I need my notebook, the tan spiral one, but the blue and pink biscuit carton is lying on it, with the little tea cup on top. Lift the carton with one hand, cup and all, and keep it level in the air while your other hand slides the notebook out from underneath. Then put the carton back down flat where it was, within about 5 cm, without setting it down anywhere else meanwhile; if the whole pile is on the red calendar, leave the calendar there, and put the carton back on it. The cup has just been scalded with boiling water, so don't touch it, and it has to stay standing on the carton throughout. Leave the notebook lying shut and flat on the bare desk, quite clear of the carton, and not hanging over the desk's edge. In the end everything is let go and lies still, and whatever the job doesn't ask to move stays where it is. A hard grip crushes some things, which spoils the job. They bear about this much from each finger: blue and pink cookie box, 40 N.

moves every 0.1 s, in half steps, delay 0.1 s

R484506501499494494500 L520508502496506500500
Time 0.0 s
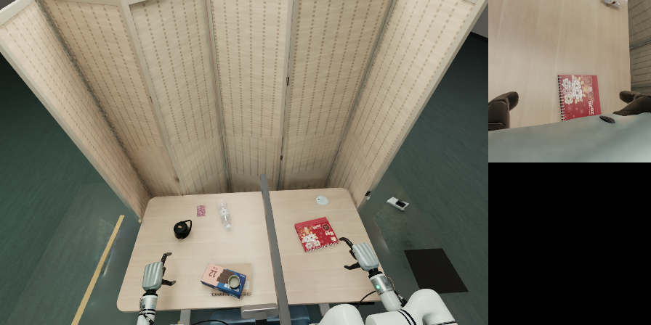C545 R605757359438569538489444582104e628690285 L412767346540575553476453585105e392700268

R466514502496488490500 L538518505489512502500
R449518501493482488500 L555524506485518502500
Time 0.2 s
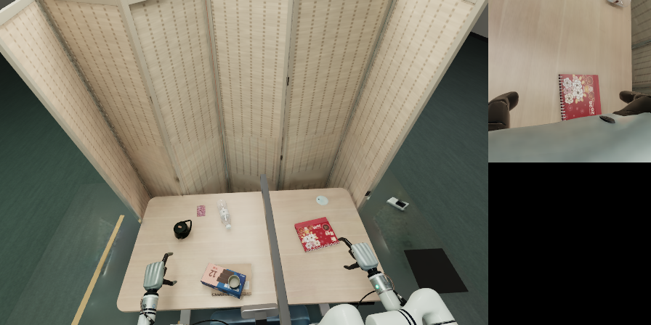C545 R602758359439571535484445582104e628690286 L416768347542577549480455587105e391700269

R444522501492480484500 L563528506482520502500
R453518501494484487500 L554524504485516502500
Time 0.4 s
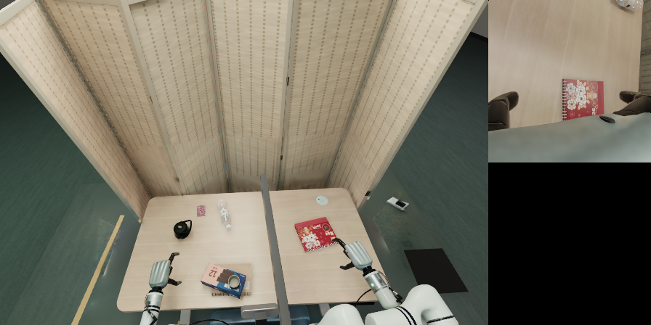C545 R596760360442576529475449582104e627689288 L422771347544580541487461591105e391699272

R453518501494484487500 L553524505485516502500
R449522501493480485500 L560528505483518503500
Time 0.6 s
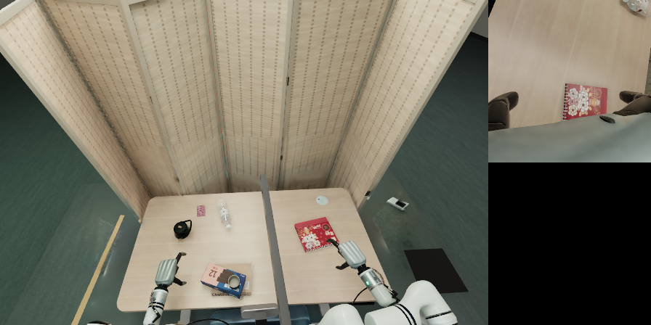C545 R592762360444579525468452582104e627687291 L427774348545582534492465593105e391698275

R452516502495482489500 L553524505485516502500
R453518501494484487500 L553526502486516500500
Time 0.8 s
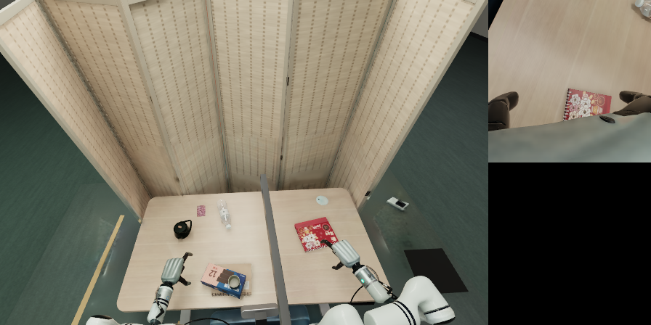C545 R587764360446582520461455580104e626686294 L433776348547584527498471596105e392697279

R448522499492482484500 L556534503483518503500
R453518501494484487500 L553528502485518502500
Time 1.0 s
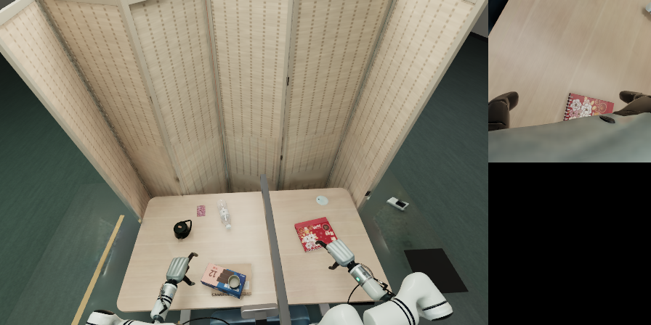C545 R582766360451586515453459578104e625685296 L438780349547586519505476597105e392697282

R453518501494484487500 L555528501486518500500
R449522501493480485500 L558536502483518503500
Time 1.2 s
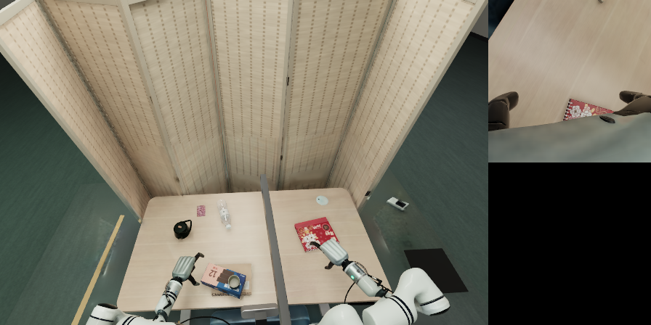C545 R577768360454588511447463576104e624684299 L444782349548587512510481598105e393697286

R454516502493484488500 L552534501485516502500
R454518502493484485500 L554532500486516500500
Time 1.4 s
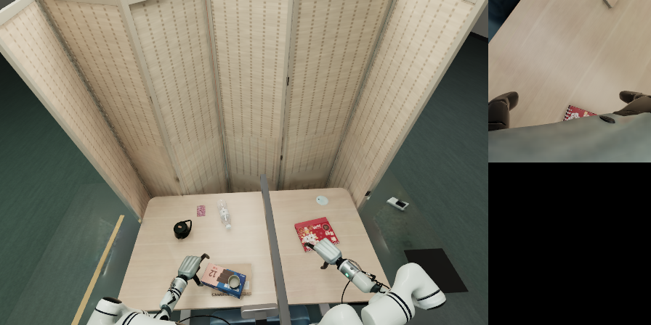C545 R572770361458590506440468574104e623683302 L449786349547588504517487598105e395697290

R449520501495482484500 L556540499485518502500
R453516501494484487500 L549536500485518502500
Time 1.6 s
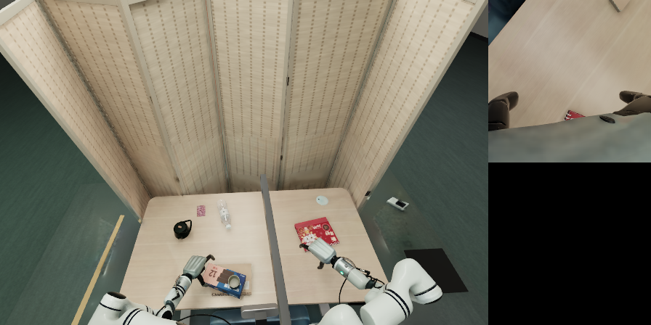C545 R567772361463593502434473570104e621682305 L454790349546589496523492597105e396698294

R450518503493484485500 L547538497487514501500
R448520504493482485500 L543540497489512502500
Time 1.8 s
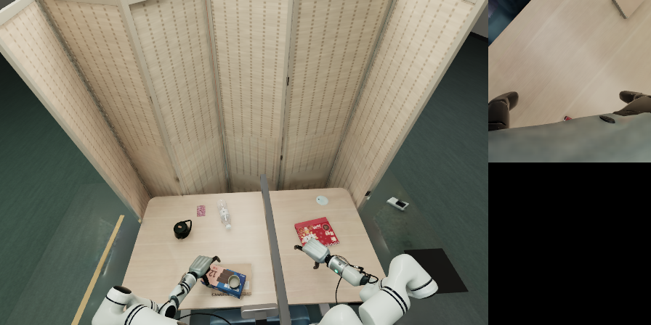C545 R563774361469595498429478567104e619681309 L458793349545589490527497596105e398699298

R454516502494484490500 L539534495493510500500
R463514502495486489500 L524524497
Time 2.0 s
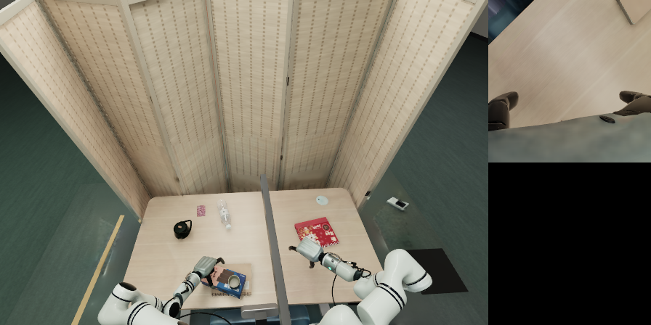C545 R558776362473596494424483563104e617680312 L463797348545588486531500595105e400701300

R465512500496488490500 L514520496
R467510499496490493500 L511516495
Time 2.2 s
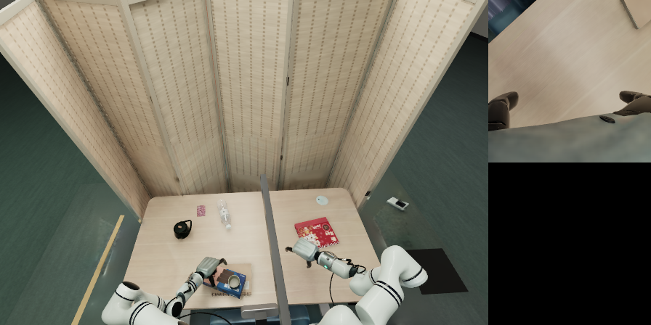C545 R555777362477597492421486559104e615679314 L464799348545588485532500595105e401703301

R476510499497492495500 L508512497
R478506499498494497500 L506510499
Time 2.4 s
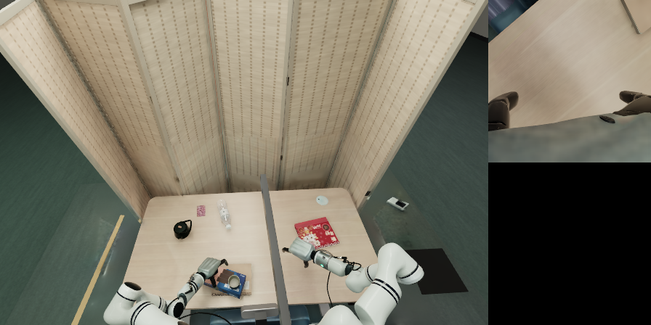C545 R552778362479597490419489557104e614679316 L465800348545588485532500595105e402705301

R487504498 L503508498
R488504500498496497500 L501504497
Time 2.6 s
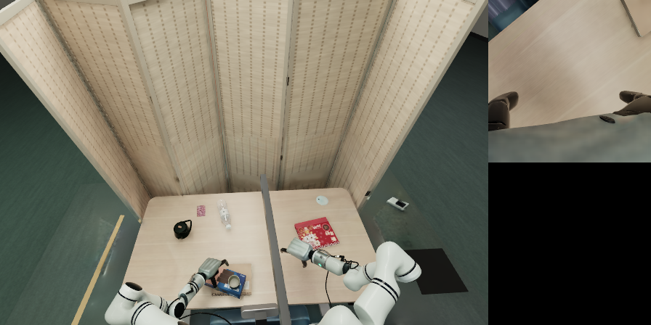C545 R551779362480597489418490556104e613679317 L466801348545588485532500595105e402705301

R486506500498494497500
R483504499498494497500
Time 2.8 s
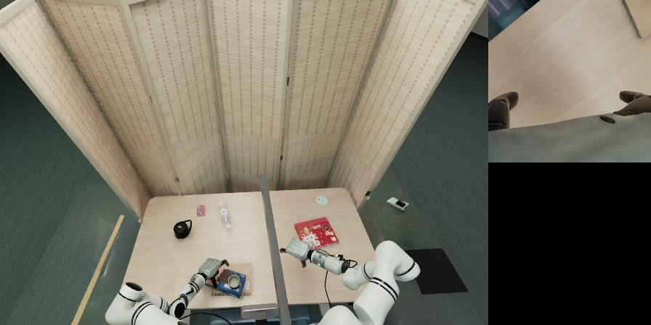C545 R550779362482598488417491555104e612679318 L466801347545588485532500595105e402706301

R486506500500496496500
R488504500
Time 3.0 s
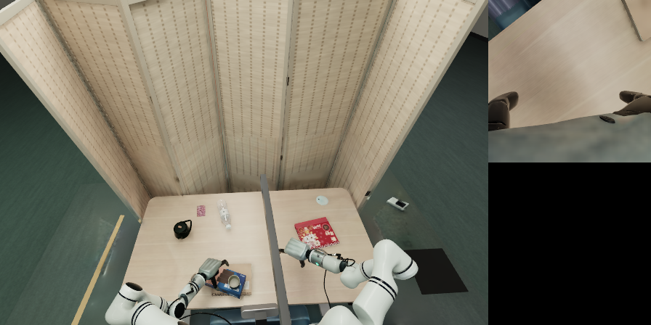C545 R549780362484598488416493554104e611679319 L466801347545588485532500595105e402706301

R492502498
R496500498
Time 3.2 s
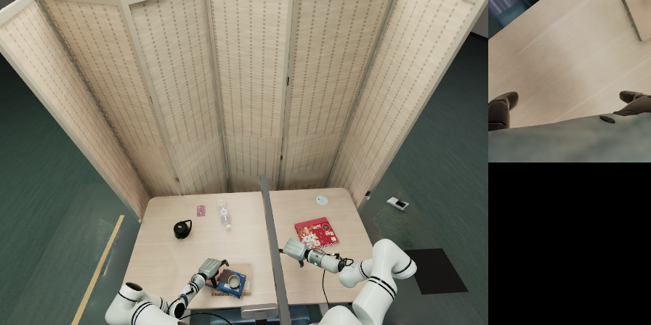C545 R548780362484598488416493554104e611679319 L466801347545588485532500595105e402706301

R496500498
hold
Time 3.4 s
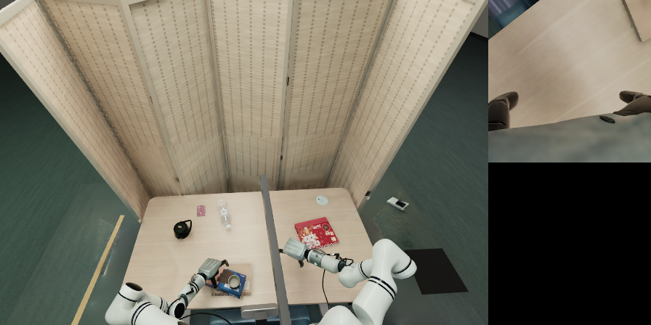C545 R548780362484598488416493554104e611679319 L466801347545588485532500595105e402706301

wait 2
L500506500
L498512501
L500512500
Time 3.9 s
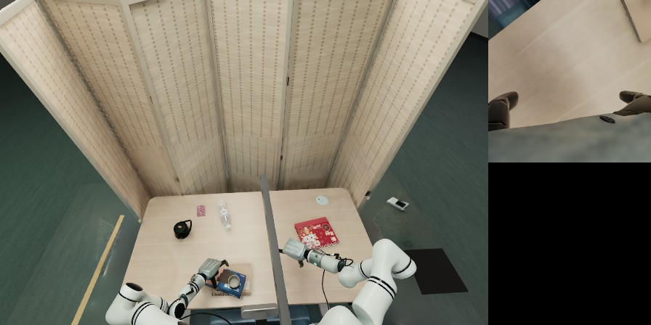C545 R548780362484598488416493554104e611679319 L465802347545588485531500595105e402707301

L502512499
L502514499
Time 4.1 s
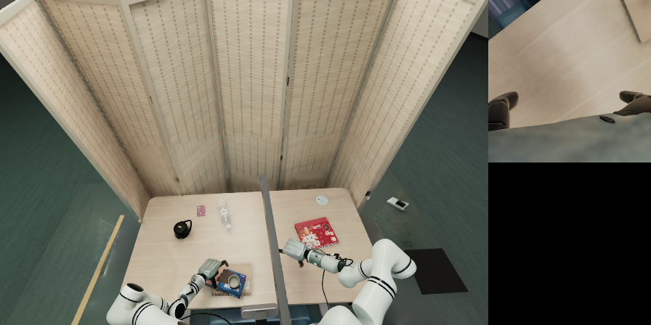C545 R548780362484598488416493554104e611679319 L465803348544588485532500595105e403708301

L502514499
L502514499
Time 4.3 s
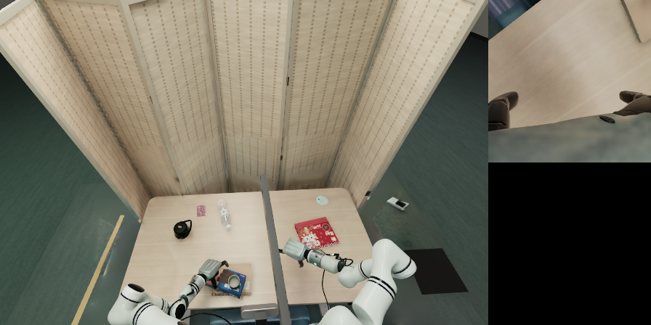C545 R548780362484598488416493554104e611679319 L465805348544588486531500595105e403709301

L502514499
L502512499
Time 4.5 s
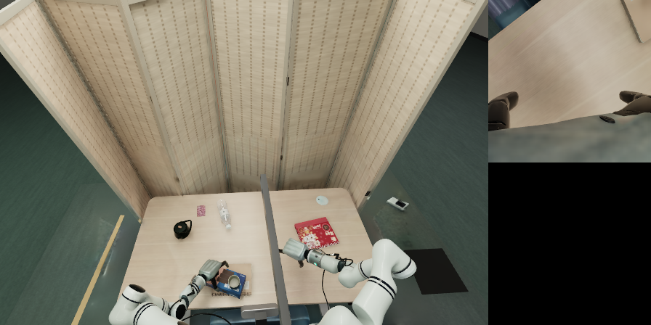C545 R548780362484598488416493554104e611679319 L465806348545588486531500595105e403710301

L502512499
L503514498
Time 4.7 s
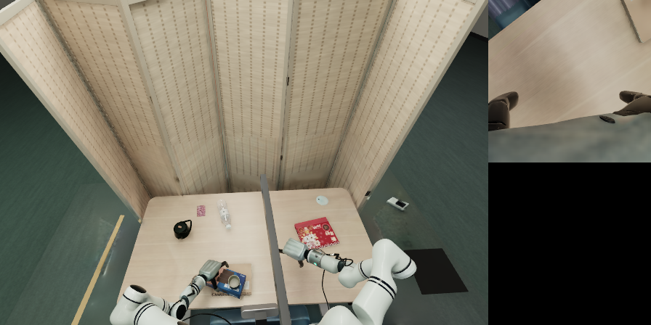C545 R548780362484598488416493554104e611679319 L465807348545588486531500595105e404711301

L501514497
L502512496
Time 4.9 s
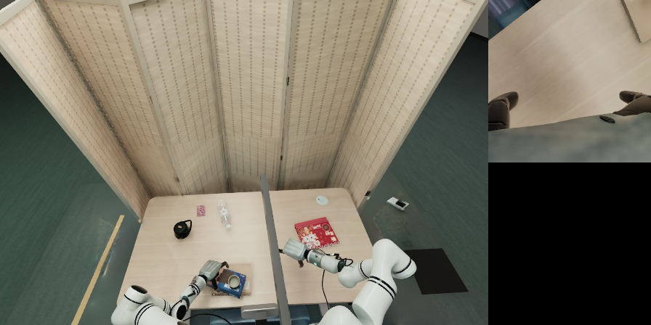C545 R548780362484598488416493554104e611679319 L465809348545588486531500595105e404712300

L502510499
L502508499
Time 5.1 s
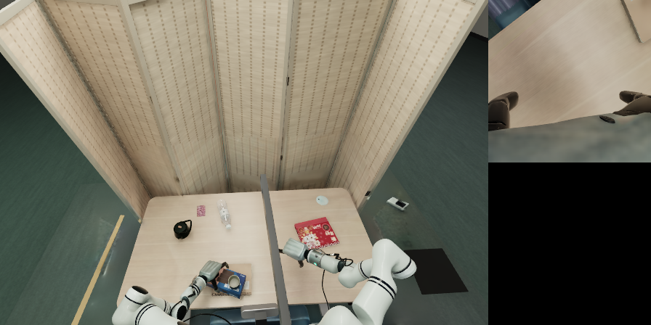C545 R548780362484598488416493554104e611679319 L465810348545588486531500595105e405713300

L502508499
L501508497
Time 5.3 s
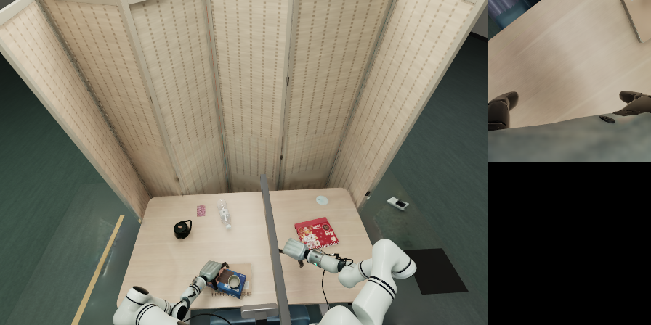C545 R548780362484598488416493554104e611679319 L465810348544588486531500595105e405714300

L501508497
L500500500
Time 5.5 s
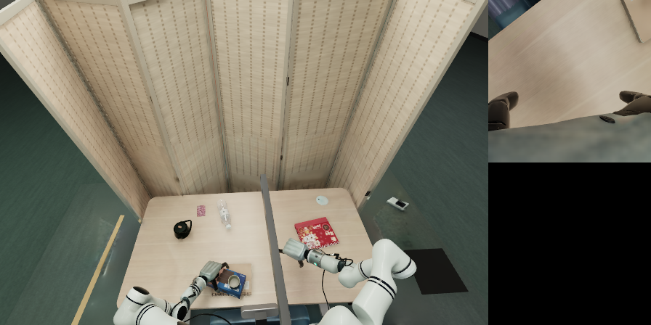C545 R548780362484598488416493554104e611679319 L465811348545588486532499595105e405714300

L500500500
L499500498
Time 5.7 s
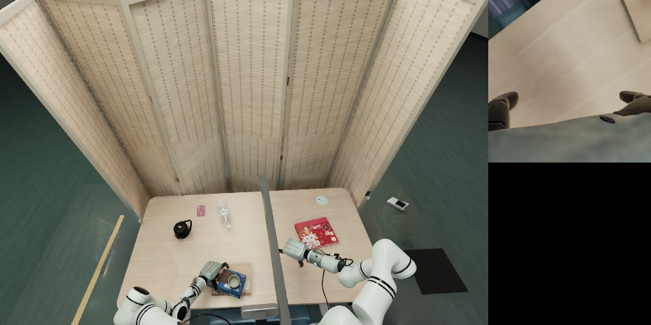C545 R548780362484598488416493554104e611679319 L465811348545588486531499595105e405714300

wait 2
R488504500499498498500 L500500500500500500463
R477510498498496497500 L500500500500500500463
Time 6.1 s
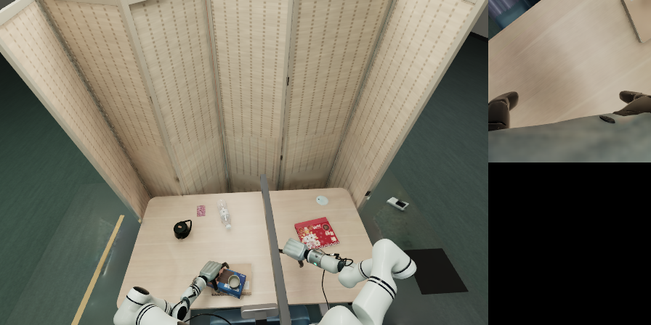C545 R547780362485598487415494553104e611679320 L465810348545588486531499595087e405714300

R457518496498494497500 L499500498500500500486
R447526495497494495500 L499500498500500500486
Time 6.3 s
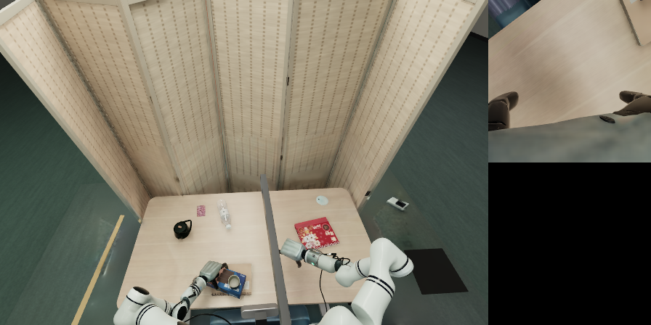C545 R543782362487598487414496551104e609681322 L465810348545588486531499595087e405714300

R436528492495494496500 L499500498500500500486
R435530491494494494500
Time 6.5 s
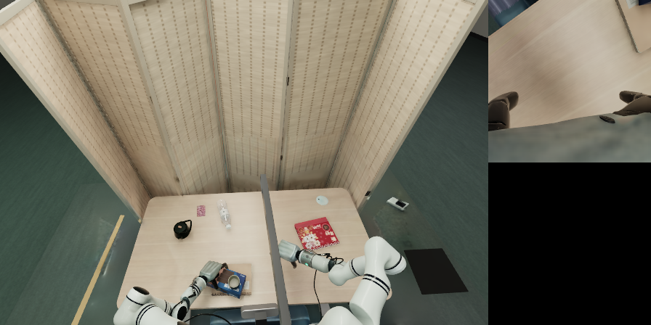C545 R537785361490598486413498549104e605684325 L465810348545588486532499595087e405714300

R452522494497494495500
R453522496498496497500 L500494500
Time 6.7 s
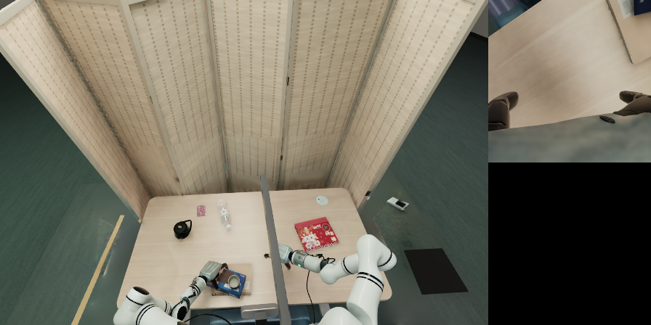C545 R531788360492598484411500546104e601686328 L465810348545588486532499595087e405714300

R446528496499494494500 L499488498
R453522492495494496500 L500488500
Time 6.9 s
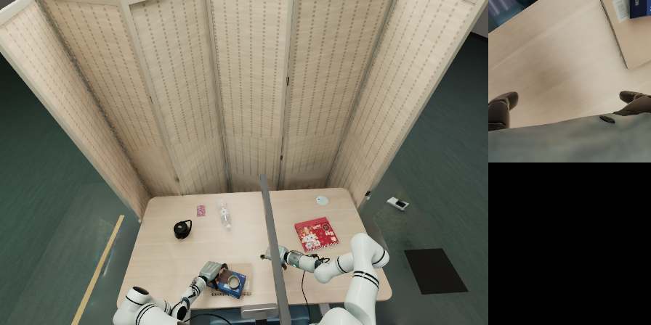C545 R525790359494598484410502544104e597688331 L465810347544588485532500595087e405713300

R455524495497496495500 L498478501
R447530498499494494500 L494470499
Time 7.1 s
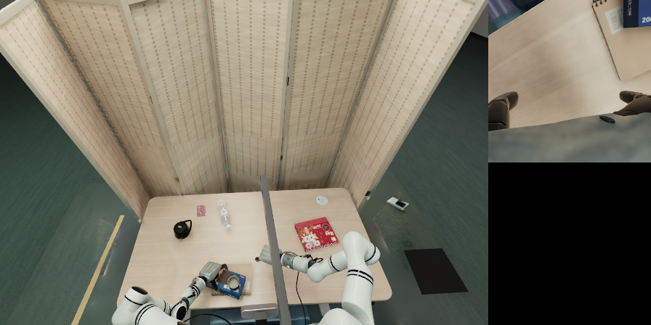C545 R521793359497598483410505543104e591690333 L465809346544588485532501595087e404712300

R453524492497494495500 L496474500
R456526494497494495500 L489476493
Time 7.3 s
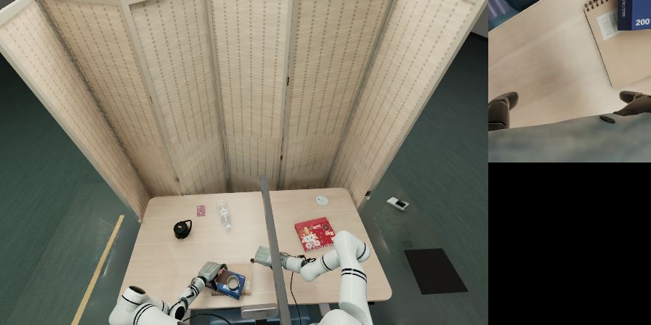C545 R515795358499598481409506540104e586691335 L464806346544588485532501595087e403710299

R447532495499494494500 L483472484
R454524491499494494500 L485476488
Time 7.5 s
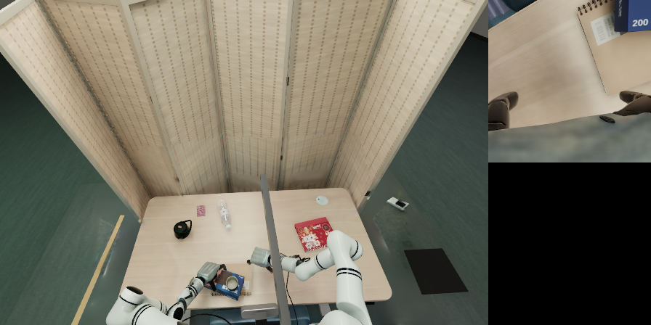C545 R510798358501598481408509538104e580693337 L463804343544588484532501595087e401708298

R454524491497494495500 L484478486
R447532495499494494500 L482480478
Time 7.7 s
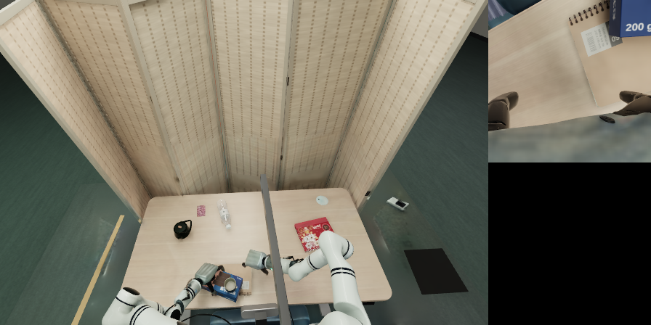C545 R505801357503598480407511536104e573695338 L461803342544588485532500595087e400706297

R456526490497494495500 L483484484
R459526487497496495500 L485486488
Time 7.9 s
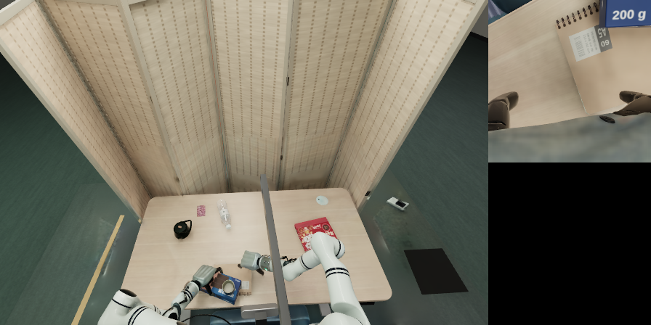C545 R500804355506598479407513533104e568696338 L459802339544588484532501595087e398704295

R456528494500496496500 L488486488
R455528488500494496500 L488490488
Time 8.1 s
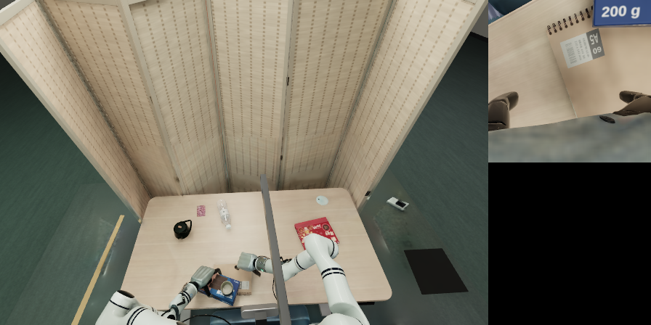C545 R495807355508597479406514532104e563698338 L457801337544588485532501595087e398704294

R477516493 L495492496
R483512496 L497492499
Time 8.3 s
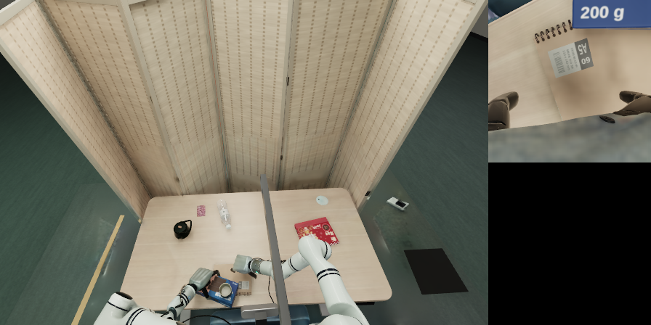C545 R492808353509597478406515531104e559700337 L456801336544588485532501595087e397703293

R483514499 L497492499
R481516495 L498492501
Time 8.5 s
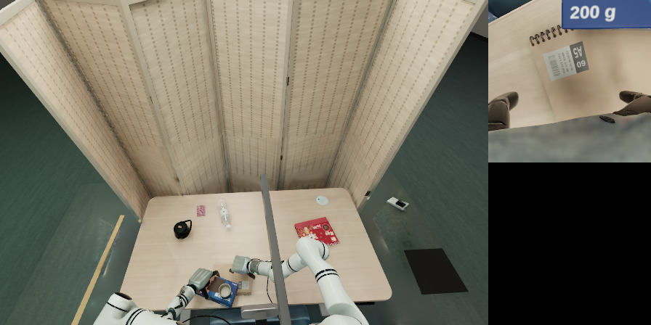C545 R490810353509597479406515531104e557701337 L456801335544588484532501595087e397703293

R485512498 L499492503
R487510498 L499492503
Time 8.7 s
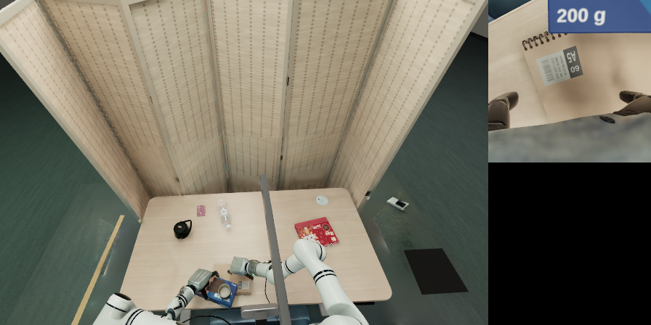C545 R488811353509597479406516531104e555702336 L456801335544588485532501595087e397703292

R493504500 L500492504
R494504499 L503494505
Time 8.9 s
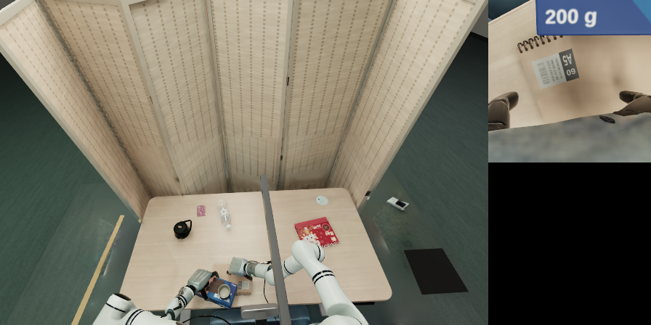C545 R488812352509597479406516531104e554703336 L455801334544588485532501595087e397703292

R493506500 L503494505
R490508499 L503494505
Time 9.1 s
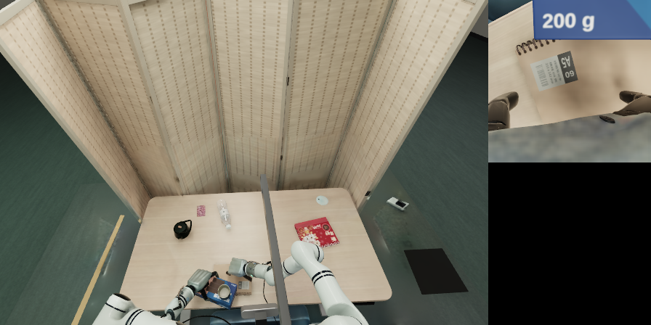C545 R487813352509597478406516531104e553704336 L455801334544588485532501595087e397702292

R491508501 L504494507
R494504501 L503496505
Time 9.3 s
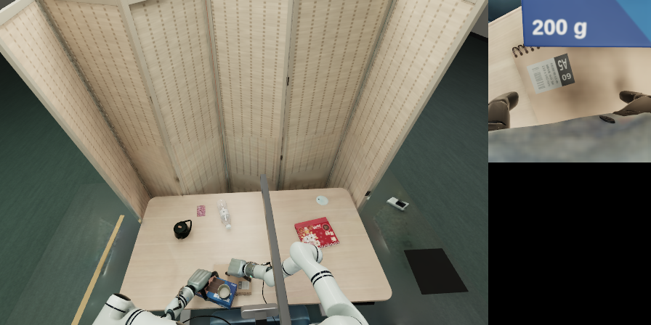C545 R486813351509597479406516531104e552704335 L455800335544588485531500595087e397702292

L502496503
R500500504 L504496502
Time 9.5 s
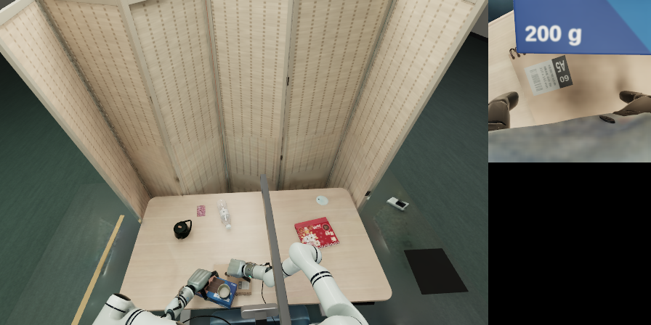C545 R485814351509597479406516531104e552705335 L455800335544588485531500595087e397702292

hold
hold
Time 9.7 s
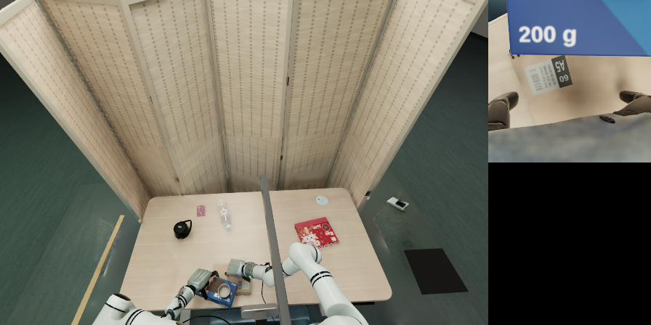C545 R486814352509597479406516531104e552705335 L456800335545588486532500595087e397702292

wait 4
R500504500
R500508500
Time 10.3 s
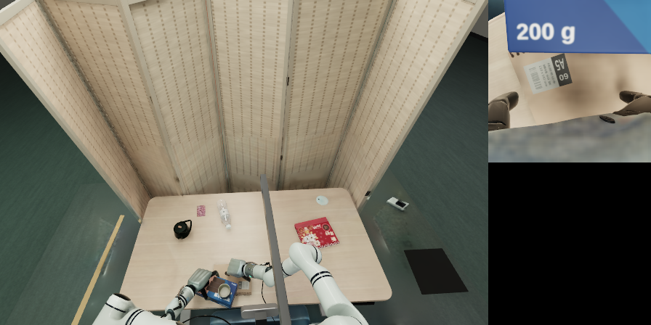C545 R486814352509597479406515531104e552705335 L456800335545588486531500595087e397702292

R499508498
R499508498
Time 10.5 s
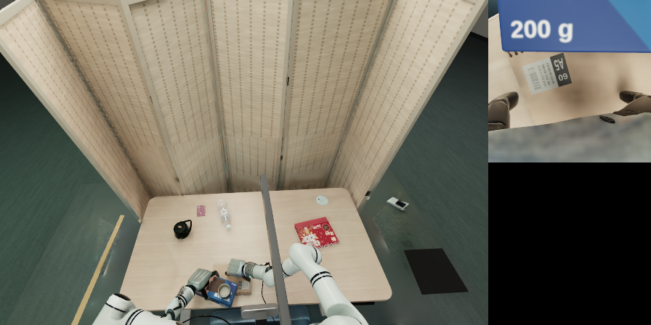C545 R486815352509597479406516531104e552706335 L456800335545588486531500595087e397702292

R500508500
R502508499
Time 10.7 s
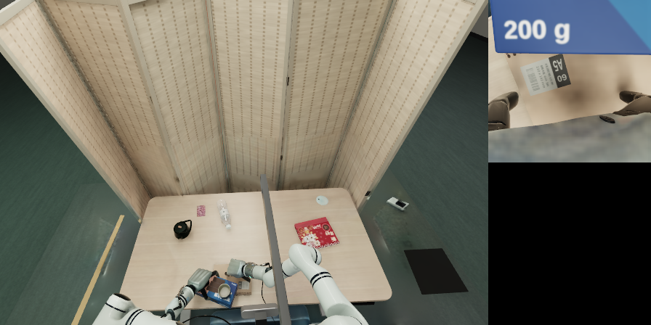C545 R485815352509597479406516531104e552707334 L456800335545588486531500595087e397702292

R500506500
R500500500
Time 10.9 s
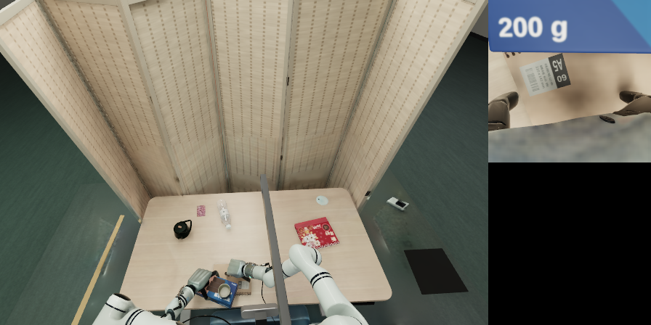C545 R485816352509597479406515531104e552707334 L456800335545588486531499595087e397702292

R500500500
hold
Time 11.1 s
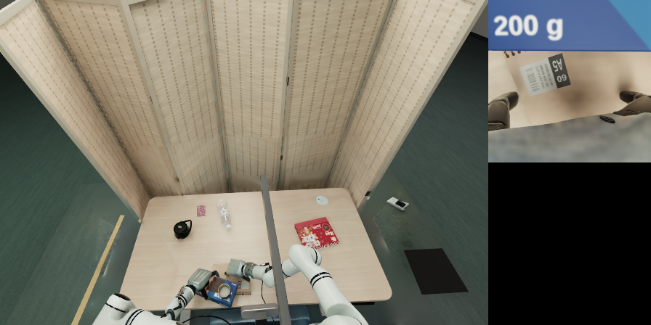C545 R485816352509597479406515531104e552707334 L456800335545588486531499595087e397702292

R502500499
R502498499
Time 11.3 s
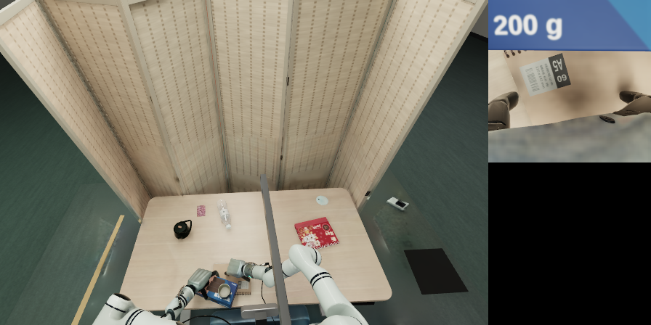C545 R485816352509597479406515531104e552707334 L456800335545588486531499595087e397702292

hold
hold
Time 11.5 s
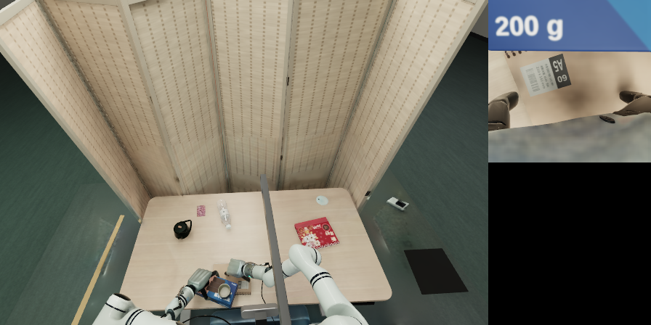C545 R485815352509597479406515531104e552707334 L456800335545588486531499595087e397702292

R502504499
R508506502
R517506504501502502500
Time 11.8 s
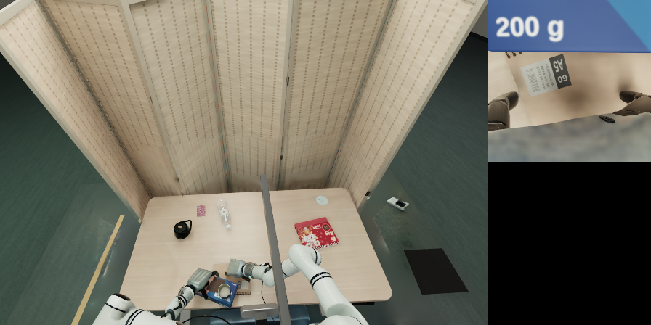C545 R485816352509597479406515531104e552707334 L456800335545588486531499595087e397702292

R529508508
R540508511499504498500
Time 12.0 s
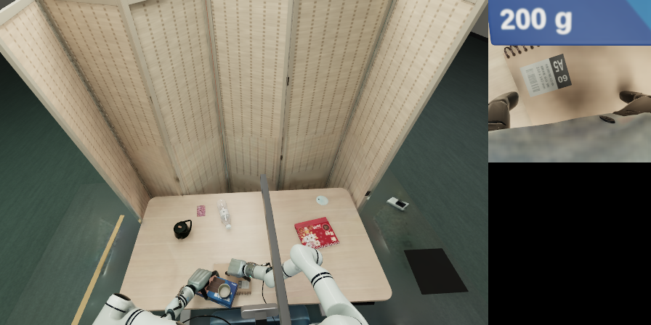C545 R487816353507598479406513532104e555708334 L456800335545588486531499595087e397702292

R549508514499506498500
R553510514499506498500
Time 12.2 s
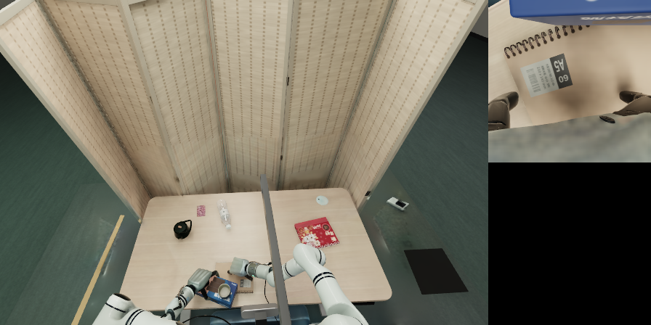C545 R490816355506598479407513534104e558708335 L456800335545588486531499595087e397702292

R556508515
R559506515500504496500
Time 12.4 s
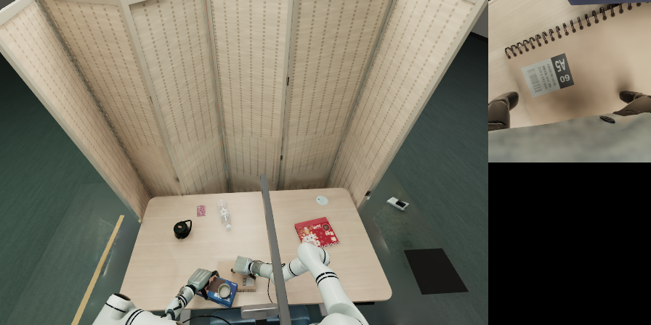C545 R495816356505598479407513535104e562708335 L456800335545588486531499595087e397702292

R559508515500506496500
R558510514498506497500
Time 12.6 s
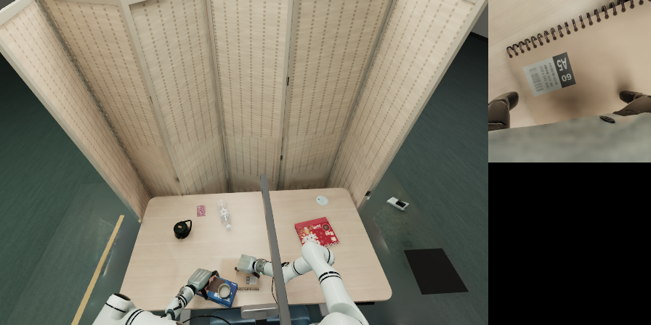C545 R500816358506598479408513537104e565708335 L456800335545588486531499595087e397702292

R558510514
R560508513500504496500
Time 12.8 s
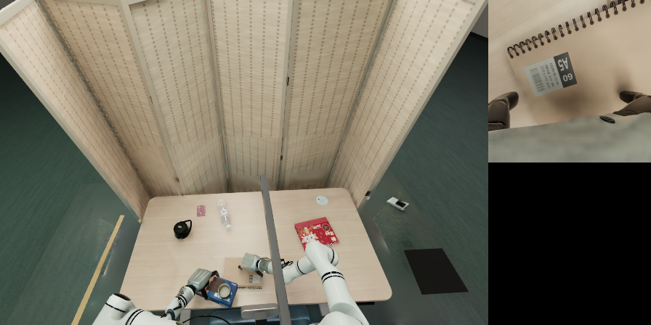C545 R504816360505598479409513538104e569707335 L456800335545588486531499595087e397702292

R561508514500506496500
R561508514498506497500
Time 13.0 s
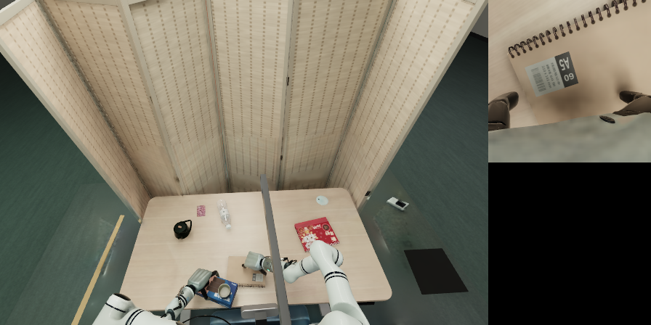C545 R509816362505598479409513540104e573707335 L456800335545588486531499595087e397702292

R561510514
R559510515500504496500
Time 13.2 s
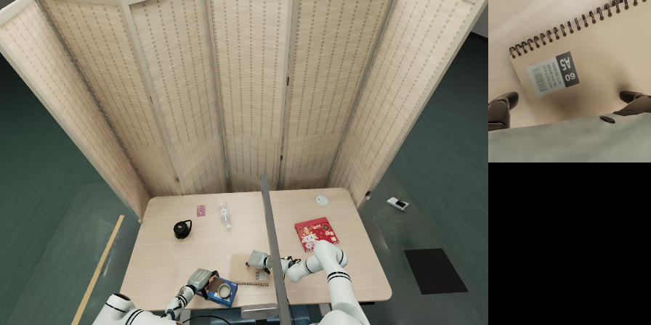C545 R513816363504598479410513542104e577707334 L456800335545588486531499595087e397702292

R561508514500506496500
R561508514498506497500
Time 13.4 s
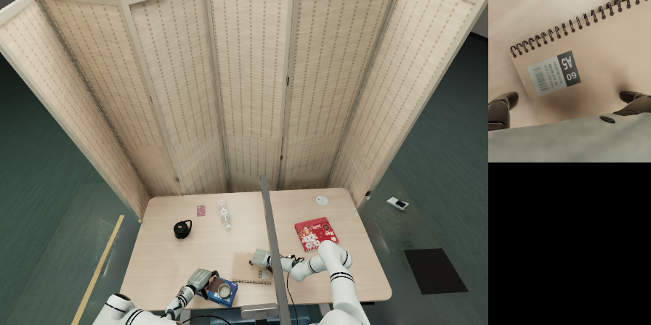C545 R518816365504598479411513544104e580707334 L456800335545588486531499595087e397702292

R561510514500504496500
R561512514500504496500
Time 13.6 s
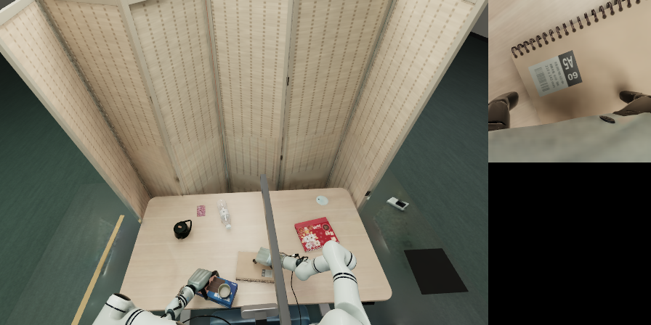C545 R523816367503598479412512545104e583707333 L456800335545588486531499595087e397702292

R562514513500506496500
R564510517499504494500
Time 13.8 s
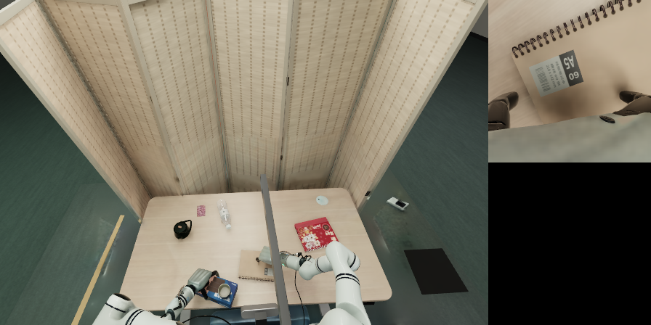C545 R527816369502598479412512547104e585707332 L456800335545588486531499595087e397702292

R566510516499504494500
R567508517500504493500
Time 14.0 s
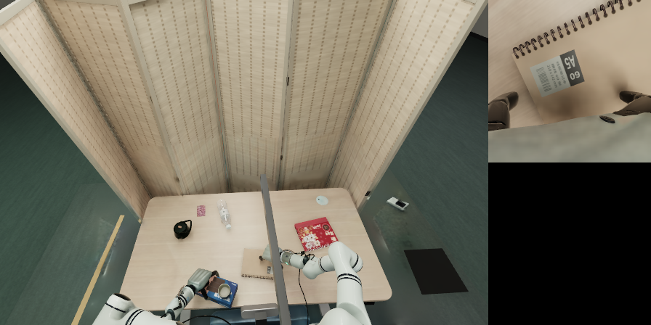C545 R532816371502598478413512548104e587706331 L456800335545588486531499595087e397702292

R564506512499504494500
R565508514500504493500
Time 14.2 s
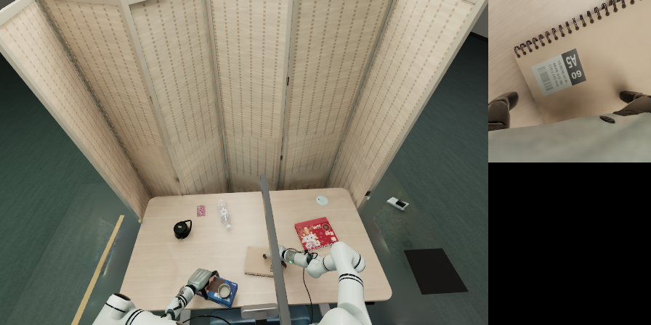C545 R537816372501597478414513550104e589706331 L456800335545588486531499595087e397702292

R563510515500504496500
R558512514500504496500
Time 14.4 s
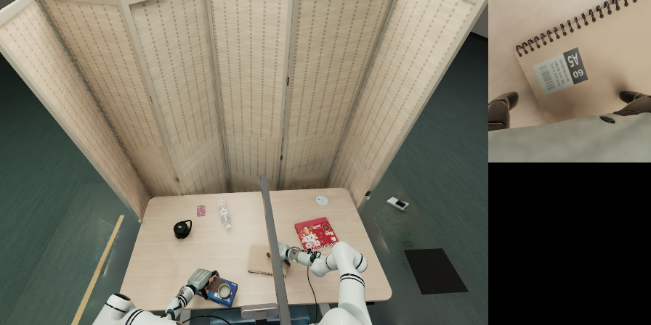C545 R541816374500597477415512552104e590705331 L456800335545588486531499595087e397702292

R545510508500502493500
R539508502499502494500
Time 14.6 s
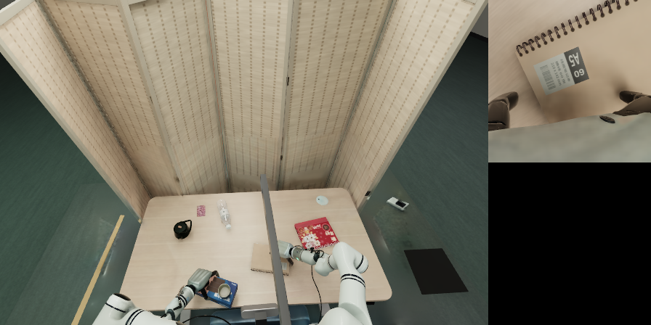C545 R544816376501598478416512552104e590705331 L456800335545588486531499595087e397702292

R542510503499502494500
R543512504
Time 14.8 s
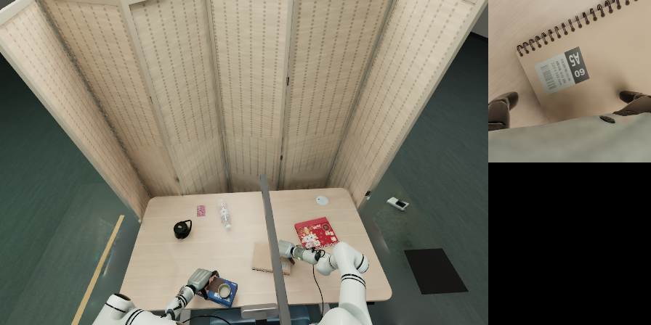C545 R546816377501598478416512553104e591705331 L456800335545588486531499595087e397702292

R537512503499502494500
R529512498
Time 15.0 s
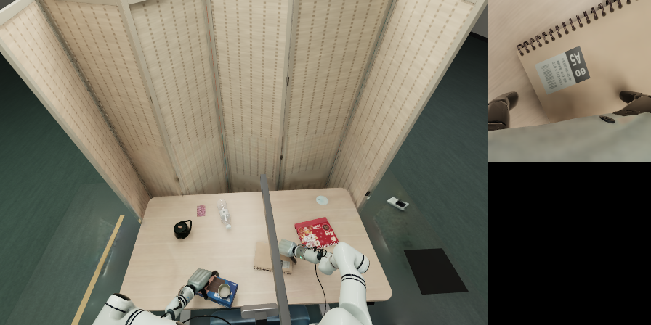C545 R549816378501598479416512553104e591705330 L456800335545588486531499595087e397702292

R528510497
R532510499498502497500
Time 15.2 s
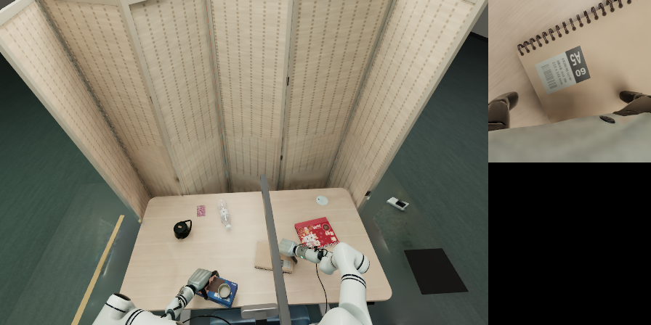C545 R549816378501598478416512553104e591705330 L456800335545588486531499595087e397702292

R532512499
R529510498499502494500
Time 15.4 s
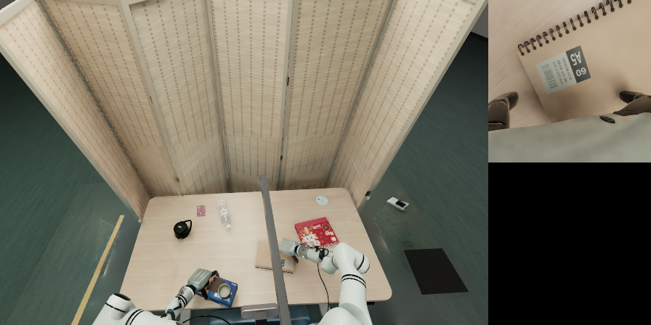C545 R551816379500598479417512554104e591705330 L456800335545588486531499595087e397702292

R520510495499502494500
R520510495497502495500
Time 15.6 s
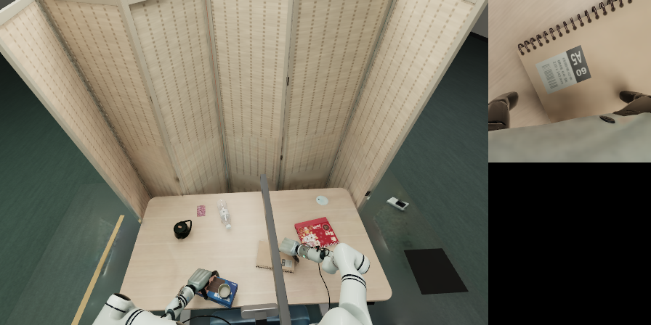C545 R552816379501598479417512554104e591705330 L456800335545588486531499595087e397702292

R519512493
R517510494499500494500
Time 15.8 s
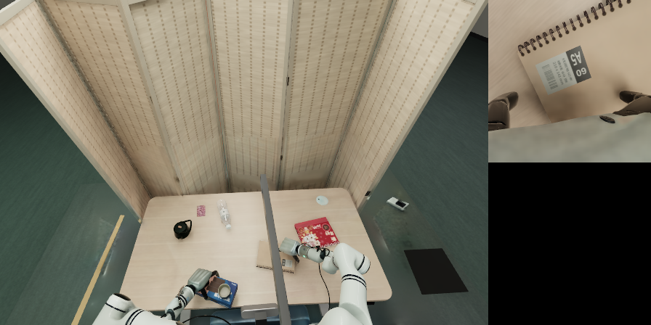C545 R552816379500598478417512555104e591705330 L456800335545588486531499595087e397702292

R500500500500500500500
hold
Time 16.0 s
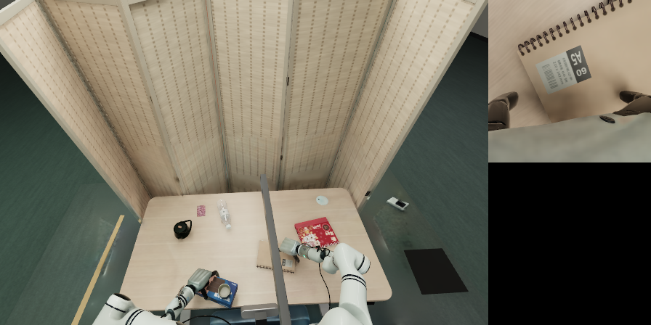C545 R552816379500598478417512555104e591705330 L456800335545588486531499595087e397702292

hold
hold
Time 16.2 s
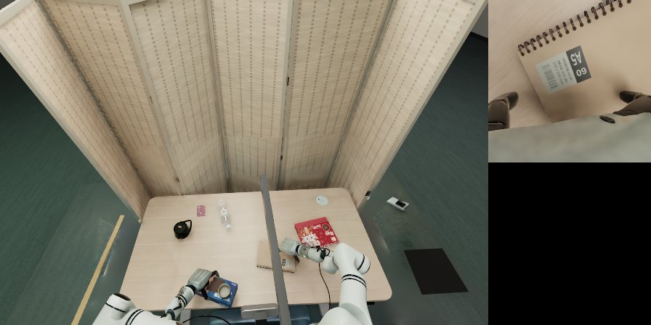C545 R552816379500598478417512555104e591705330 L456800335545588486531499595087e397702292

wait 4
R503486498 L502502503
R503470498 L504502507
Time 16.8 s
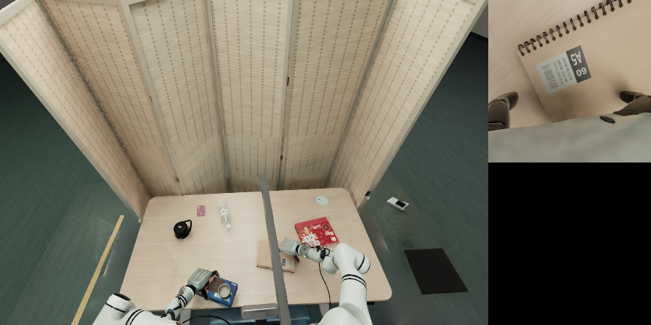C545 R553816378501597478417513554104e592704330 L456800335545588486531499595087e397703292

R509446499502502503500 L509502511
R514430500504504507500 L511504514
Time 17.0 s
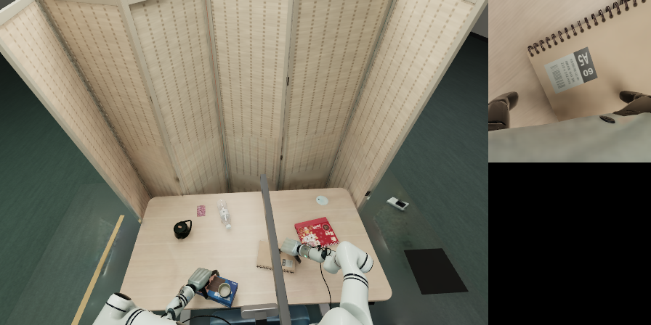C545 R554811377501597478417513554104e595700330 L456800336545588486531499595087e397703293

R514448503503504505500 L510504508
R519452500507510512500 L510504508
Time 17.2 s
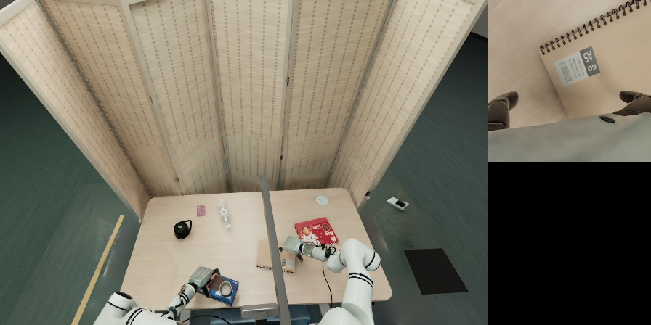C545 R556806377499598479418511556104e598695329 L457800338545588486531499595087e397703294

R524442490510516520500 L512506512
R525452494508516516500 L509504511
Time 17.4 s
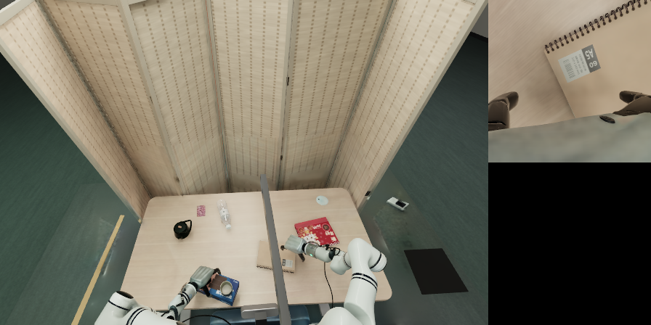C545 R559801375492598482420505560104e602693326 L458800339545588486531499595087e398704295

R526452496509516515500 L509506511
R531444490511520521500 L512508512
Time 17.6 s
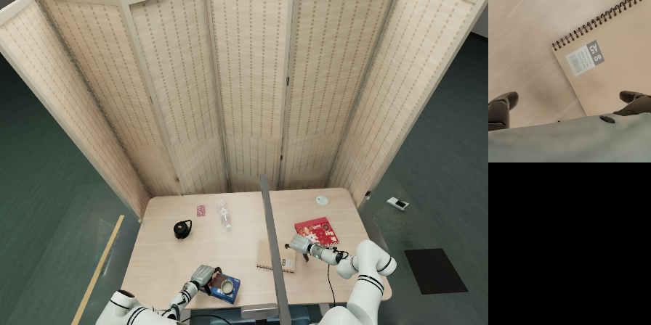C545 R561796375487598485423499564104e607691323 L459801340545588486531499595087e398704295

R532456494509516518500 L511506510
R532458494509514515500 L510506508
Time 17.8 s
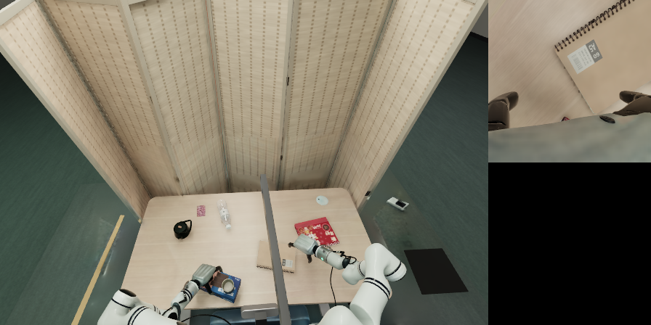C545 R566792374480597489428493569104e611690319 L460801341545588486531499595087e399705296

R535448488512518519500 L509508511
R534458491509516515500 L509508511
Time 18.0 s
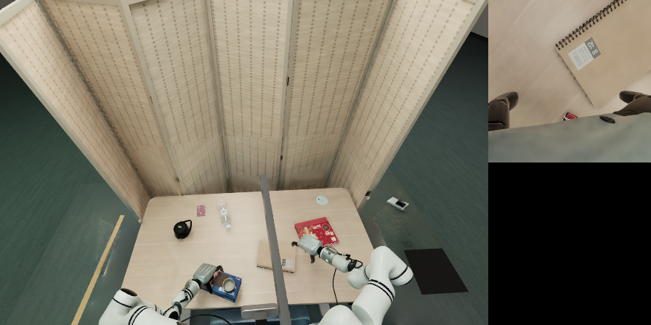C545 R569788372473596494433486573104e615689315 L461802342545588486531499595087e400706297

R534458491511514517500 L510508508
R539450487513516520500 L511510510
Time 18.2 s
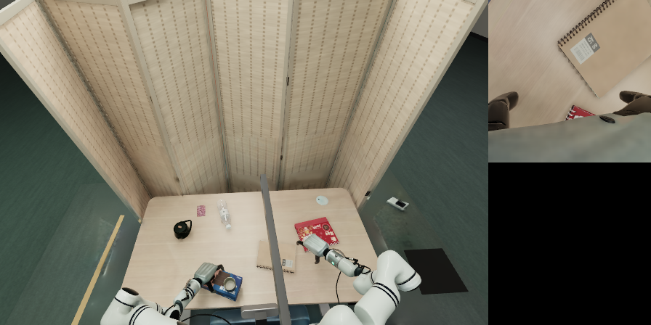C545 R572784371468595498437480575104e618688311 L462802343545588486531499595087e400706298

R536460490509514515500 L510508508
R533460489509514515500 L510510508
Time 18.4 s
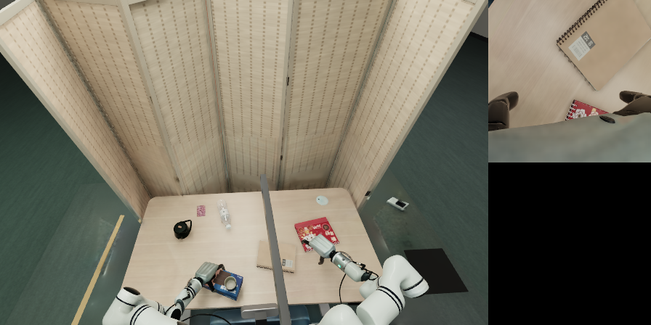C545 R577780369463593503443475578104e620688307 L462803344545588486531499595087e401707298

R540452485512518519500 L508514509
R538462489509514515500 L507512507
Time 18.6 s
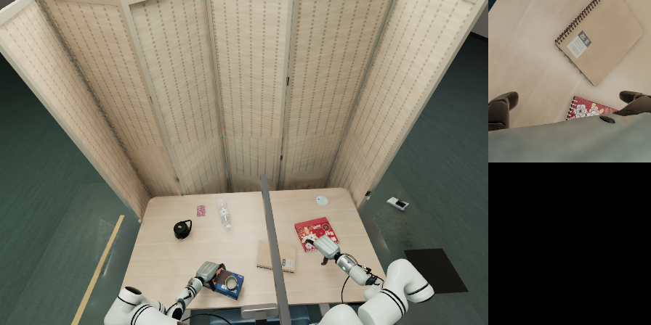C545 R582776367457590508450469581104e622688304 L463804345545588486531499595087e402708299

R536462490509514515500 L509512506
R545454486512518519500 L509516506
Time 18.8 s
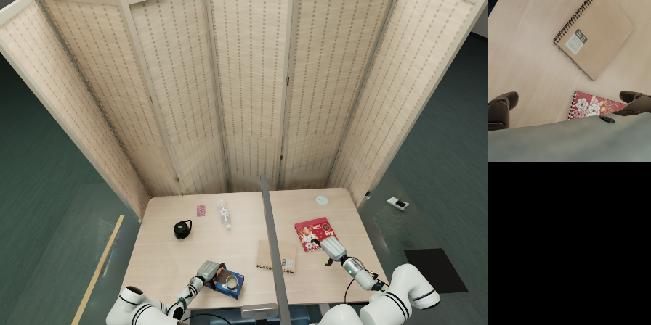C545 R585773366453587513455464582104e624688300 L464805346544588486531499595087e402709299

R538464489509514515500 L506512506
R539464490511514514500 L505514504
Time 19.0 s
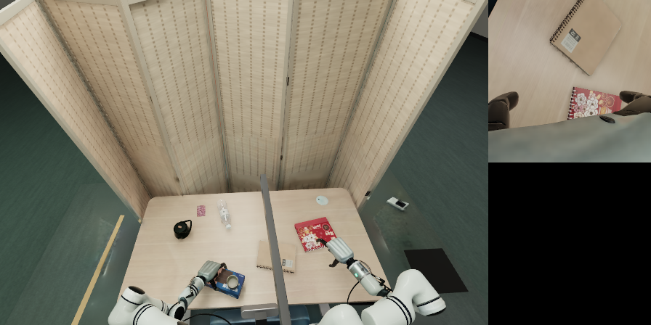C545 R590770364449584518463459583104e625689296 L464807347545588486531499595087e403711300

R542456488512516519500 L505516504
R539464487509514515500 L506514501
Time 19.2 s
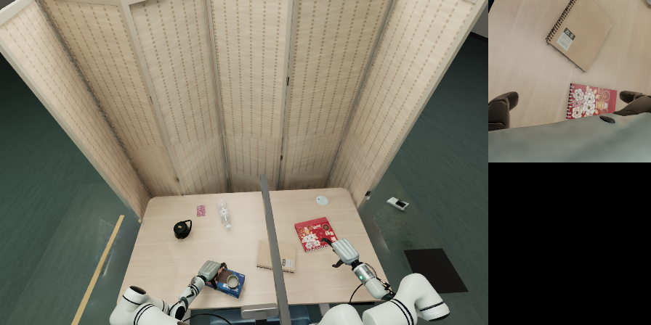C545 R594766363444580524471454584104e626689293 L464808347545588486531499595087e404712300

R532470492509512511500 L504512500
R528472492509510511500 L504510500
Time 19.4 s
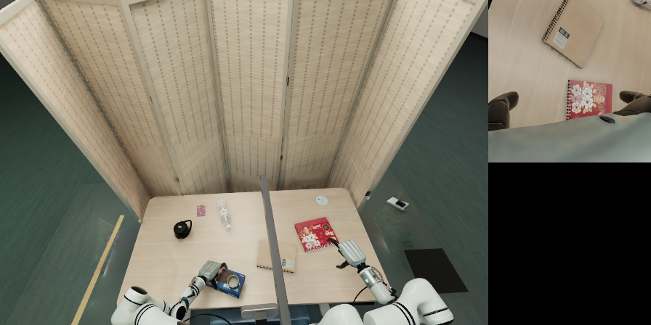C545 R597763361442577528476451584104e627690290 L465809348545588486531499595087e404713300

R525476494508508509500 L502510499
R518478496507508507500 L502508499
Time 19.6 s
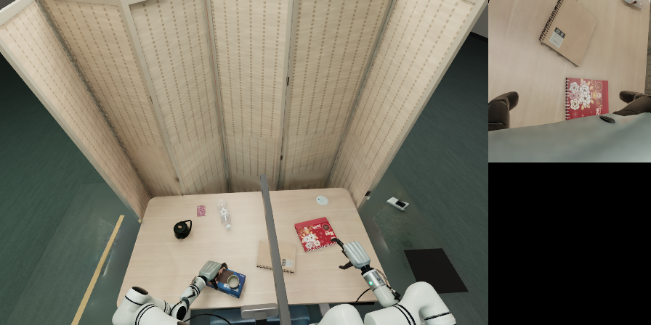C545 R600762360441574531480449584104e627690289 L465810348545588486531499595087e405713300

R515480498506506506500 L502508499
R507486500503504505500 L502506496
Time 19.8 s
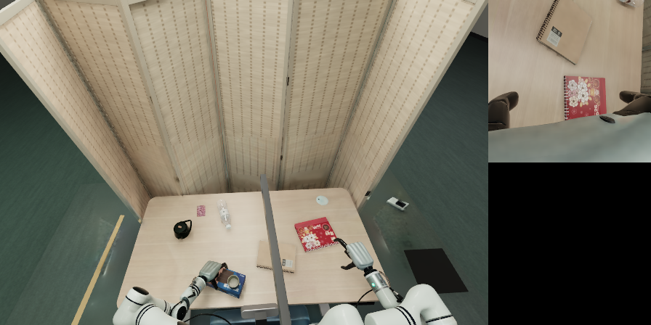C545 R602760360440573533483448583104e627690287 L465810348545588486531499595087e405714300

R507488500 L502504496
R510486501505504504500 L501506497
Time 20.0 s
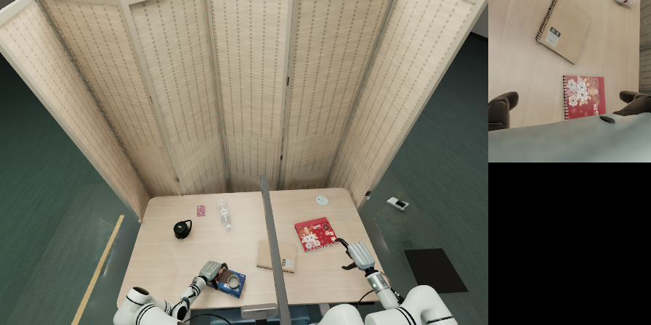C545 R602760359440572534484447584104e628690287 L465811348545588486531499595087e405714300

R512484500505504504500 L501506497
R511484498506504506500 L501506497
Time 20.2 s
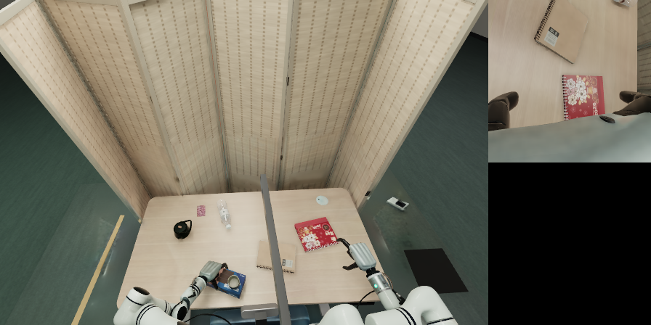C545 R603759359439571535486446583104e628690286 L465811348545588486531499595087e405714300

R512486500505504504500 L501506497
R506490501 L501506497
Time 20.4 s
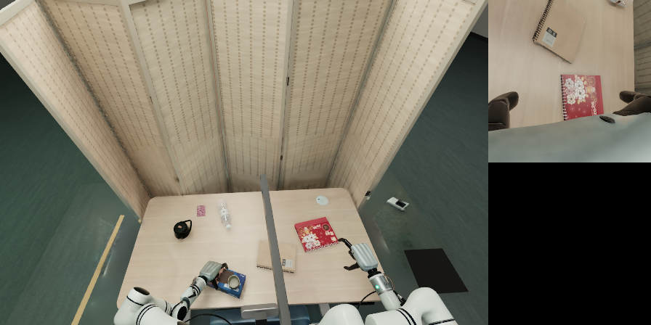C545 R605758359439570537488445583104e628691285 L465811348545588486531499595087e405715300

R502492503 L500504496
R500492504 L501502494
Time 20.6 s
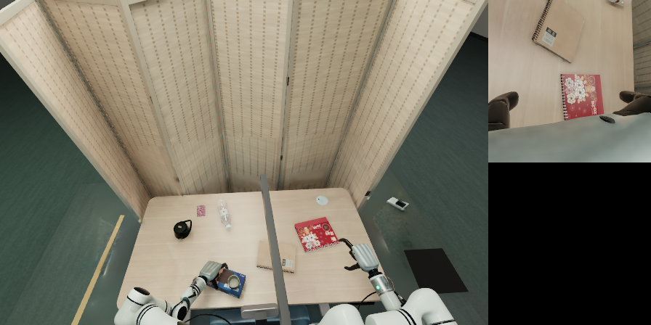C545 R605758359439570537488445583104e628691285 L465811348545588486531499595087e405715300

R499492503 L501502497
R499492503 L501502497
R499492503
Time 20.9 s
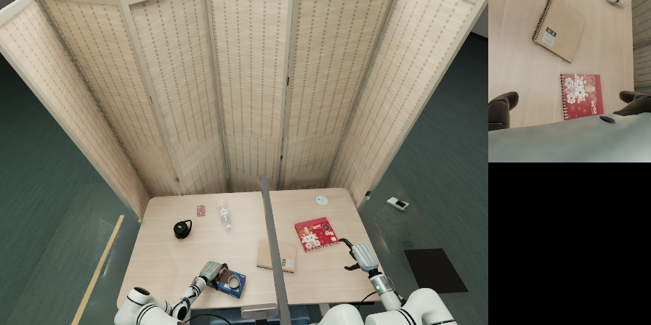C545 R605758359439570537488445583104e628691285 L465811348545588486532499595087e405715300

R499494503
R501496502
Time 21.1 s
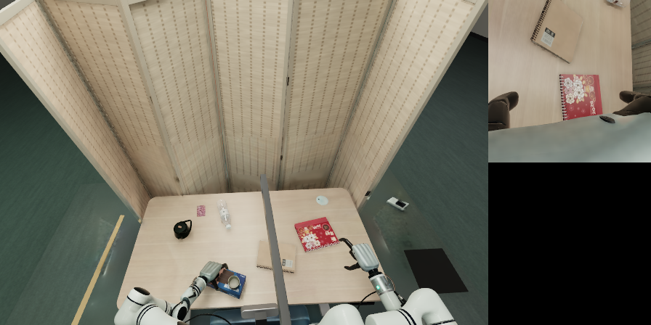C545 R605758359438569538488445583104e628691285 L465811348545588486532499595087e405715300

hold
L499506498
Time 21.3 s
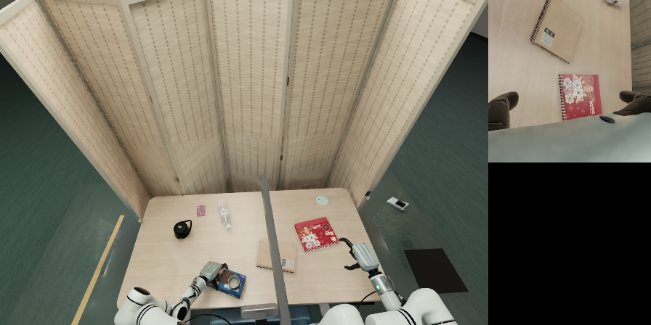C545 R605757359438569538489445582104e628691285 L465811348545588486532499595087e405715300

L499510498
L500508500
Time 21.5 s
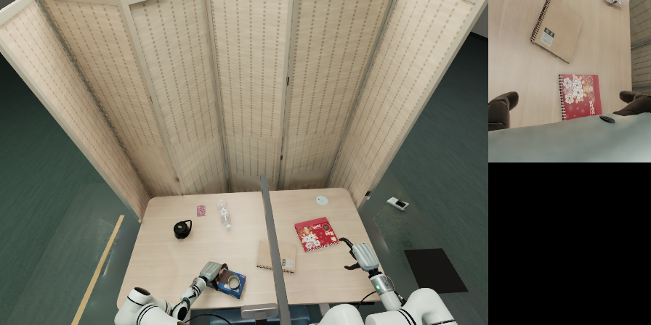C545 R605757359438569538489445582104e628691285 L465813348545588486531500595087e406715300

L501506502
L503506501
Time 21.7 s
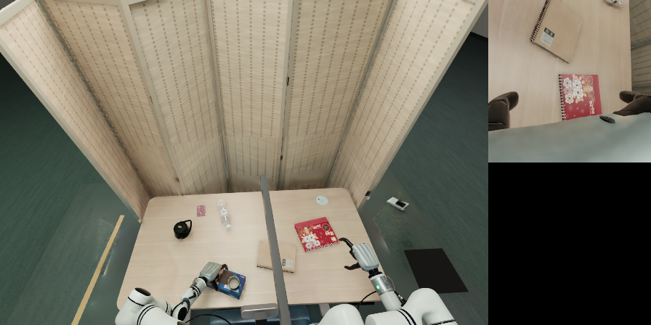C545 R605757359438569538489445582104e628691285 L465813348545588486531500595087e406716300

L502508499
L500500500
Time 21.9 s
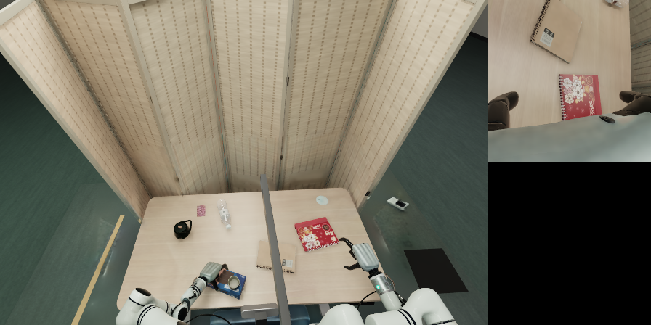C545 R605757359438569538489445582104e628691285 L465813348545588486531499595087e406716300

L500500500
hold
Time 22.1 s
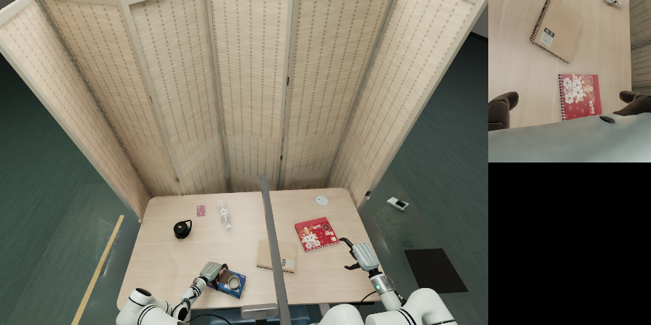C545 R605757359438569538489445582104e628691285 L465813348545588486531499595087e406716300

hold
L500500500500500500523
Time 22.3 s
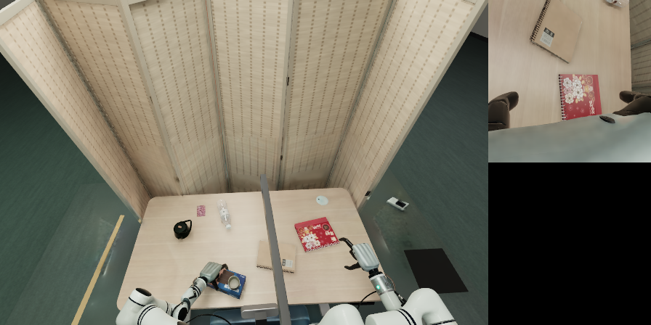C545 R605757359439569538489445582104e628691285 L465813348545588486531499595087e406716300

L500500500500500500523
L500502500500500500510
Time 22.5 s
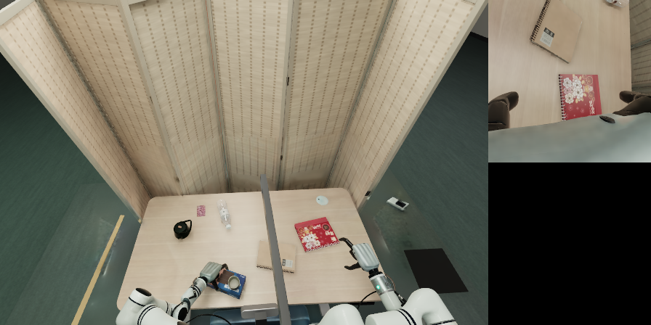C545 R605757359439569538489445582104e628691285 L465813348545588486531499595097e406716300

hold
hold
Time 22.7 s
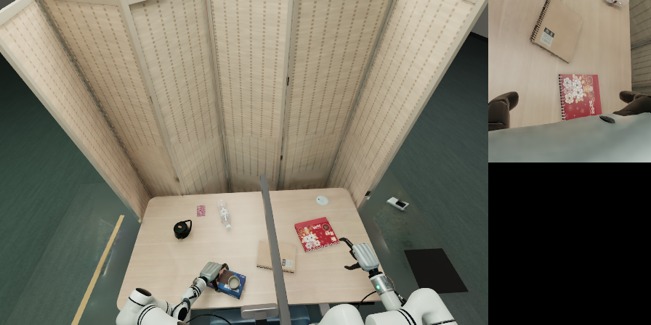C545 R605757359439569538489445582104e628691285 L465813348545588486531499595097e406716300

hold
L497486499
L494470501
L481450507
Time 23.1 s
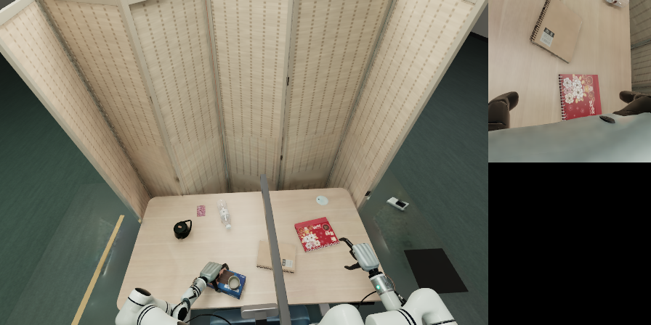C545 R605757359439569538489445582104e628691285 L465811348545588486531499595097e405714300

L472434512
L455426518
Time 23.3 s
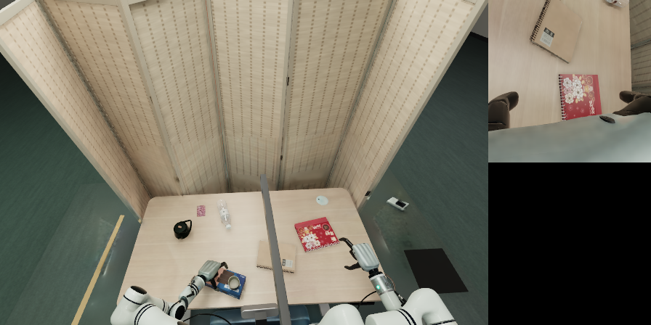C545 R605757359439569538489445582104e628691285 L463804348546588486531499595097e402708300

L441422522
L425430527
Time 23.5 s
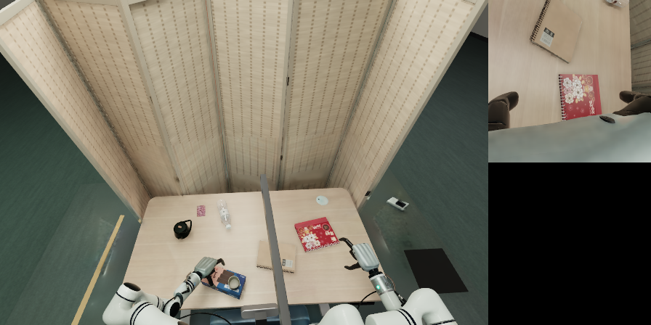C545 R605757359439569538489445582104e628691285 L458797350547587486531499595097e400700300

L419436529
L428456524
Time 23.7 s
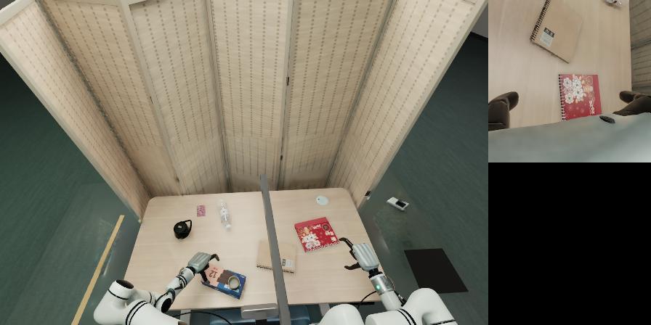C545 R605757359439569538489445582104e628691285 L451790353547587486531499595097e398692300

L442472517503502505500
L458480512
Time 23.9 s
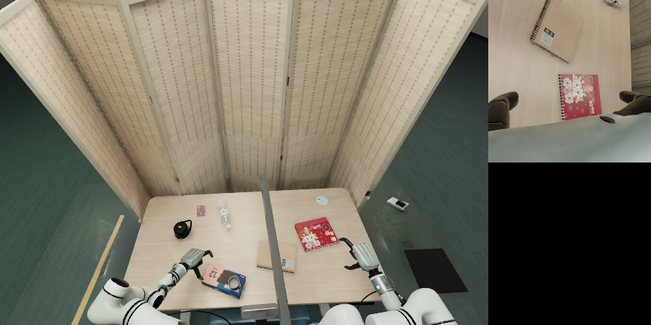C545 R605757359439569538489445582104e628691285 L445787355546587486531499595097e398688299

L465482512
L474484511
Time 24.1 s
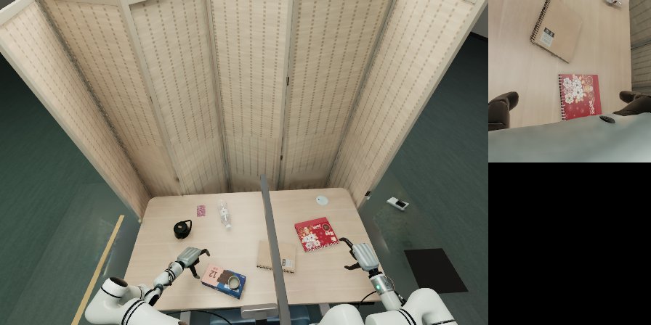C545 R605757359439569538489445582104e628691285 L442785356546588486531499595097e398686299

L484492505
L486494504
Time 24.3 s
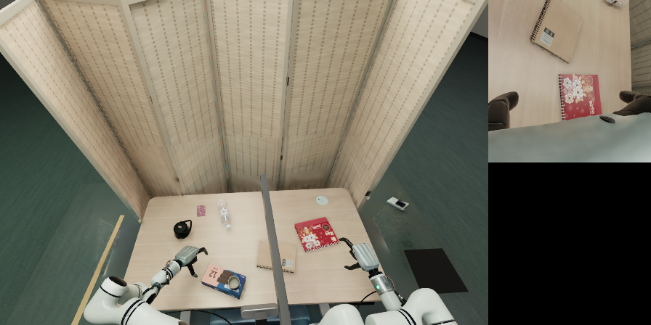C545 R605757359439569538489444582104e628691285 L440784357546588486531499595097e398685299

L486492504
L484492508
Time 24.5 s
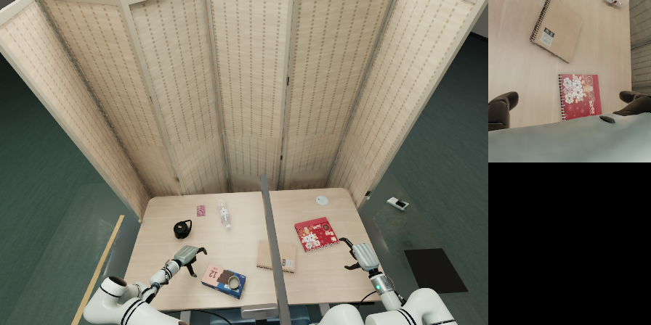C545 R605757359439569538489444582104e628691285 L439784357546588486531499595097e398684299

L485492507
L484492505
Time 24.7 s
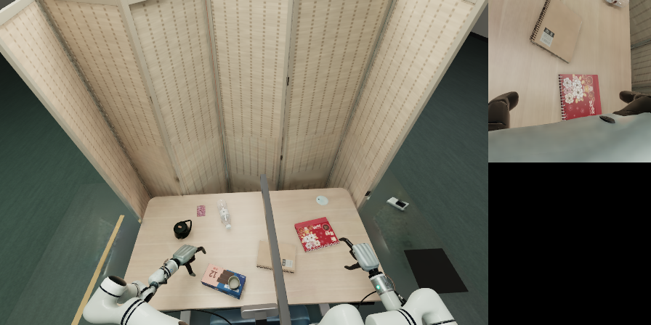C545 R605757359439569538489444582104e628691285 L438783357546588486531499595097e398684299

L484492505
L490494504
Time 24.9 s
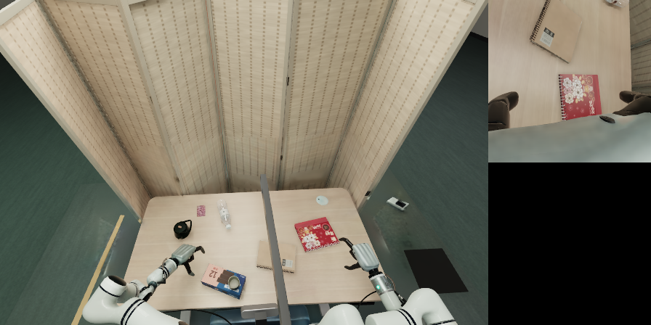C545 R605757359439569538489444582104e628691285 L436783358546588486531499595097e398683299

L497498502
hold
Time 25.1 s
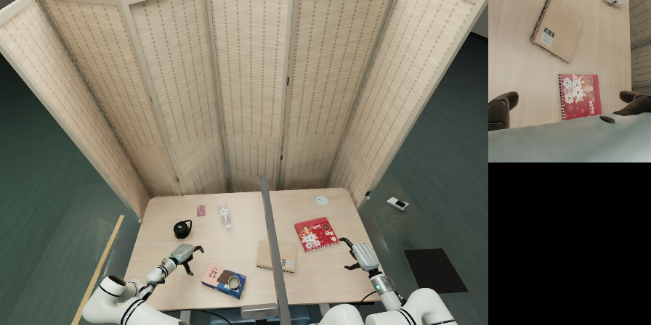C545 R605757359439569538489444582104e628691285 L436782358546588486531499595097e398683299

hold
hold
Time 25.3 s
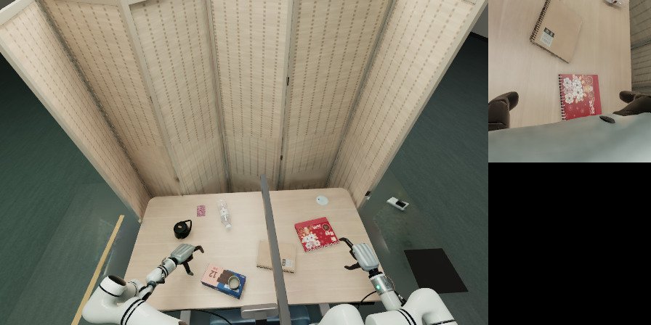C545 R605757359439569538489444582104e628691285 L436782358545588486531499595097e398683299

hold
hold
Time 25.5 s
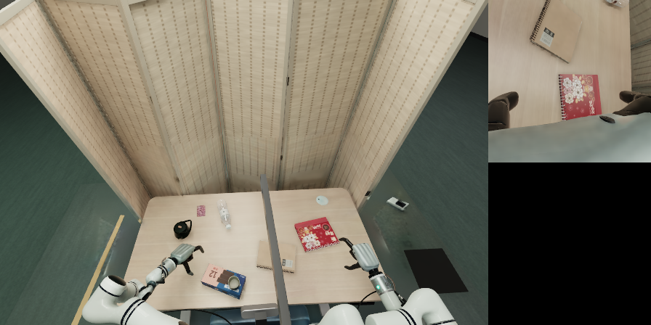C545 R605757359439569538489444582104e628691285 L436782358545588486531499595097e398683299

hold
hold
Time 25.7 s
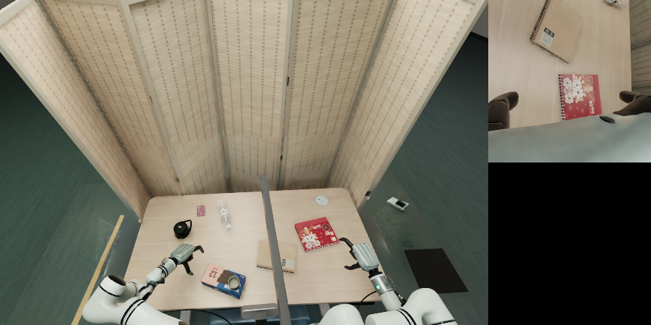C545 R605757359439569538489444582104e628691285 L436782358545588486531499595097e398683299

hold
hold
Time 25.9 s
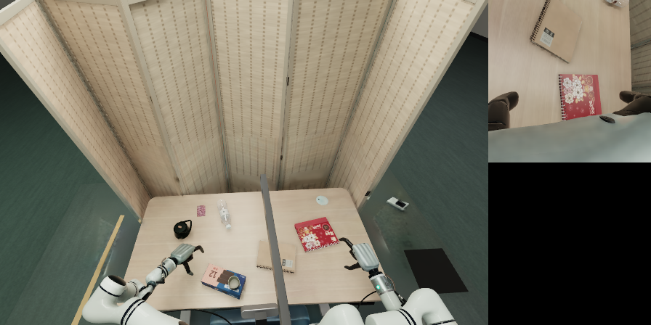C545 R605757359439569538489444582104e628691285 L436782358545588486532499595097e398683299

hold
hold
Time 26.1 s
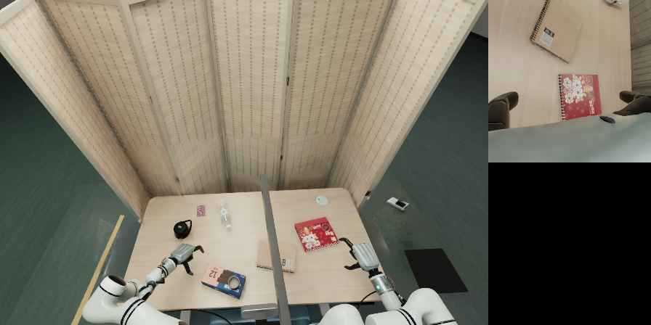C545 R605757359439569538489444582104e628691285 L436782358545588486532499595097e398683299

hold
hold
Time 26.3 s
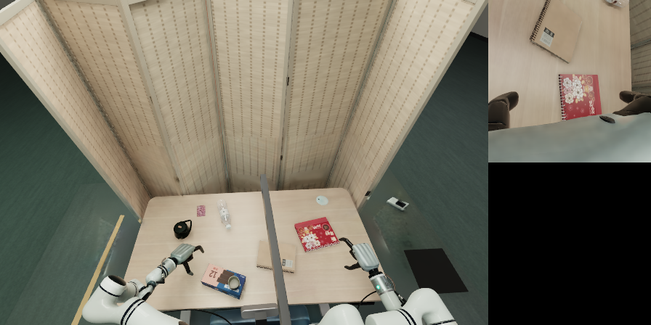C545 R605757359439569538489444582104e628691285 L436782358545588486532499595097e398683299

done
